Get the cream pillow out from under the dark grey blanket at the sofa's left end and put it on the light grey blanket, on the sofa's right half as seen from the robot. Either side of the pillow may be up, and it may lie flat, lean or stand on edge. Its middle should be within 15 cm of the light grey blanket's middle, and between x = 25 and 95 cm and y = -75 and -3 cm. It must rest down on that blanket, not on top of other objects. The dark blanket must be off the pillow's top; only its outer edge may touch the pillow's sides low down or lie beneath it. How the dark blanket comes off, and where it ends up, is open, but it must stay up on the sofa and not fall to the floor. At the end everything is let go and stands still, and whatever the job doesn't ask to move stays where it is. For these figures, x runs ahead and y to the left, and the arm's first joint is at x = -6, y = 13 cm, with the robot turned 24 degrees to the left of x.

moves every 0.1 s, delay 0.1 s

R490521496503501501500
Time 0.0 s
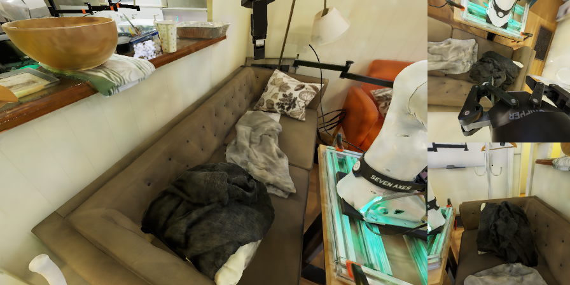C539 R532531370512596474482476405088e631455336

R481543492505503502500
R473562487507504503500
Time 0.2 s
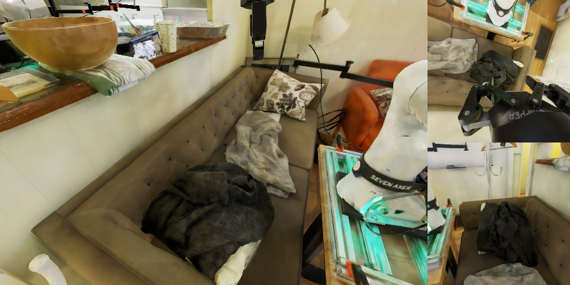C539 R529534369511596475482478404088e630455336

R470572483508505502500
R470574482509506502500
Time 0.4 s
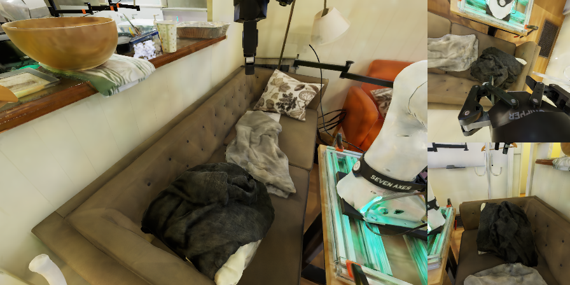C539 R524547367509598480480482404088e626454337

R470572483509506503500
R470571484510506503500
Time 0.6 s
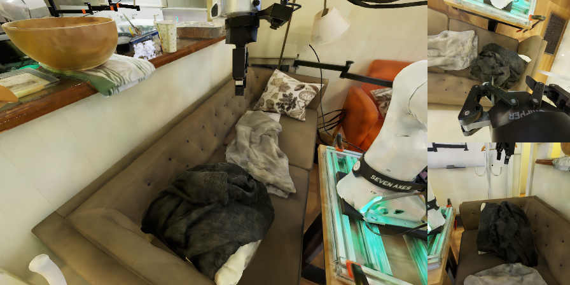C539 R520556365507598483478485404088e623454337

R470570486510506503500
R470570487510506503500
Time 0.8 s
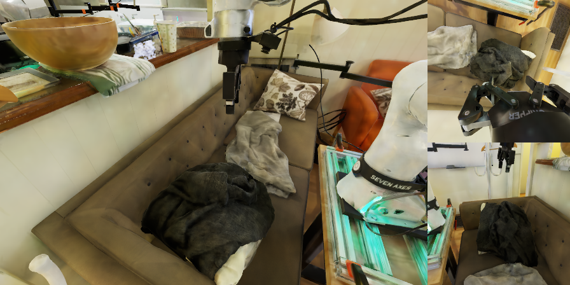C539 R515566362505599487476488404088e618454338

R470570487510506503500
R469571487510506503500
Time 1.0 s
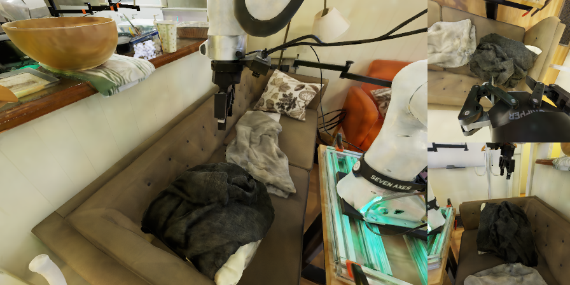C539 R510579360502600493473494404088e609455340

R468571487510505503500
R477550490507504502500
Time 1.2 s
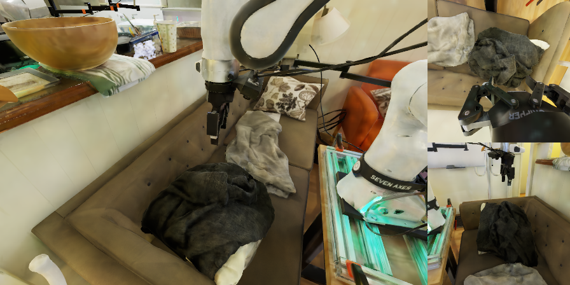C539 R506587358501600497471497404088e603456341

R486530494504503501500
R492510499
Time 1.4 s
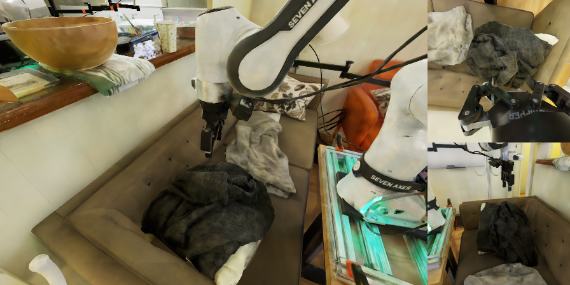C539 R504595356501600499470499405088e597458342

R494498503
R494494503
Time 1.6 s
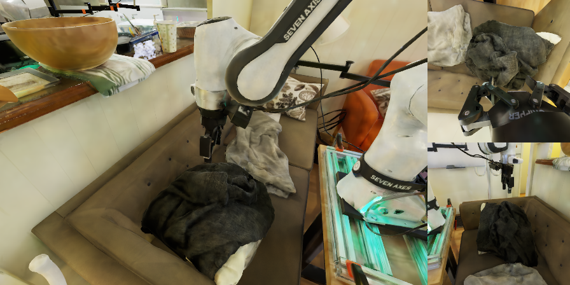C539 R504596356500600499469499405088e596458342

R496495502
R498496502
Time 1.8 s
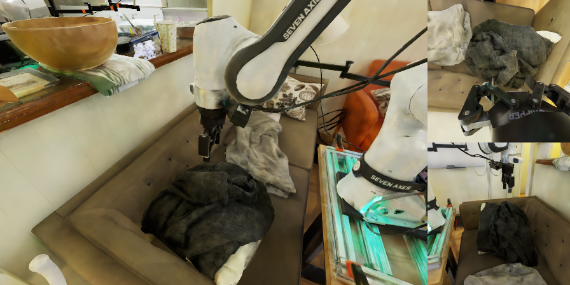C539 R503595357500600499469499405088e596458342

R500498501
hold
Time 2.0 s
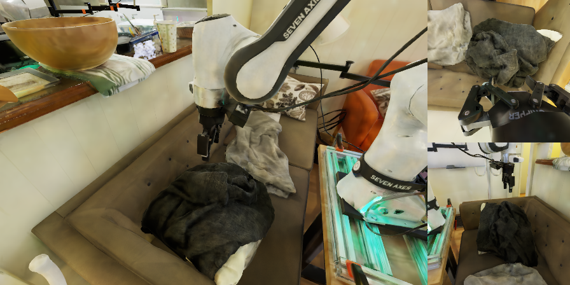C539 R502595357500600500469500405088e596458342

hold
hold
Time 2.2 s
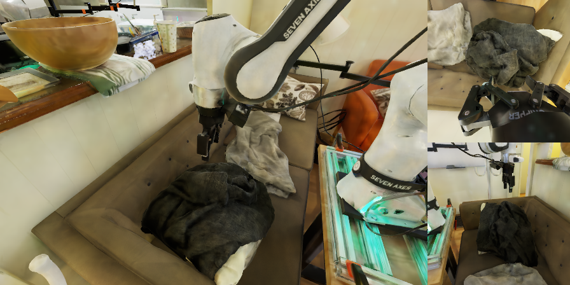C539 R502595357500600500469500405088e596458342

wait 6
R501520499
R501541499
R501556499
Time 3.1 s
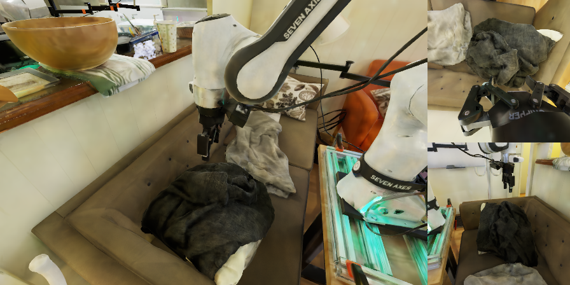C539 R503598357500600500469500405088e594459343

R499566499
R497563499
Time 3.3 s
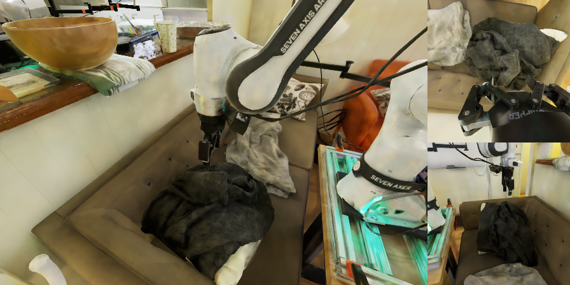C539 R504604357500600500469500405088e590461344

R496556500
R495550501
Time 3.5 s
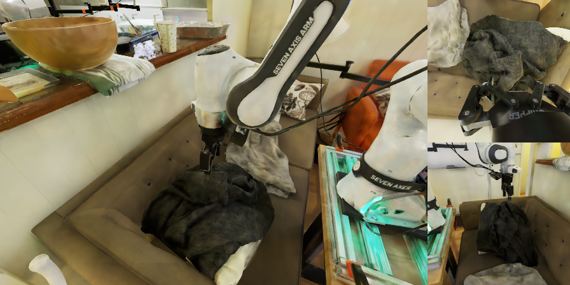C539 R504613356501600500469500405088e584464345

R493546501
R492533501500500501460
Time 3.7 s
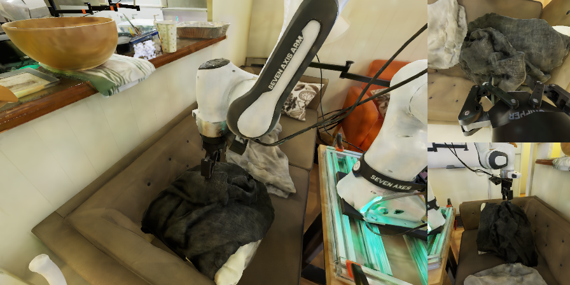C539 R505618356501600500469500405088e580466346

R492523501500500501460
R491513502500500501460
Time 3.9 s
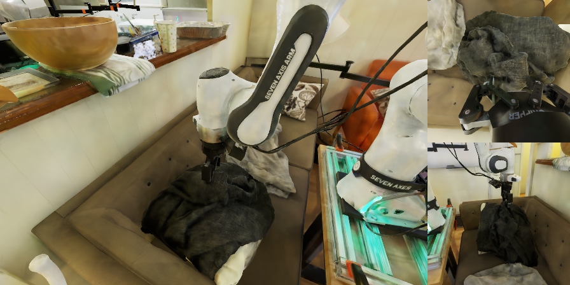C539 R505622356501600500469500405070e577468347

R492508502500500501460
R493507502500500501460
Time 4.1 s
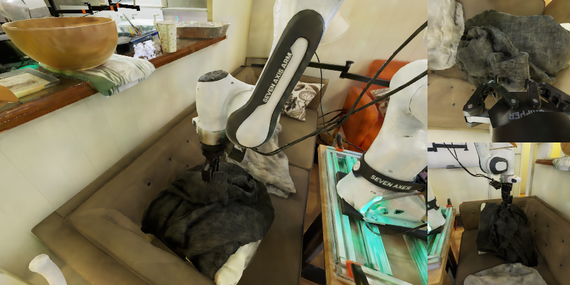C539 R504622356501600500469500405050e576468347

R494507502500500501460
R495507502500500501460
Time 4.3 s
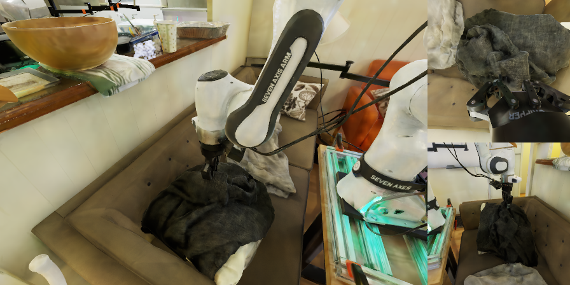C539 R503622356500600500469500405035e576469347

R497506501500500500465
R498504500500500500475
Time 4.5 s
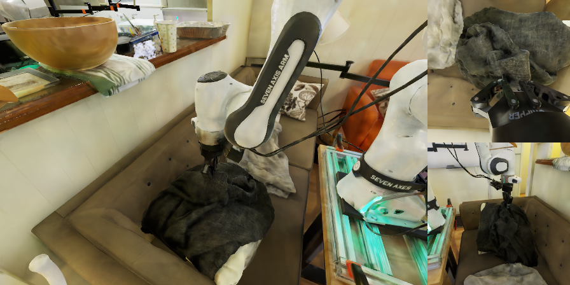C539 R503624357500600500469500405015e575469347

R499502500500500500485
R500500500500500500488
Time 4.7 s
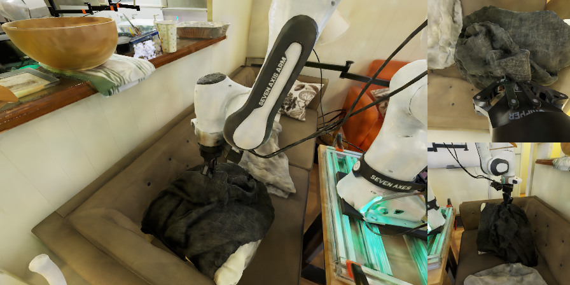C539 R503624357500600500469500405013e574470347

R500499500500500500488
R500498500500500500488
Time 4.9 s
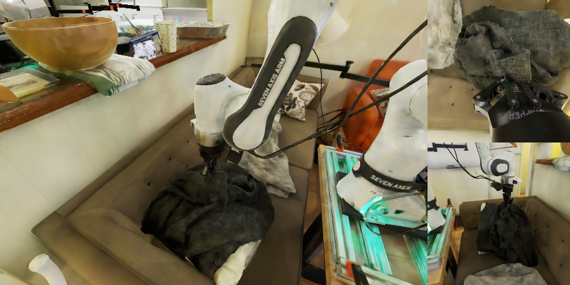C539 R502624357500600500469500405013e574470347

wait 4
R504485501
R507471502
R512452504
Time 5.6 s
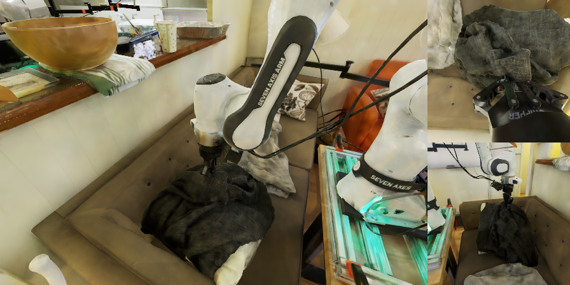C539 R502623357500600500469500405013e575469347

R519437505
R524424507
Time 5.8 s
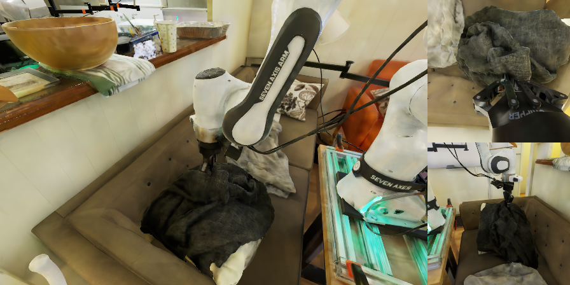C539 R502618358500600501469501405013e579467346

R528415507
R530411507
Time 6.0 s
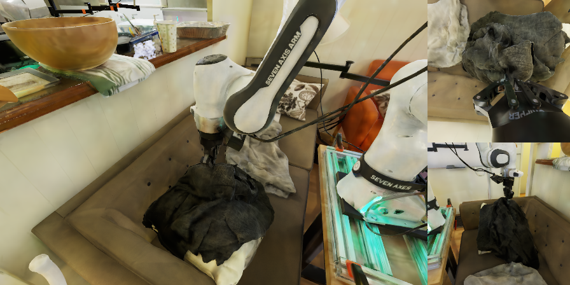C539 R504609360501600501469502405013e587462345

R530410506
R530409508
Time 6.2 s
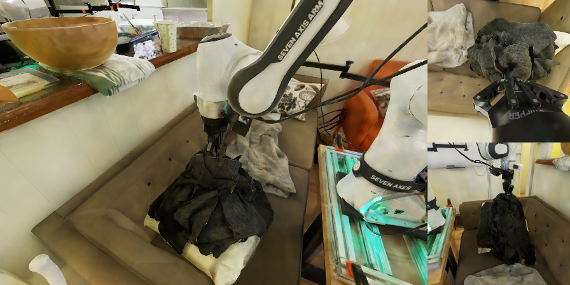C539 R507598361502600501469502405013e596458343

R530409509
R530408511
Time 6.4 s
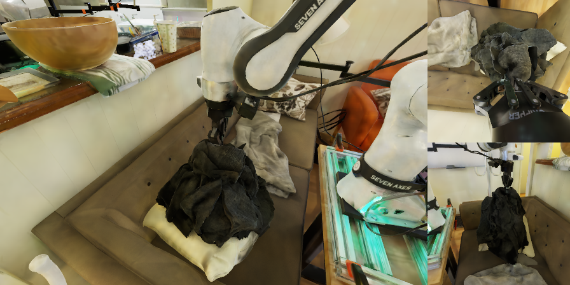C539 R510586362502600501469502405013e606456340

R530408512498500503490
R529407512498499503490
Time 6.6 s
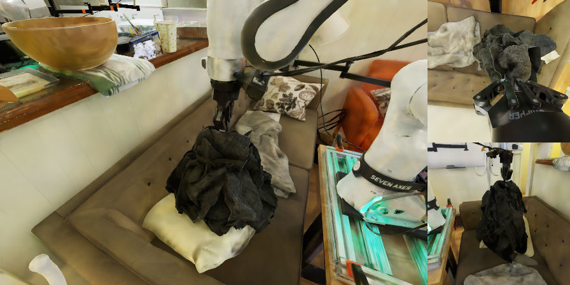C539 R514575364503600502468502405013e616455338

R528406512498499503490
R520429508498499502490
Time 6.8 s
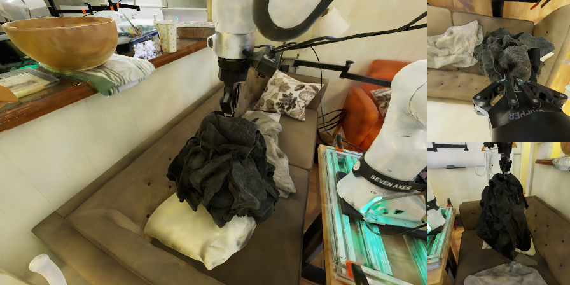C539 R518563367502600502468502405013e625454336

R512453503498499502490
R505475499
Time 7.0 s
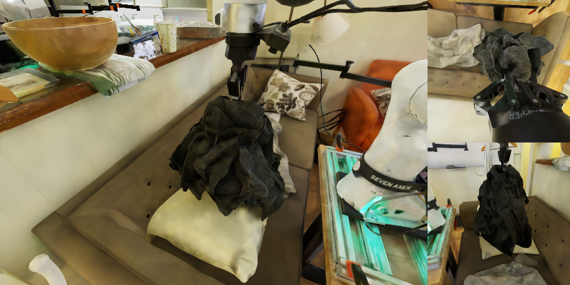C539 R521555368501600502468502405013e630455334

R502488497
R501491497
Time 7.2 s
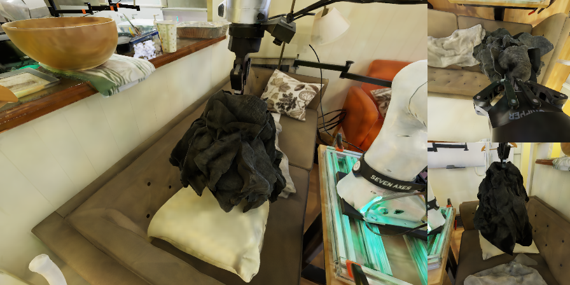C539 R521554368501600502468502405013e632455334

R500491498
R499491499
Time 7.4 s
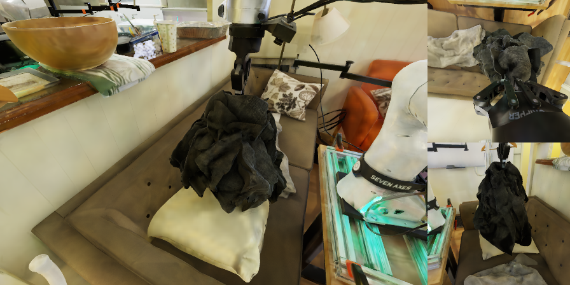C539 R521553368501600500469500405013e632455334

R499492499
R499494499
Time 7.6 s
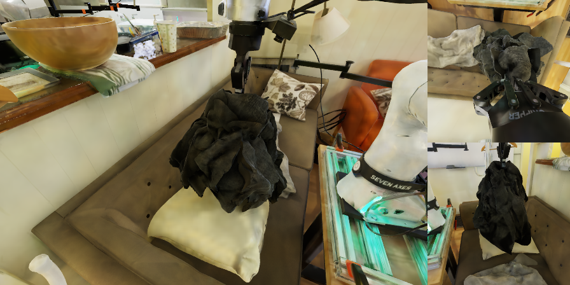C539 R521552368501600500469500405013e632455334

R500497499
hold
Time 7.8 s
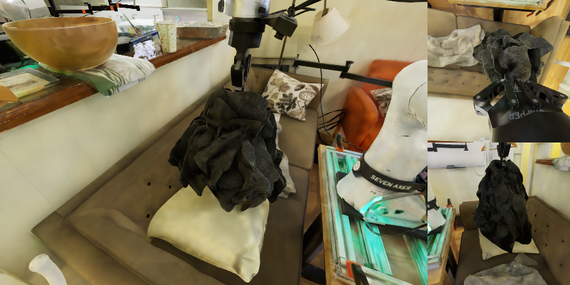C539 R521551367500600500469500405013e632455333

hold
hold
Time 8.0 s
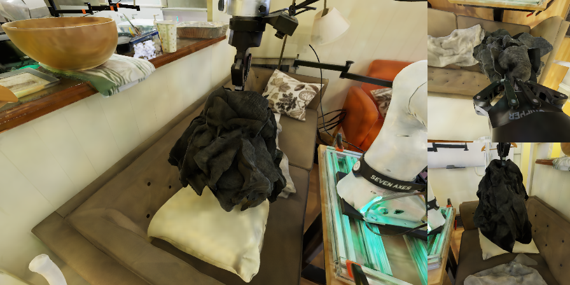C539 R521551367500600500469500405013e632455333

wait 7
R476504498501492502490
R452506496502484503490
R428507494503478505490
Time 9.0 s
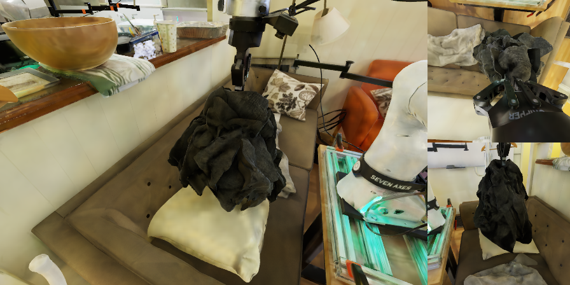C539 R519551367499600501474500403013e630455334

R411509494504475506490
R404510495504473506490
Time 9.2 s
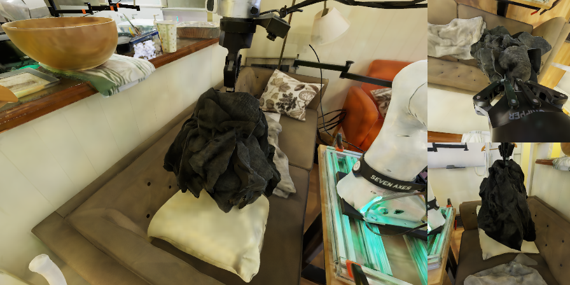C539 R509552365496600502486501401013e624454335

R402511496505473505490
R403511498505472505490
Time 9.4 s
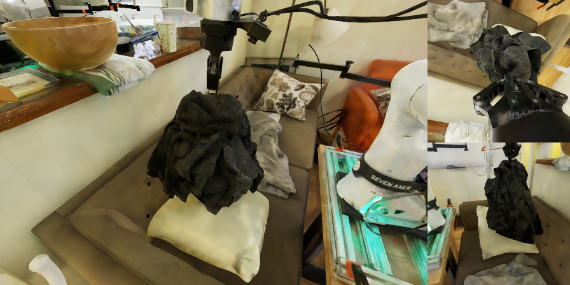C539 R497553364492600502499502400013e615455338

R403510498506472505490
R403510499506472505490
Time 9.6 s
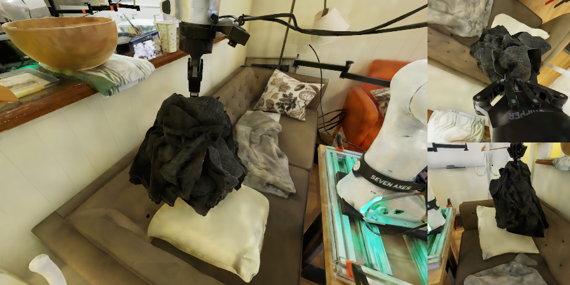C539 R485554363490599502513503401012e605456340

R403511499506472506490
R408516499506472506490
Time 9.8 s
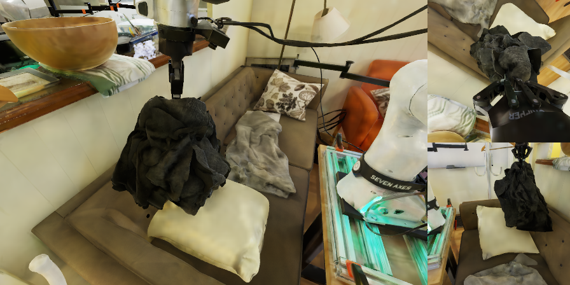C539 R470555362486599502529506405012e594459342

R412522499507472507490
R422532500506478505490
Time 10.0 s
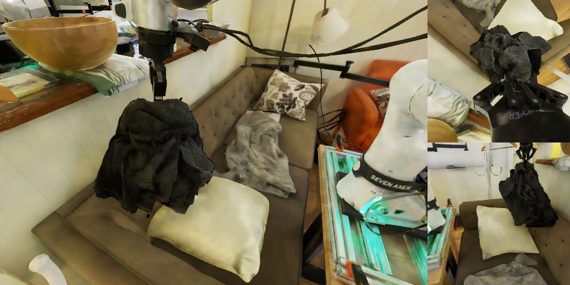C539 R462557362484599501539508408012e587462343

R431540499506483504490
R442552500505489503490
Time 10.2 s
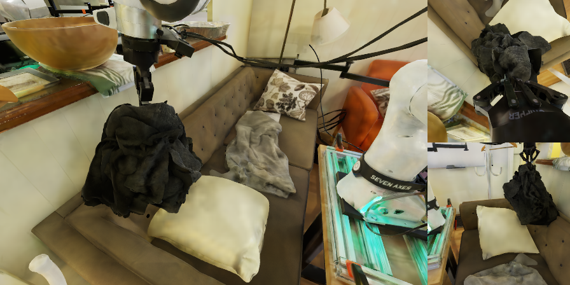C539 R453561361482598501546510412012e580466345

R450561500504493503490
R459571500504495502490
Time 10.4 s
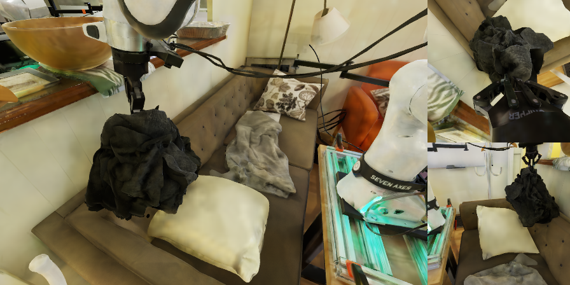C539 R447568361482598501549510414012e574470346

R465578501503497502490
R470579502503497502490
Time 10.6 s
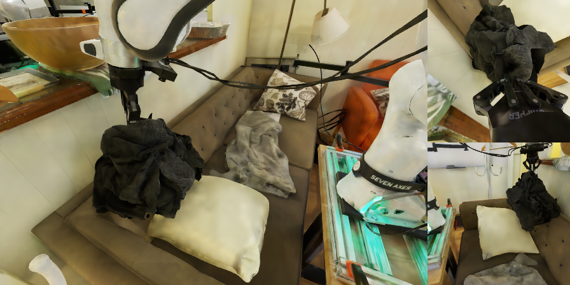C539 R443580360482598501550510414012e567476347

R474577503504498502490
R478570503504498502490
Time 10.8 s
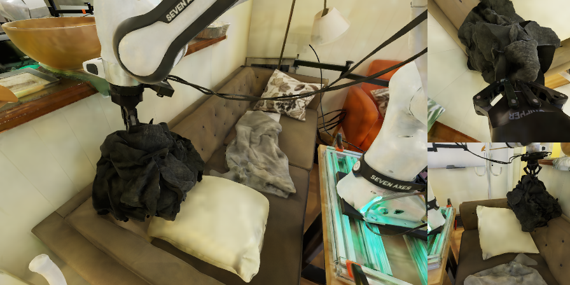C539 R442587360482598501550510414012e564479348

R482564502504498502490
R485560501504498502490
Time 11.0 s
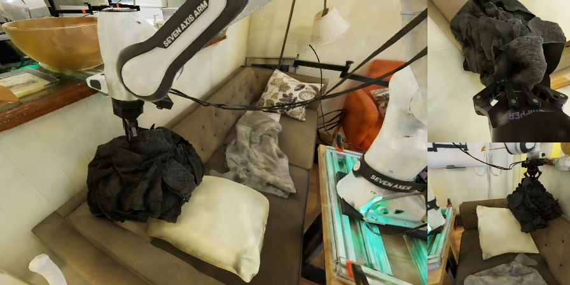C539 R440595361482598500550510414012e560483348

R488557502504498502490
R490545503504499502490
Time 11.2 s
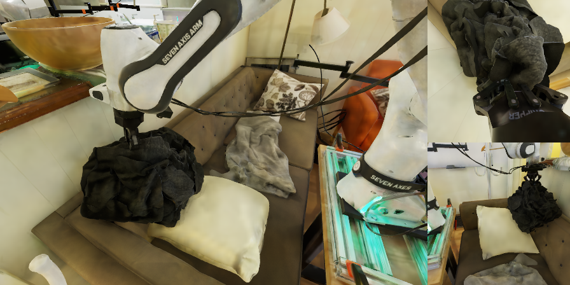C539 R439601360481598500551510414012e558485349

R492535504504499501490
R495530505504499501490
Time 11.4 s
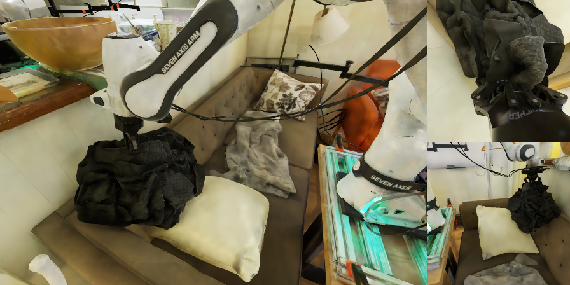C539 R438602359480598500551510415012e557487349

R495529506504499501490
R496528506504499501490
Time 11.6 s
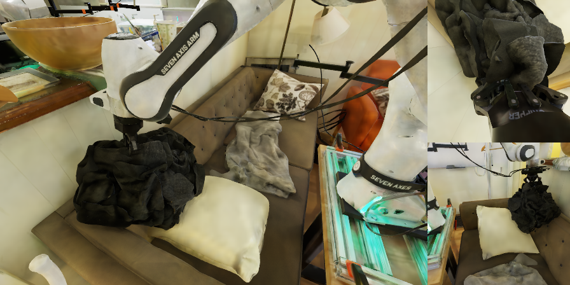C539 R438602359480598500551510415012e557487349

R496528506504499501490
R496528506504499501490
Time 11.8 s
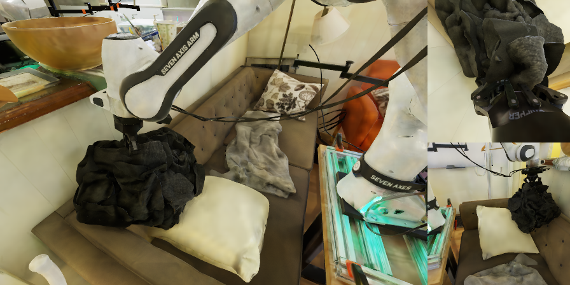C539 R438603359480598500551511415012e557487349

R497527507504499500490
R497526507504499500490
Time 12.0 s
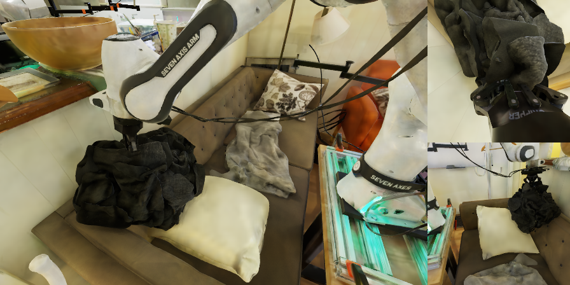C539 R438603359480598500551511415012e557487348

R497526508504500500490
R497525508504500500490
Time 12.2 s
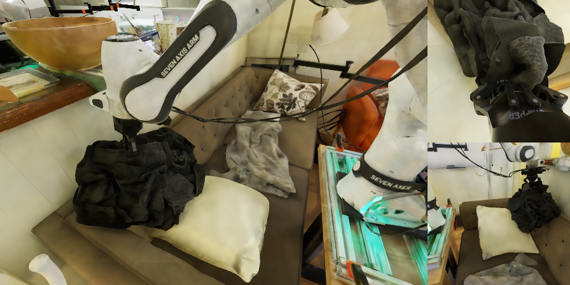C539 R438603359480598501551511415012e556487348

R498525508504500500490
R498525508503499500490
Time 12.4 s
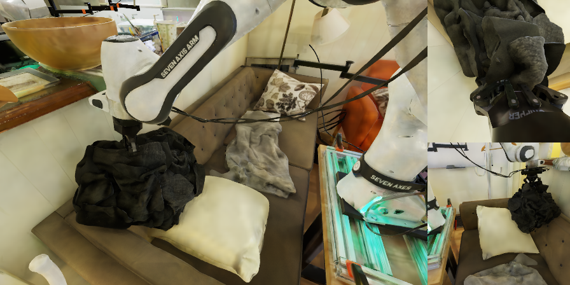C539 R438603359480598501551511415012e556487348

R498525508503499500490
R498525508503499500490
R498525508503499500490
R498525508503499500490
R498524508503499500490
R498524508503499500490
R498524508503499500490
R500500500500500500490
hold
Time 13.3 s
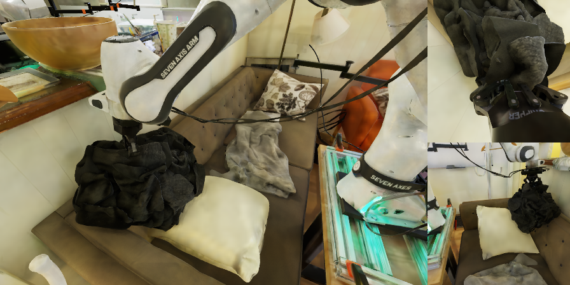C539 R437603359480598501551511415012e556487348

hold
R501502500
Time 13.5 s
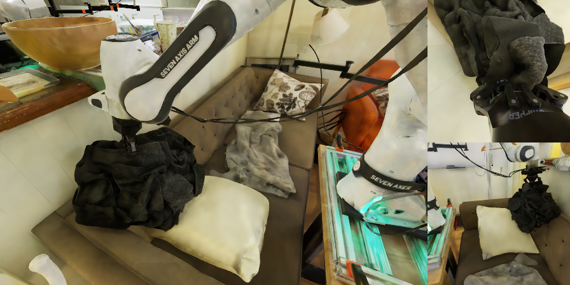C539 R437603359479598501551511415012e556487348

R502503500
R502503500
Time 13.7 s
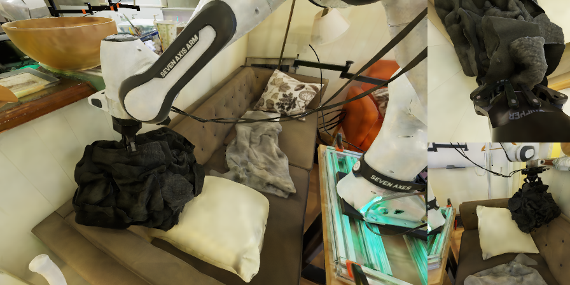C539 R437603359479598501551511415012e556487348

R502503500500500499532
R502503500500500499532
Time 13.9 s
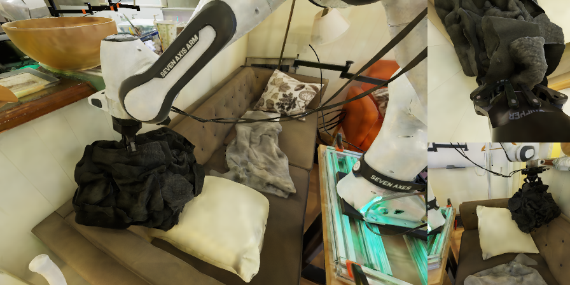C539 R437603359479598501551511415013e556487348

R502503500500500499531
R502503499500500499521
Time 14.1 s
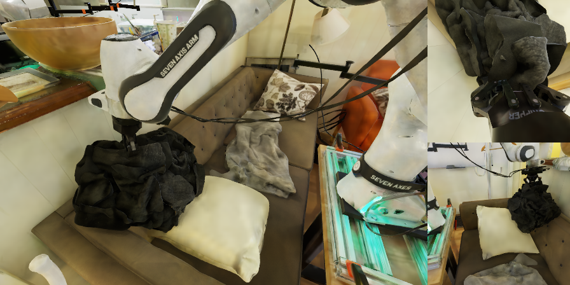C539 R437602359479598501551511415032e556487348

R502503498500500499512
R501503498
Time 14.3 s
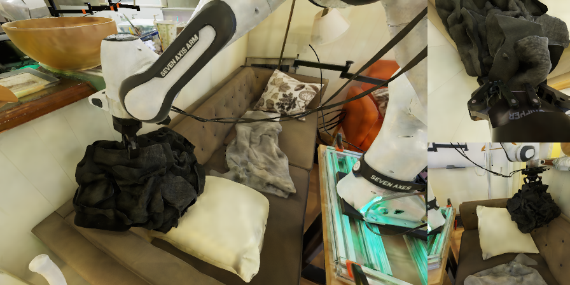C539 R437603359480598501551511415044e556487348

R501502498
R501502498
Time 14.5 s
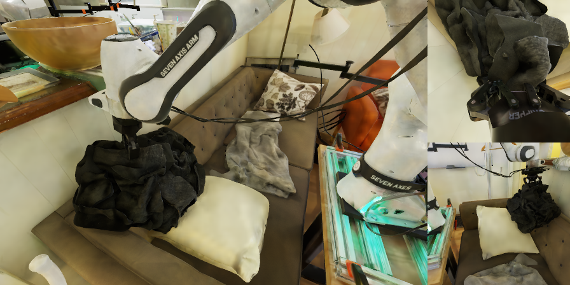C539 R437603359480598501551511415044e556487348

R501502498
R501502498
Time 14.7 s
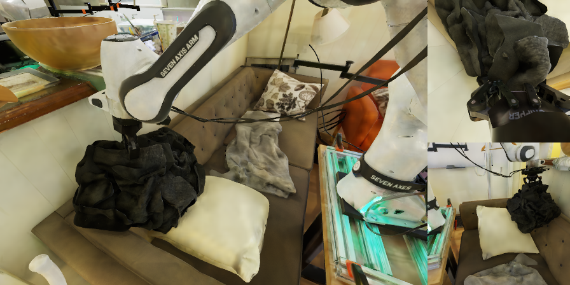C539 R437603359480598501551511415044e556487348

R501502499
hold
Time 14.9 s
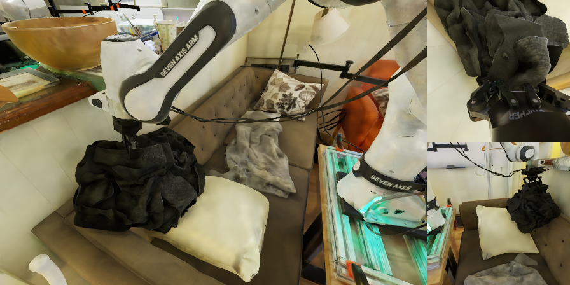C539 R437603359480598501551511415044e556487348

hold
R504480499500500500507
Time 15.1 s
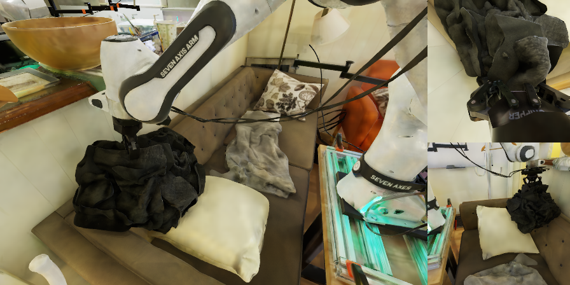C539 R438603359480598501551511415045e556488348

R509458498500500500508
R515441498500500501513
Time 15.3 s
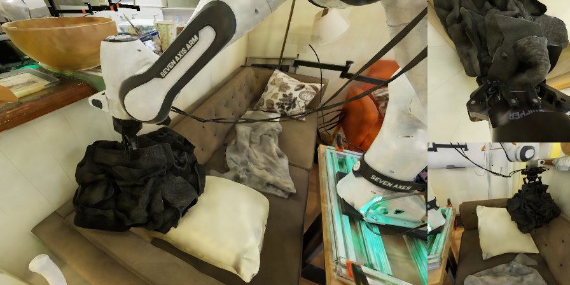C539 R438600358481598500551510415053e557486348

R521428500500500501508
R534437501500505500510
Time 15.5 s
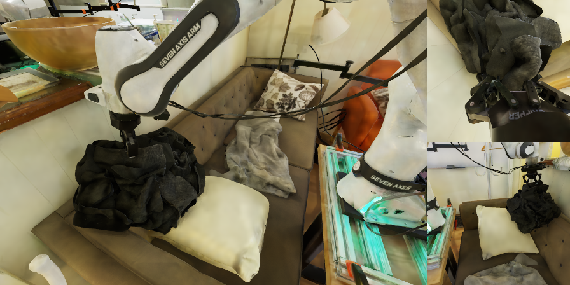C539 R438593358480598501552511415060e560483347

R547453502499510498505
R563480500498517496506
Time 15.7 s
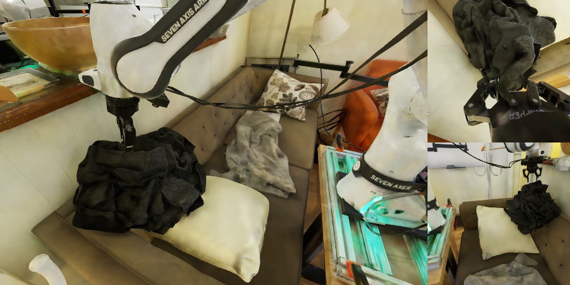C539 R441584358480598502549511413064e564478347

R574499500497521496500
R581512500497524495507
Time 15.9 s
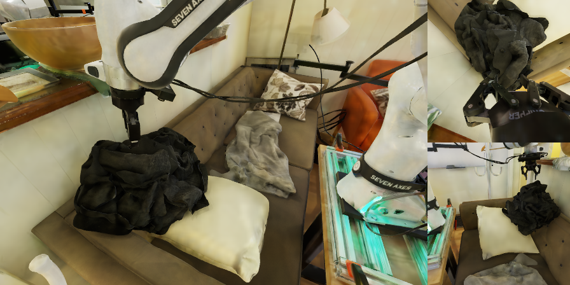C539 R451585358485599502538508408068e570473346

R582516500497525496500
R581516499497525498506
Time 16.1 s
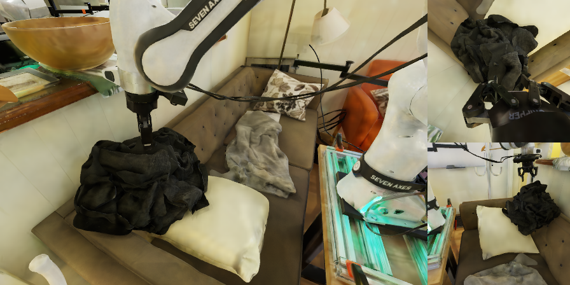C539 R459588358488599503529506405071e573471345

R580515498497525499500
R580514498497525499506
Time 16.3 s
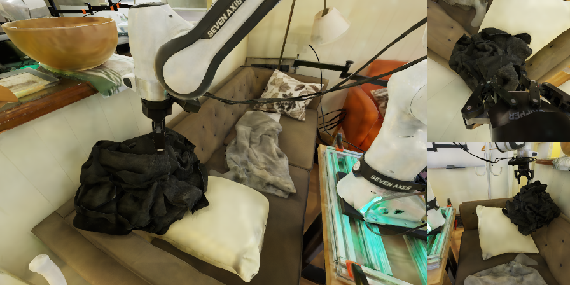C539 R471593358492600503514505401074e578467344

R580513497497526499500
R579513497497526499506
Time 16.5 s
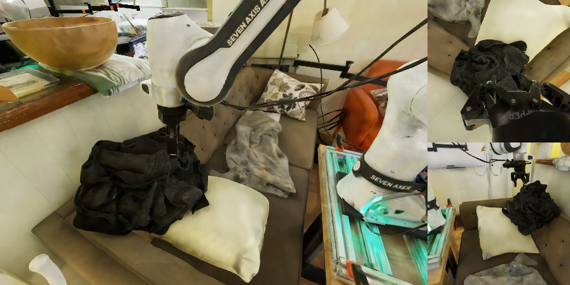C539 R479596358494600503505504400078e581465343

R578513497497526499500
R578513497497526499506
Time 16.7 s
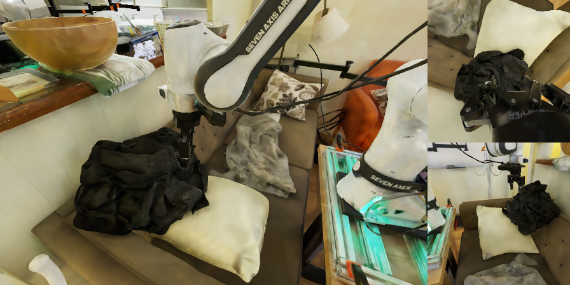C539 R490599358497600503492503400081e585463343

R577513497497526499500
R576513496496526500507
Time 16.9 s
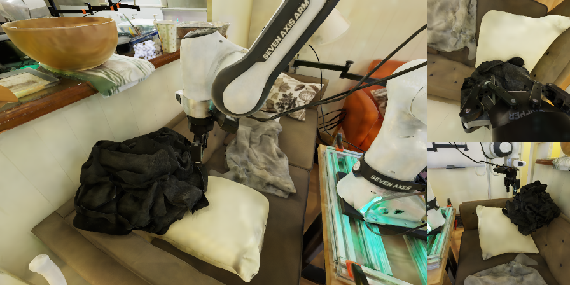C539 R500603358500600503480503402085e588461343

R575513495496526500500
R554506495497519501500
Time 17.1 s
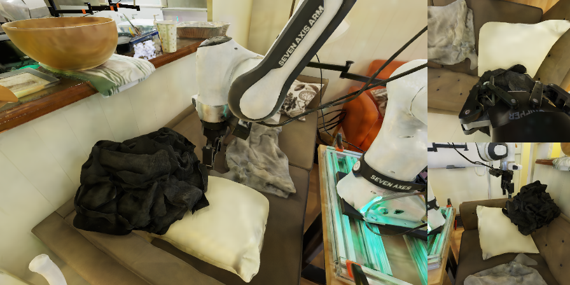C539 R510606358502600501467502405088e592460342

R534499496498511502500
R516493497499506504500
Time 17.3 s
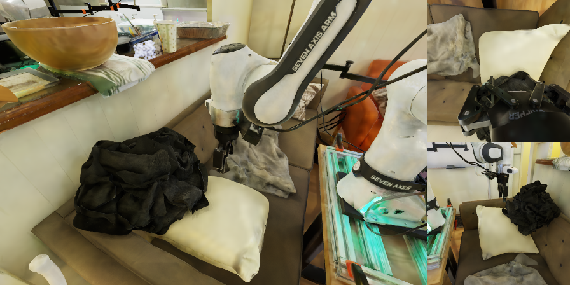C539 R517608358504600501461502408088e594459342

R507491497499504504500
R505491498499503504500
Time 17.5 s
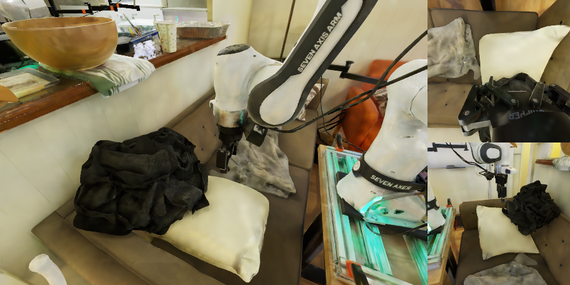C539 R518608357504600501460502408088e595459342

R505492498499502504500
R505493498499502503500
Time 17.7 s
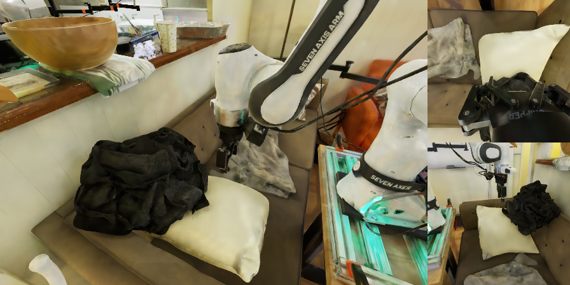C539 R518607357502600500458501409088e596458342

R504495498
R503497499
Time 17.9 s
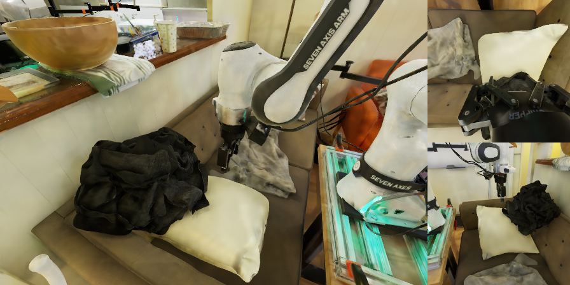C539 R519606357501600500457500410088e598458342

hold
hold
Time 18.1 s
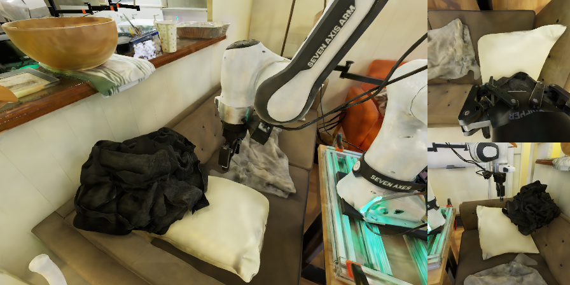C539 R519606357500600500457500410088e599457342

R498502500
R498502501
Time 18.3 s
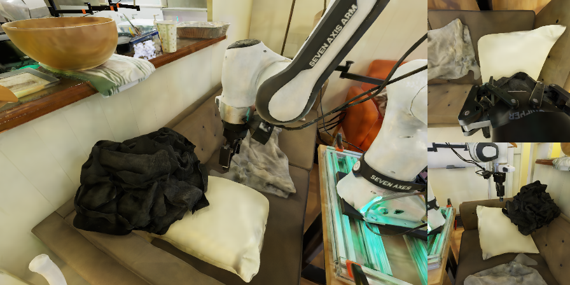C539 R519606357500600500457500410088e599457341

R498502501
R498502501
R498502501
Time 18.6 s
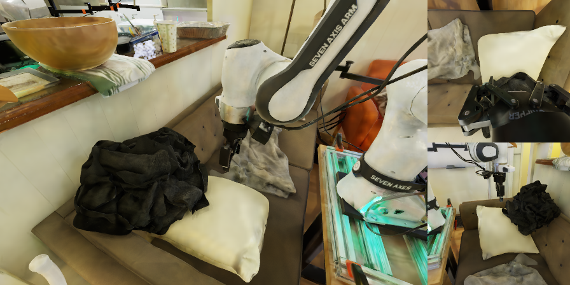C539 R519606357500600500458500409088e599457341

R498502501
R498502501
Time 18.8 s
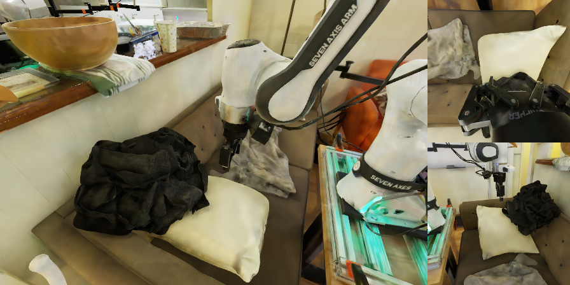C539 R519606357500600500458500409088e599457342

R498502501
R495524502
R491545503
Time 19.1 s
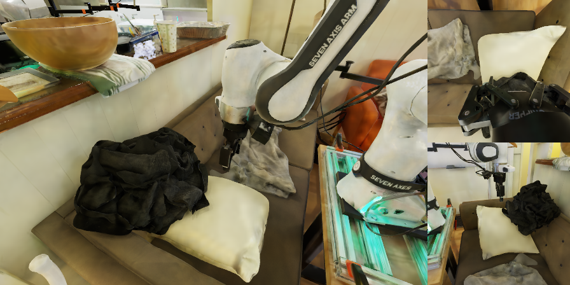C539 R519606357500600500458499409088e598458342

R489565505
R488577505
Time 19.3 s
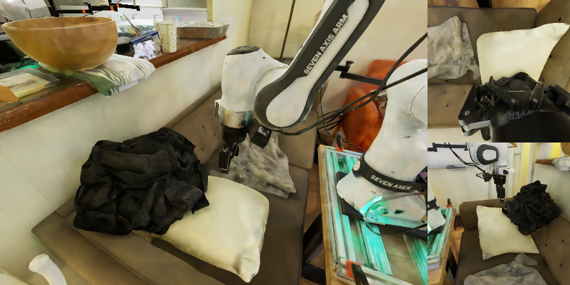C539 R518613357499600500458499409088e591460343

R486581506
R484582506
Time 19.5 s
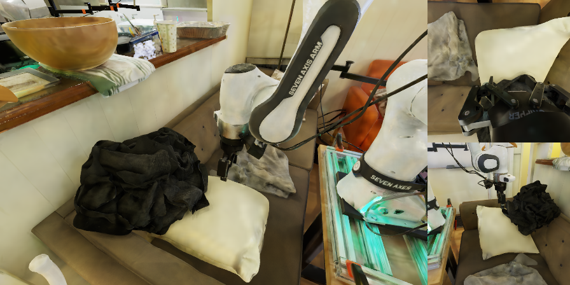C539 R517627359500600500458500409088e578467345

R484576505
R484571503
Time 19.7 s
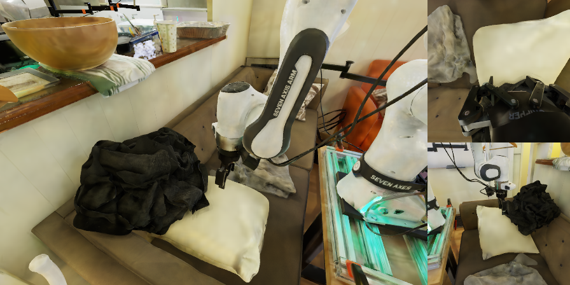C539 R516635359500600501458501409088e571473346

R487558501
R489546499
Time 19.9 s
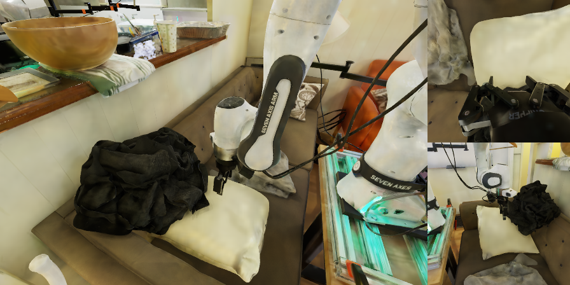C539 R515645360501600501458501409088e563480347

R492537497
R493531496
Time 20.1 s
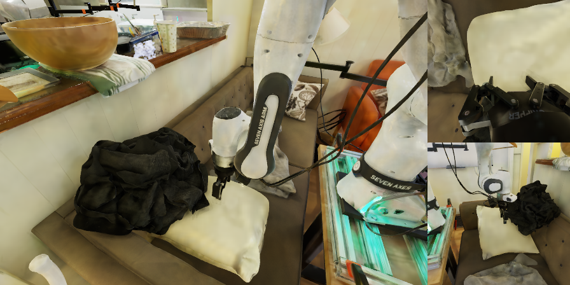C539 R515650361501600501458501409088e559485348

R494522496498500501460
R495514495498500500460
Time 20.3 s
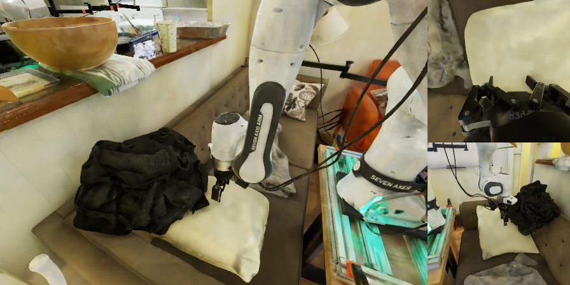C539 R514654361501600501458501409085e556488349

R496508495498500500460
R497505495498500500460
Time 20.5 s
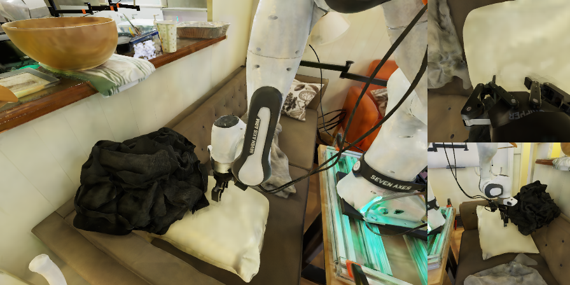C539 R514655361501600501459501409065e555489349

R499504495498501500460
R500504495498501500460
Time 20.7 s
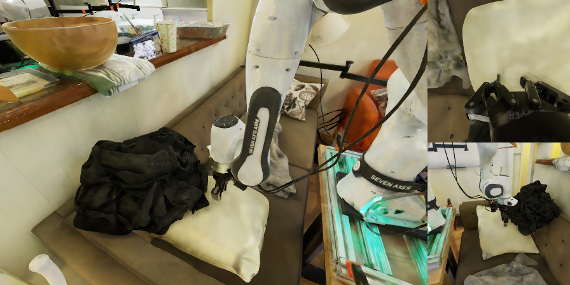C539 R513655361500600501459501409045e555489349

R500504496498501500460
R500503497499500500465
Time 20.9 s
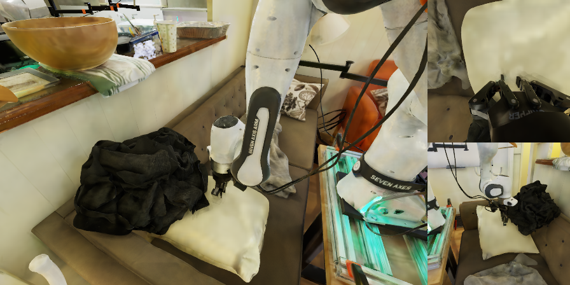C539 R513655360500600500458500409025e555489350

R500502499500500500475
R500501499500500500485
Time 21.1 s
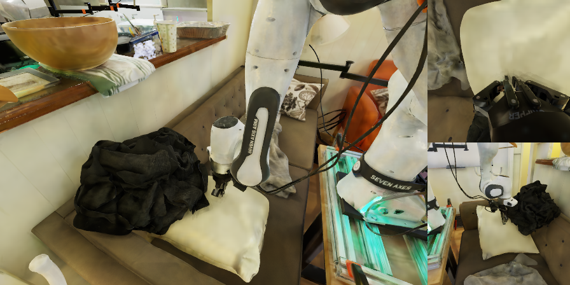C539 R513656360500600500458500409013e555490350

R500500499500500500487
R500499499500500500487
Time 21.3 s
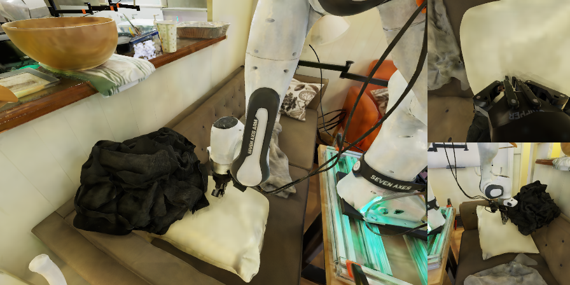C539 R513656360500600500458500409013e555490350

R500499499500500500487
hold
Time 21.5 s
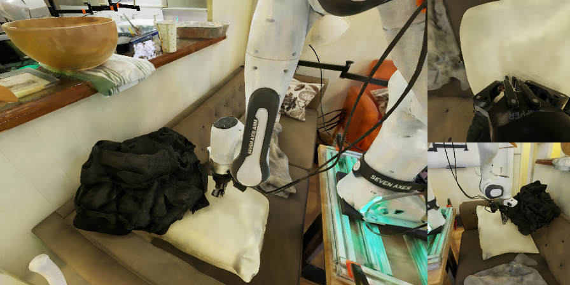C539 R513656360500600500458500409013e555490350

hold
hold
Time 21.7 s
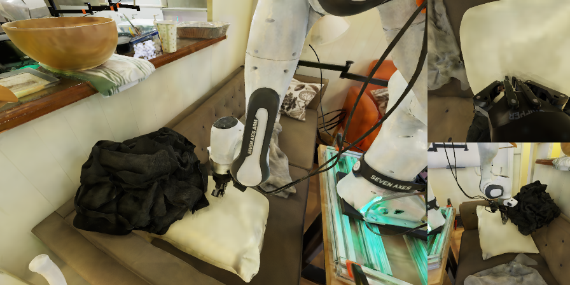C539 R513656360500600500458500409013e555490350

hold
R504483496
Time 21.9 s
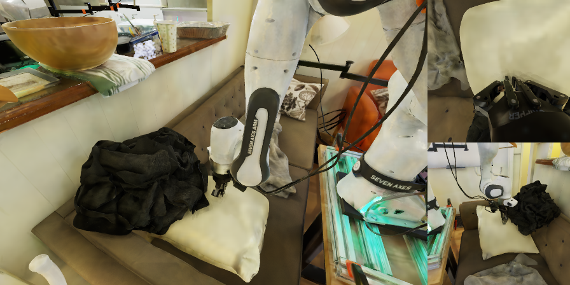C539 R513656360500600500458500409013e555489350

R508468493
R513451492
R519438490
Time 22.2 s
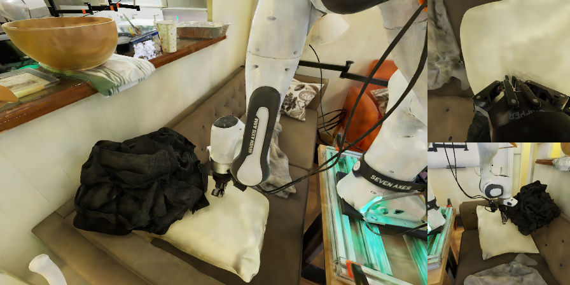C539 R513653360499600500458499409013e557487350

R526429492
R532424495
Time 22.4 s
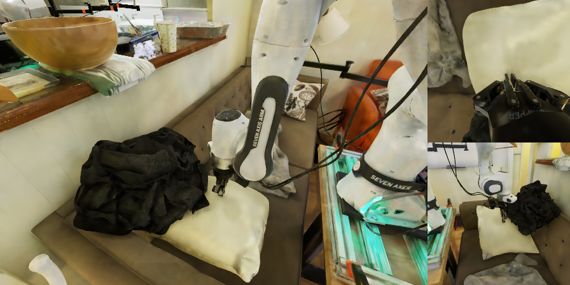C539 R514646359499600499458499409013e562481348

R538421501
R540419508
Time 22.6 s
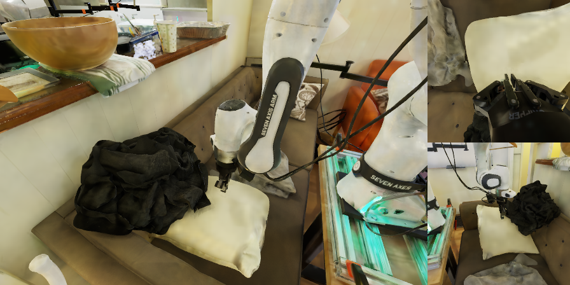C539 R518638357500600499459499409014e569474347

R540415518
R540412524
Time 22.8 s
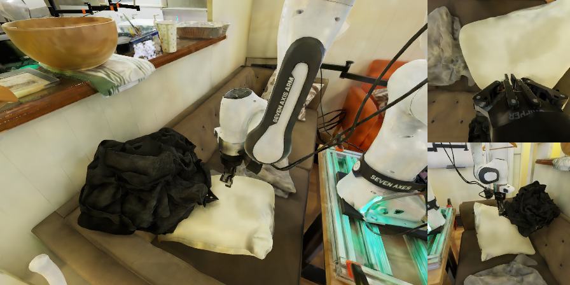C539 R523627360502600499458500409013e580466345

R537410529
R534409534
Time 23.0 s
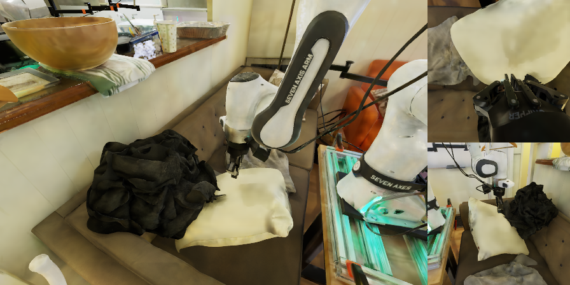C539 R527620362503600499458500409013e589462345

R532409541
R530409546501500503490
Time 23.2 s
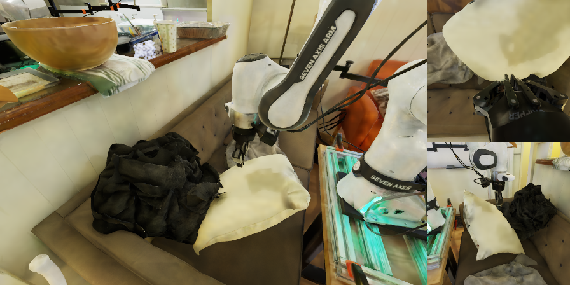C539 R531609367504600498458500409013e601457344

R529410549501500504490
R528410550502500504490
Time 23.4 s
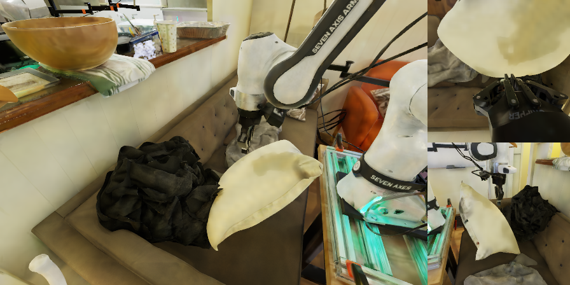C539 R536597376504600498458499409013e616455342

R520431536502500504490
R511451522502500504490
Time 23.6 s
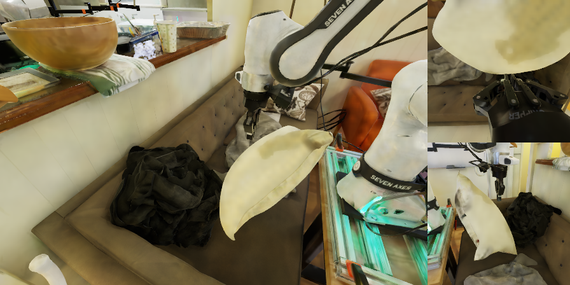C539 R538589381502600498458499409013e622454341

R506470509
R505483504
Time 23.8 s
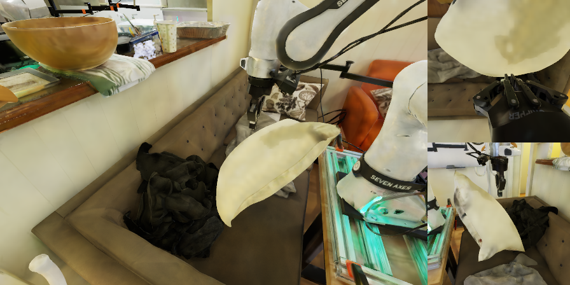C539 R538585382500600498458498409013e627454339

R505488503
R505488503
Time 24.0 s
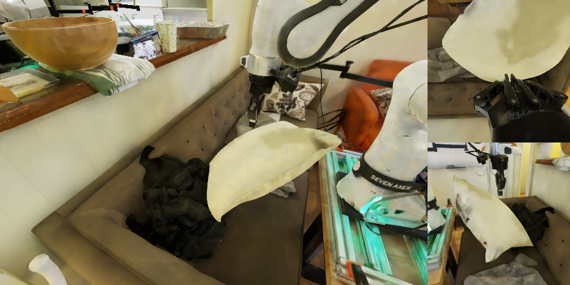C539 R539585382500600498458499409013e628455339

R504488503
R502488503
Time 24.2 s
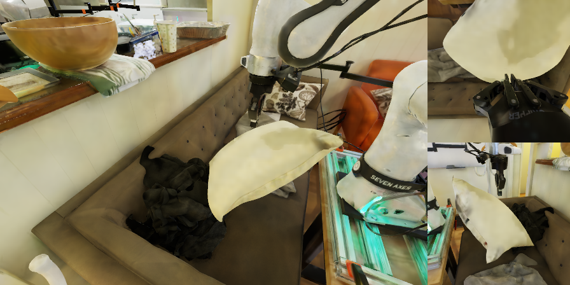C539 R540584383501600499459499409013e629455339

R500491502
R499495501
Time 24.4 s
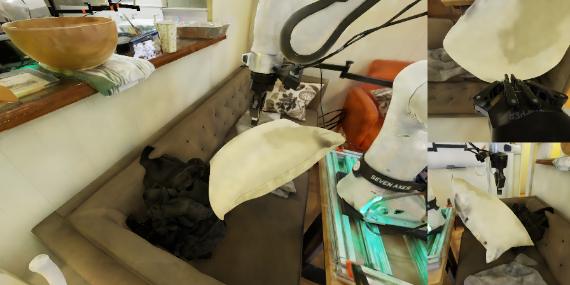C539 R540582383500600499459499409013e631455338

hold
R499502499
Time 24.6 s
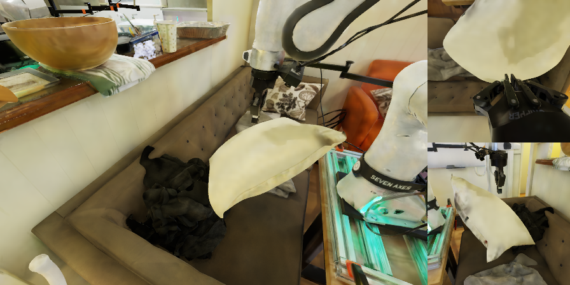C539 R540581384499600499459499409013e632455338

R499503498
R499503499
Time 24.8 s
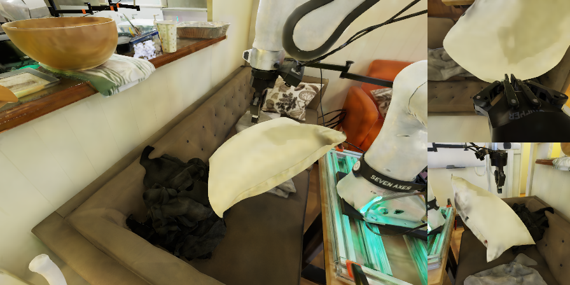C539 R540581383500600499458499409013e632455338

R500503499
R500503500
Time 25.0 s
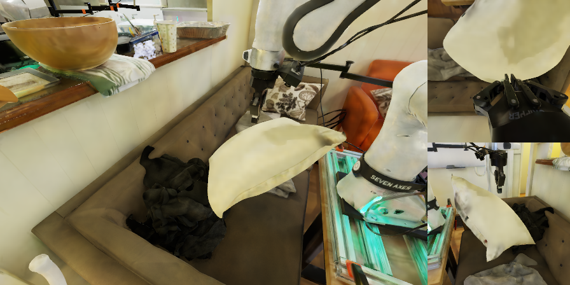C539 R540581383500600499458499409013e632455338

R500503501
R500503501
R499502501
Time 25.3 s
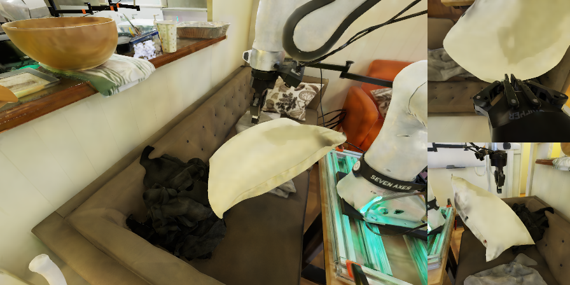C539 R540581383500600499458499409013e632455338

R499501501
hold
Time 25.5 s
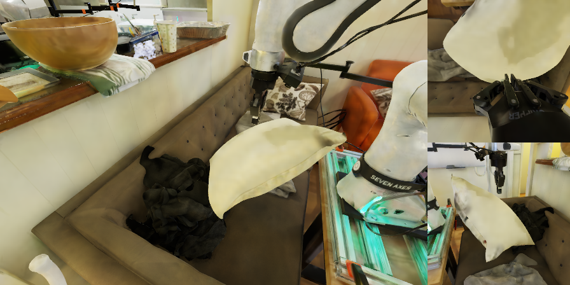C539 R540582383500600499458499409013e632455338

R498500501
R498500501
R498500501
R507502528504507502490
R517503555506513504490
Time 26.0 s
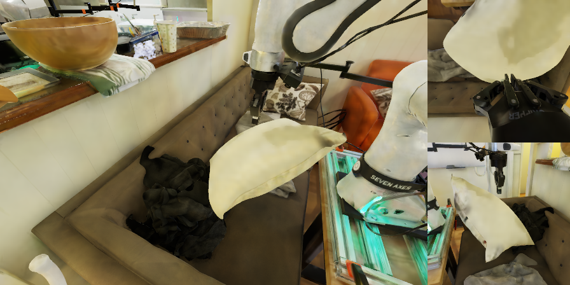C539 R540582386500600501456500410013e631455339

R527505579508519505490
R534507590509521505490
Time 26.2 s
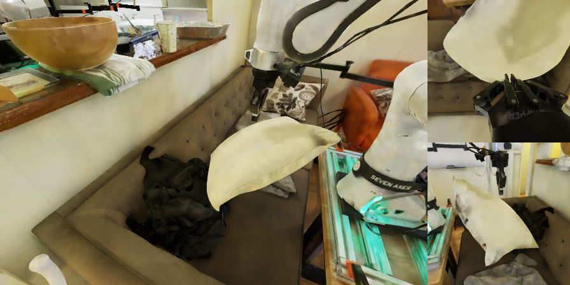C539 R543582394498600504450502414013e631455339

R535508591510522505490
R533508590510522505490
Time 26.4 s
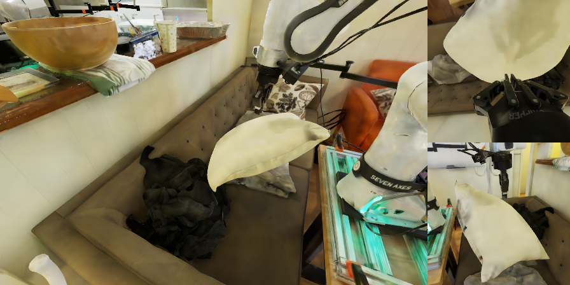C539 R551583411495599510438505422013e629455340

R529507589510522505490
R528507591510522505490
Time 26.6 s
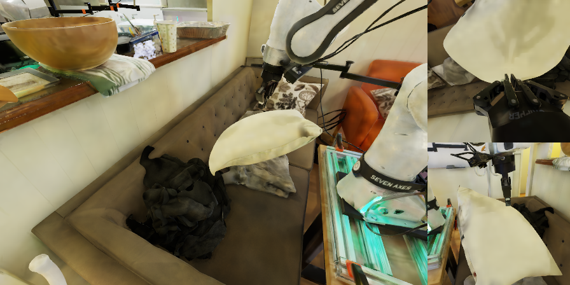C539 R555584420494599514431506428013e627455342

R528507593510522505490
R528507595510522505490
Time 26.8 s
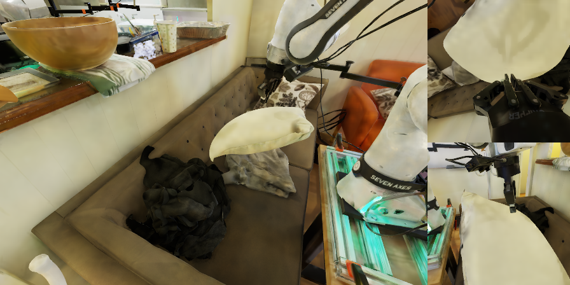C539 R559585433493598520423507437013e623455346

R529508596510522505490
R528508597510522505490
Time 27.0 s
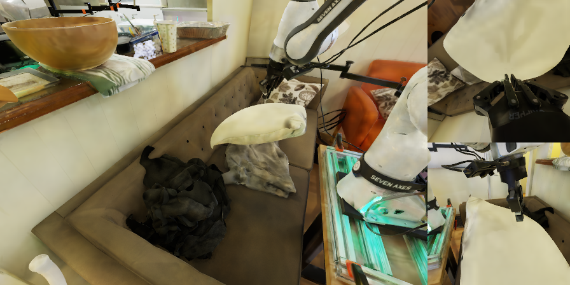C539 R566586450493596527414508449013e617456352

R528509598510522505490
R527509598510522505490
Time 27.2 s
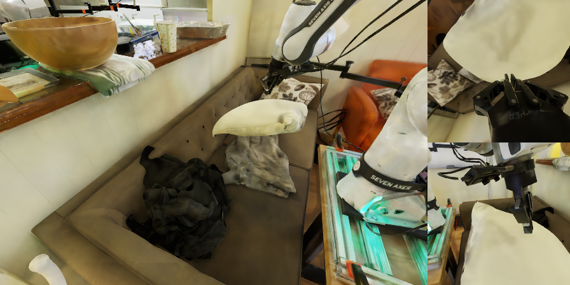C539 R569586459493595530410507457013e613457356

R526514593510522505490
R525519588511521505490
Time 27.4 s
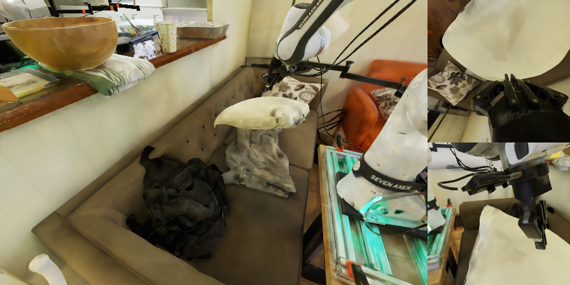C539 R574587472495593535405506469013e607460362

R521532573509515503490
R516543559506510502490
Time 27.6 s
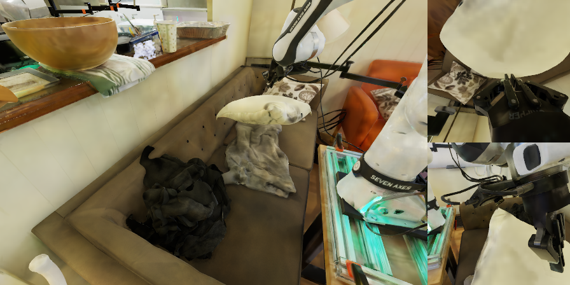C539 R578590483497591540402506479013e602464369

R509557540504505501490
R505565527502502501490
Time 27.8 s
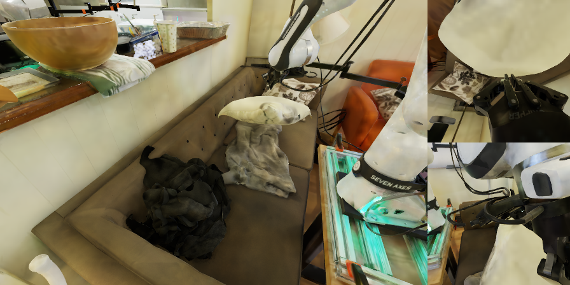C539 R579600489498591542402506483013e597470378

R503567517
R503566512
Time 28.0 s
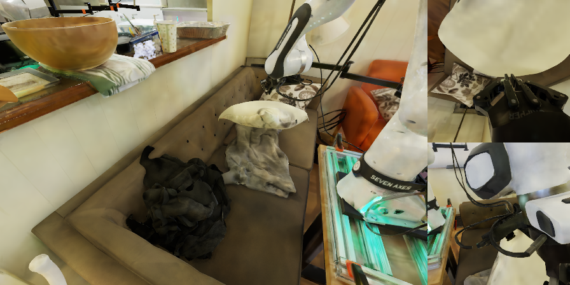C539 R579607490498591542401505484013e596474383

R503558510
R504552510
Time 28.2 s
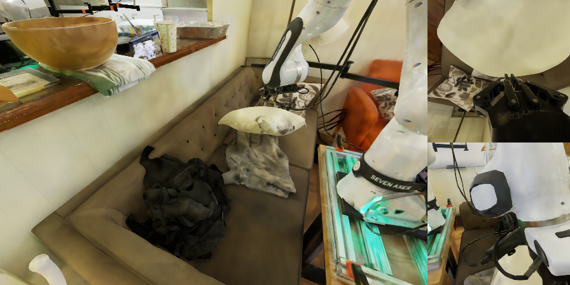C539 R579616491498591542402505483013e594479389

R505548509
R506547508
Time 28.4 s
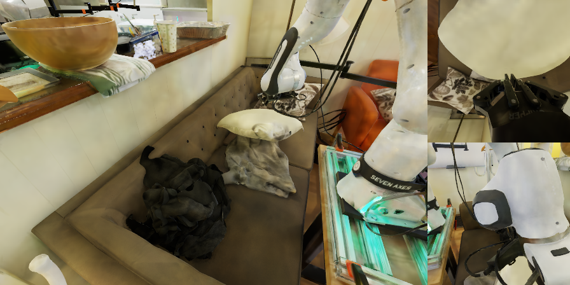C539 R578623491498591542402505483013e593484393

R507534507
R507523505
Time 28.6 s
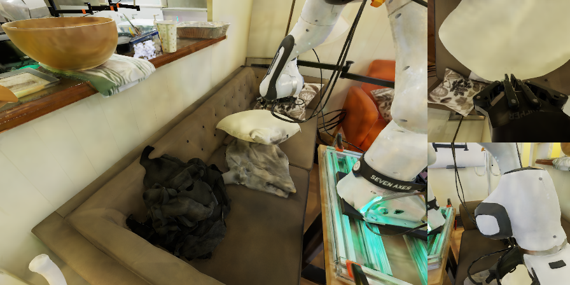C539 R578628493497590543402505483013e592487396

R507516501
R507512498
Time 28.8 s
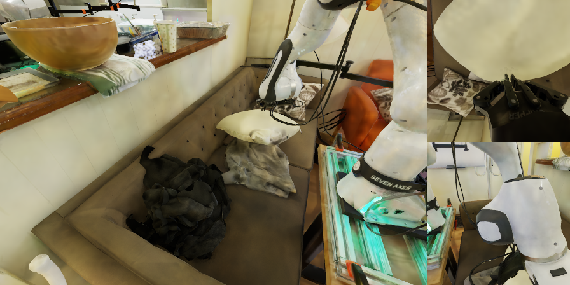C539 R578629494497590544402505483013e592489397

R508512496
R508512495
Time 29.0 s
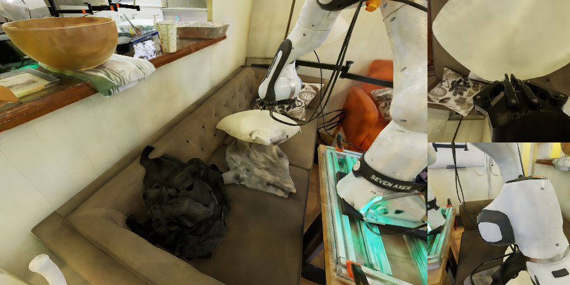C539 R578629494497590544402505483013e592489397

R508512495
R506509496
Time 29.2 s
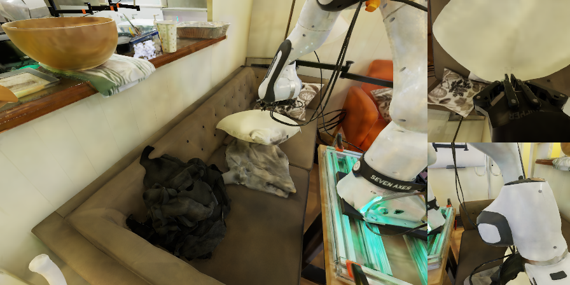C539 R580631494497590543401505484013e593490398

R503505497
R501501498
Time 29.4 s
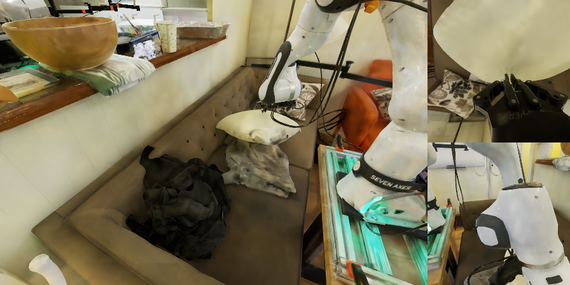C539 R580632493497590543401505484013e593491399

hold
R499499498
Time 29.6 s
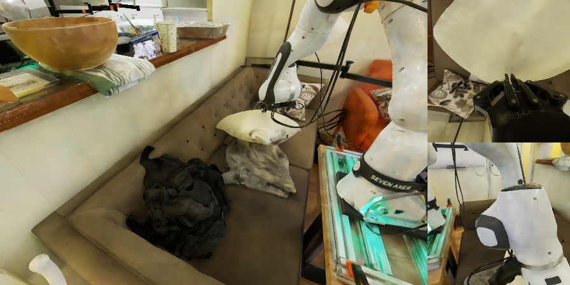C539 R580632493497590543401505484013e593491399

R499499498
R500499498
R500499498
R500499498
R500499498
R500499498
R500499498
R500499498500500500531
R500499498500500500531
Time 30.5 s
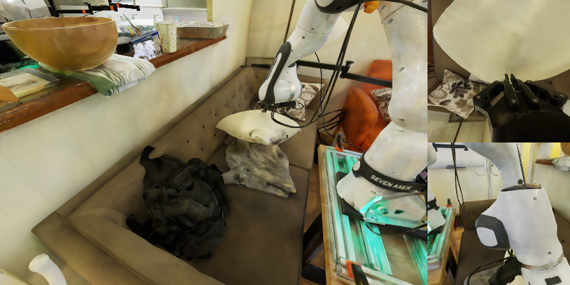C539 R580632493497590543401505484013e593491399

R500499498500500500530
R500499498500500500521
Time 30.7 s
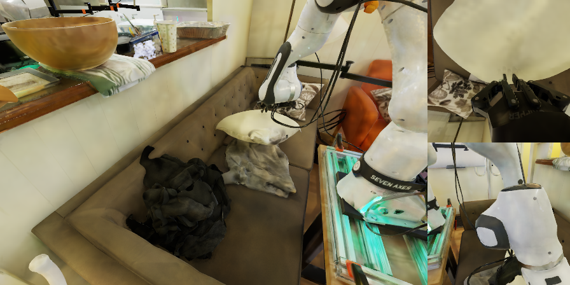C539 R580632493497590543401505484032e593491399

R500499498500500500512
hold
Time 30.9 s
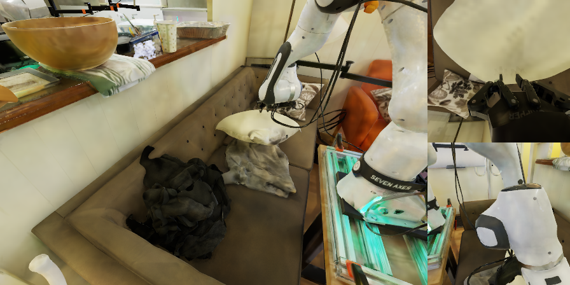C539 R580632493497590543401505484044e593491399

hold
hold
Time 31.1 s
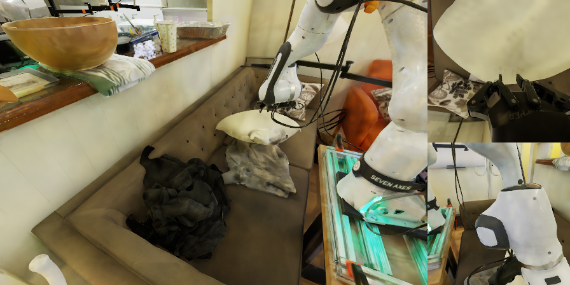C539 R580632493497590543401505484044e593491399

hold
hold
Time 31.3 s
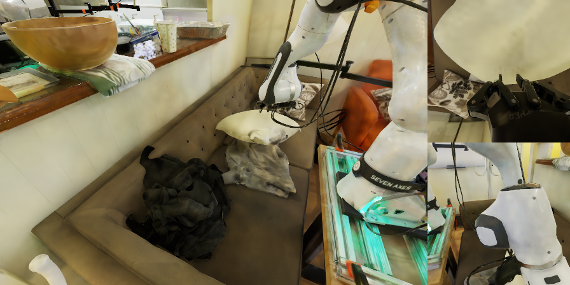C539 R580632493497590543402505483044e593490399

hold
hold
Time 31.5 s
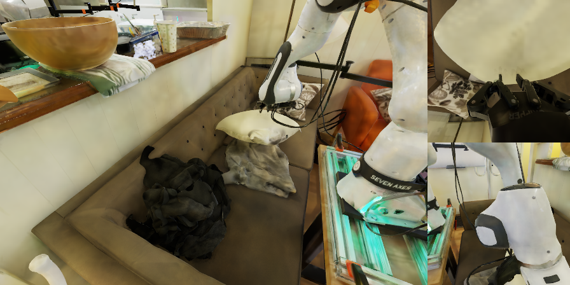C539 R580632493497590543402505483044e593490399

hold
R496481492500500500505
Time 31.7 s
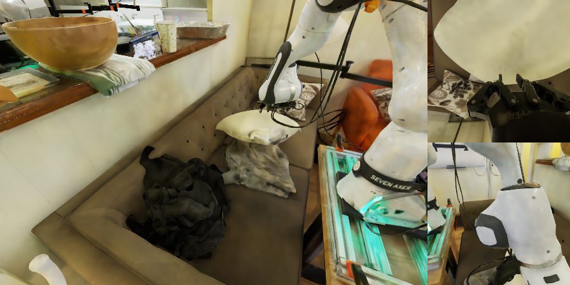C539 R580632493497590543402505483044e593490398

R492462483500500500505
R489445475500500500507
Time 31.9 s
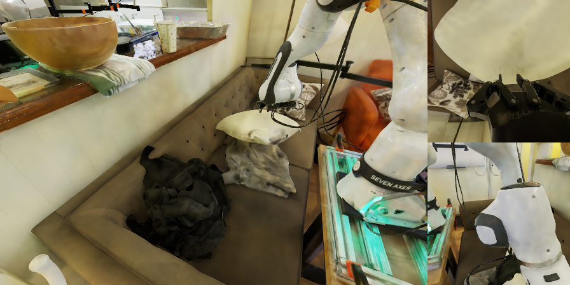C539 R579629492497590544402505483049e592488396

R487434468
R488432463498501500508
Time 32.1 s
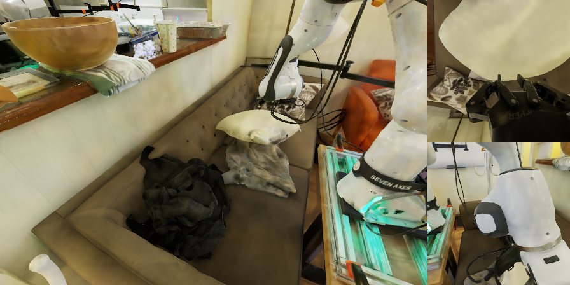C539 R576618488497589545402506482053e591480388

R489432461497501500505
R490434460497502500508
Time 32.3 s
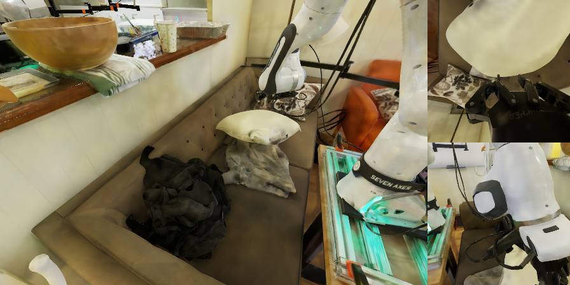C539 R574608484498589545402507482058e590473379

R490435460497502501500
R492455470497502501500
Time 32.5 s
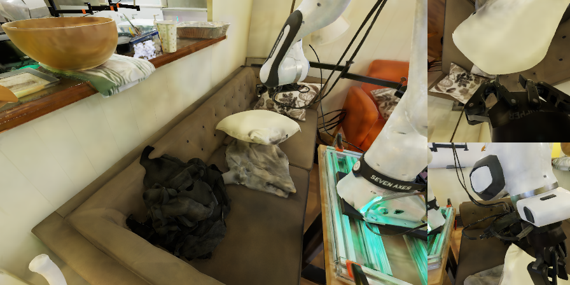C539 R572598479498589545402507483062e591468370

R495474480497501502500
R501490491
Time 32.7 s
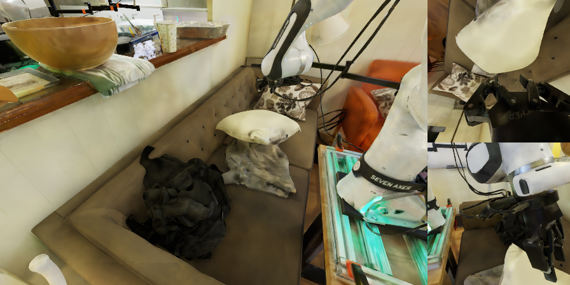C539 R570595475496590544402505483062e593465365

R505496499
R505496504
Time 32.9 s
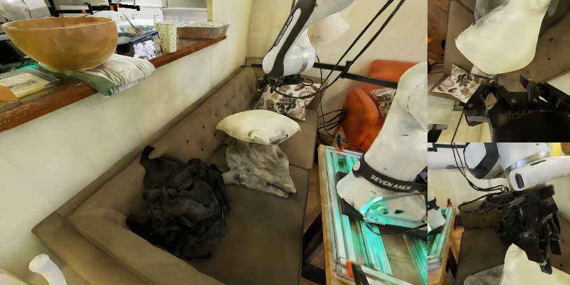C539 R572595474497590543402504483062e593464365

R502495505
R500495505
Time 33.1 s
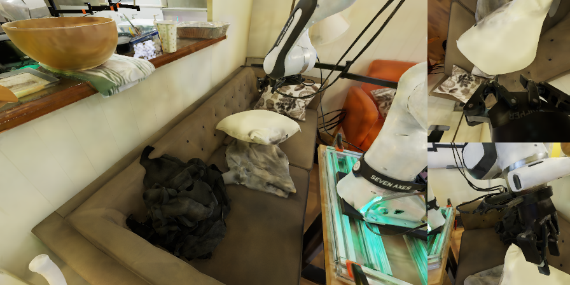C539 R572595474497590543402505483062e593464365

R498495505
R497496504
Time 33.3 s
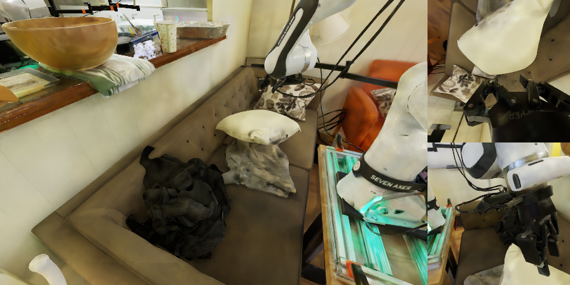C539 R572595474497590543402505483062e594464365

R497497504
R498499503
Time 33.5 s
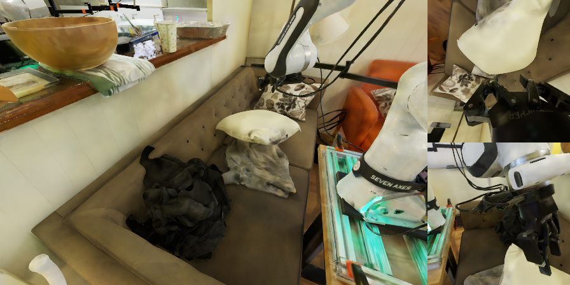C539 R572594475497590543402505483062e594464364

hold
hold
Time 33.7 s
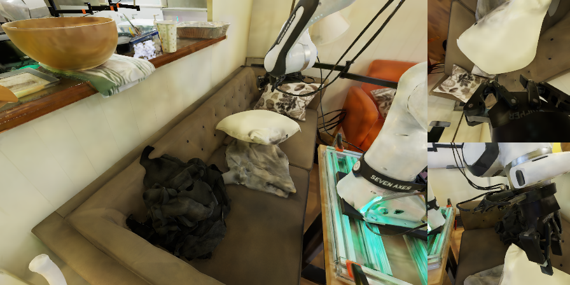C539 R572593475497590543402504483062e594464364

hold
hold
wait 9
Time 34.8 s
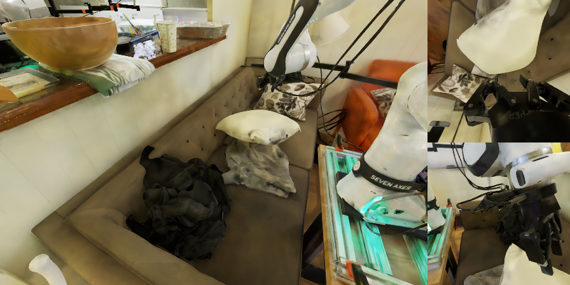C539 R572594475497590543402505483062e594464365

hold
hold
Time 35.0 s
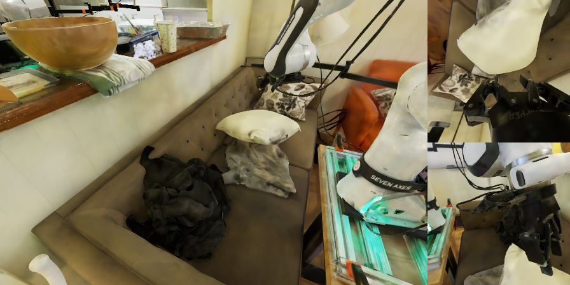C539 R572594475497590543402505483062e594464365

hold
hold
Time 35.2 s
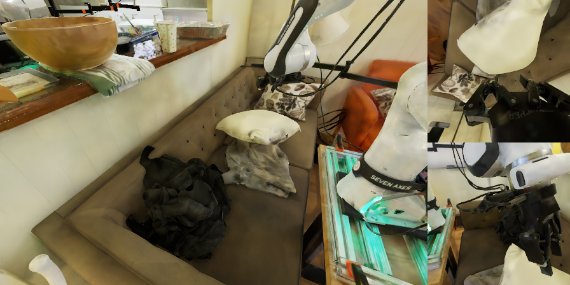C539 R572594475497590543402505483062e594464365

hold
hold
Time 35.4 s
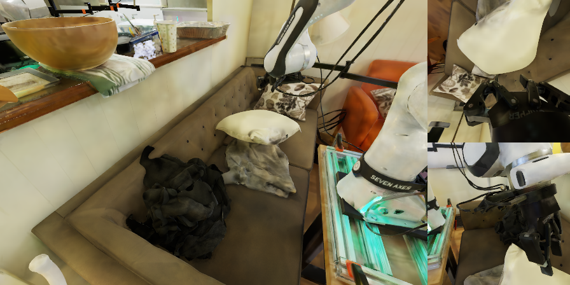C539 R572594475497590543402505483062e594464365

hold
hold
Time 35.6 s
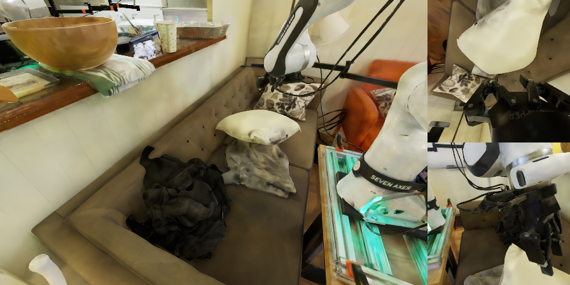C539 R572594475497590543402505483062e594464365

done
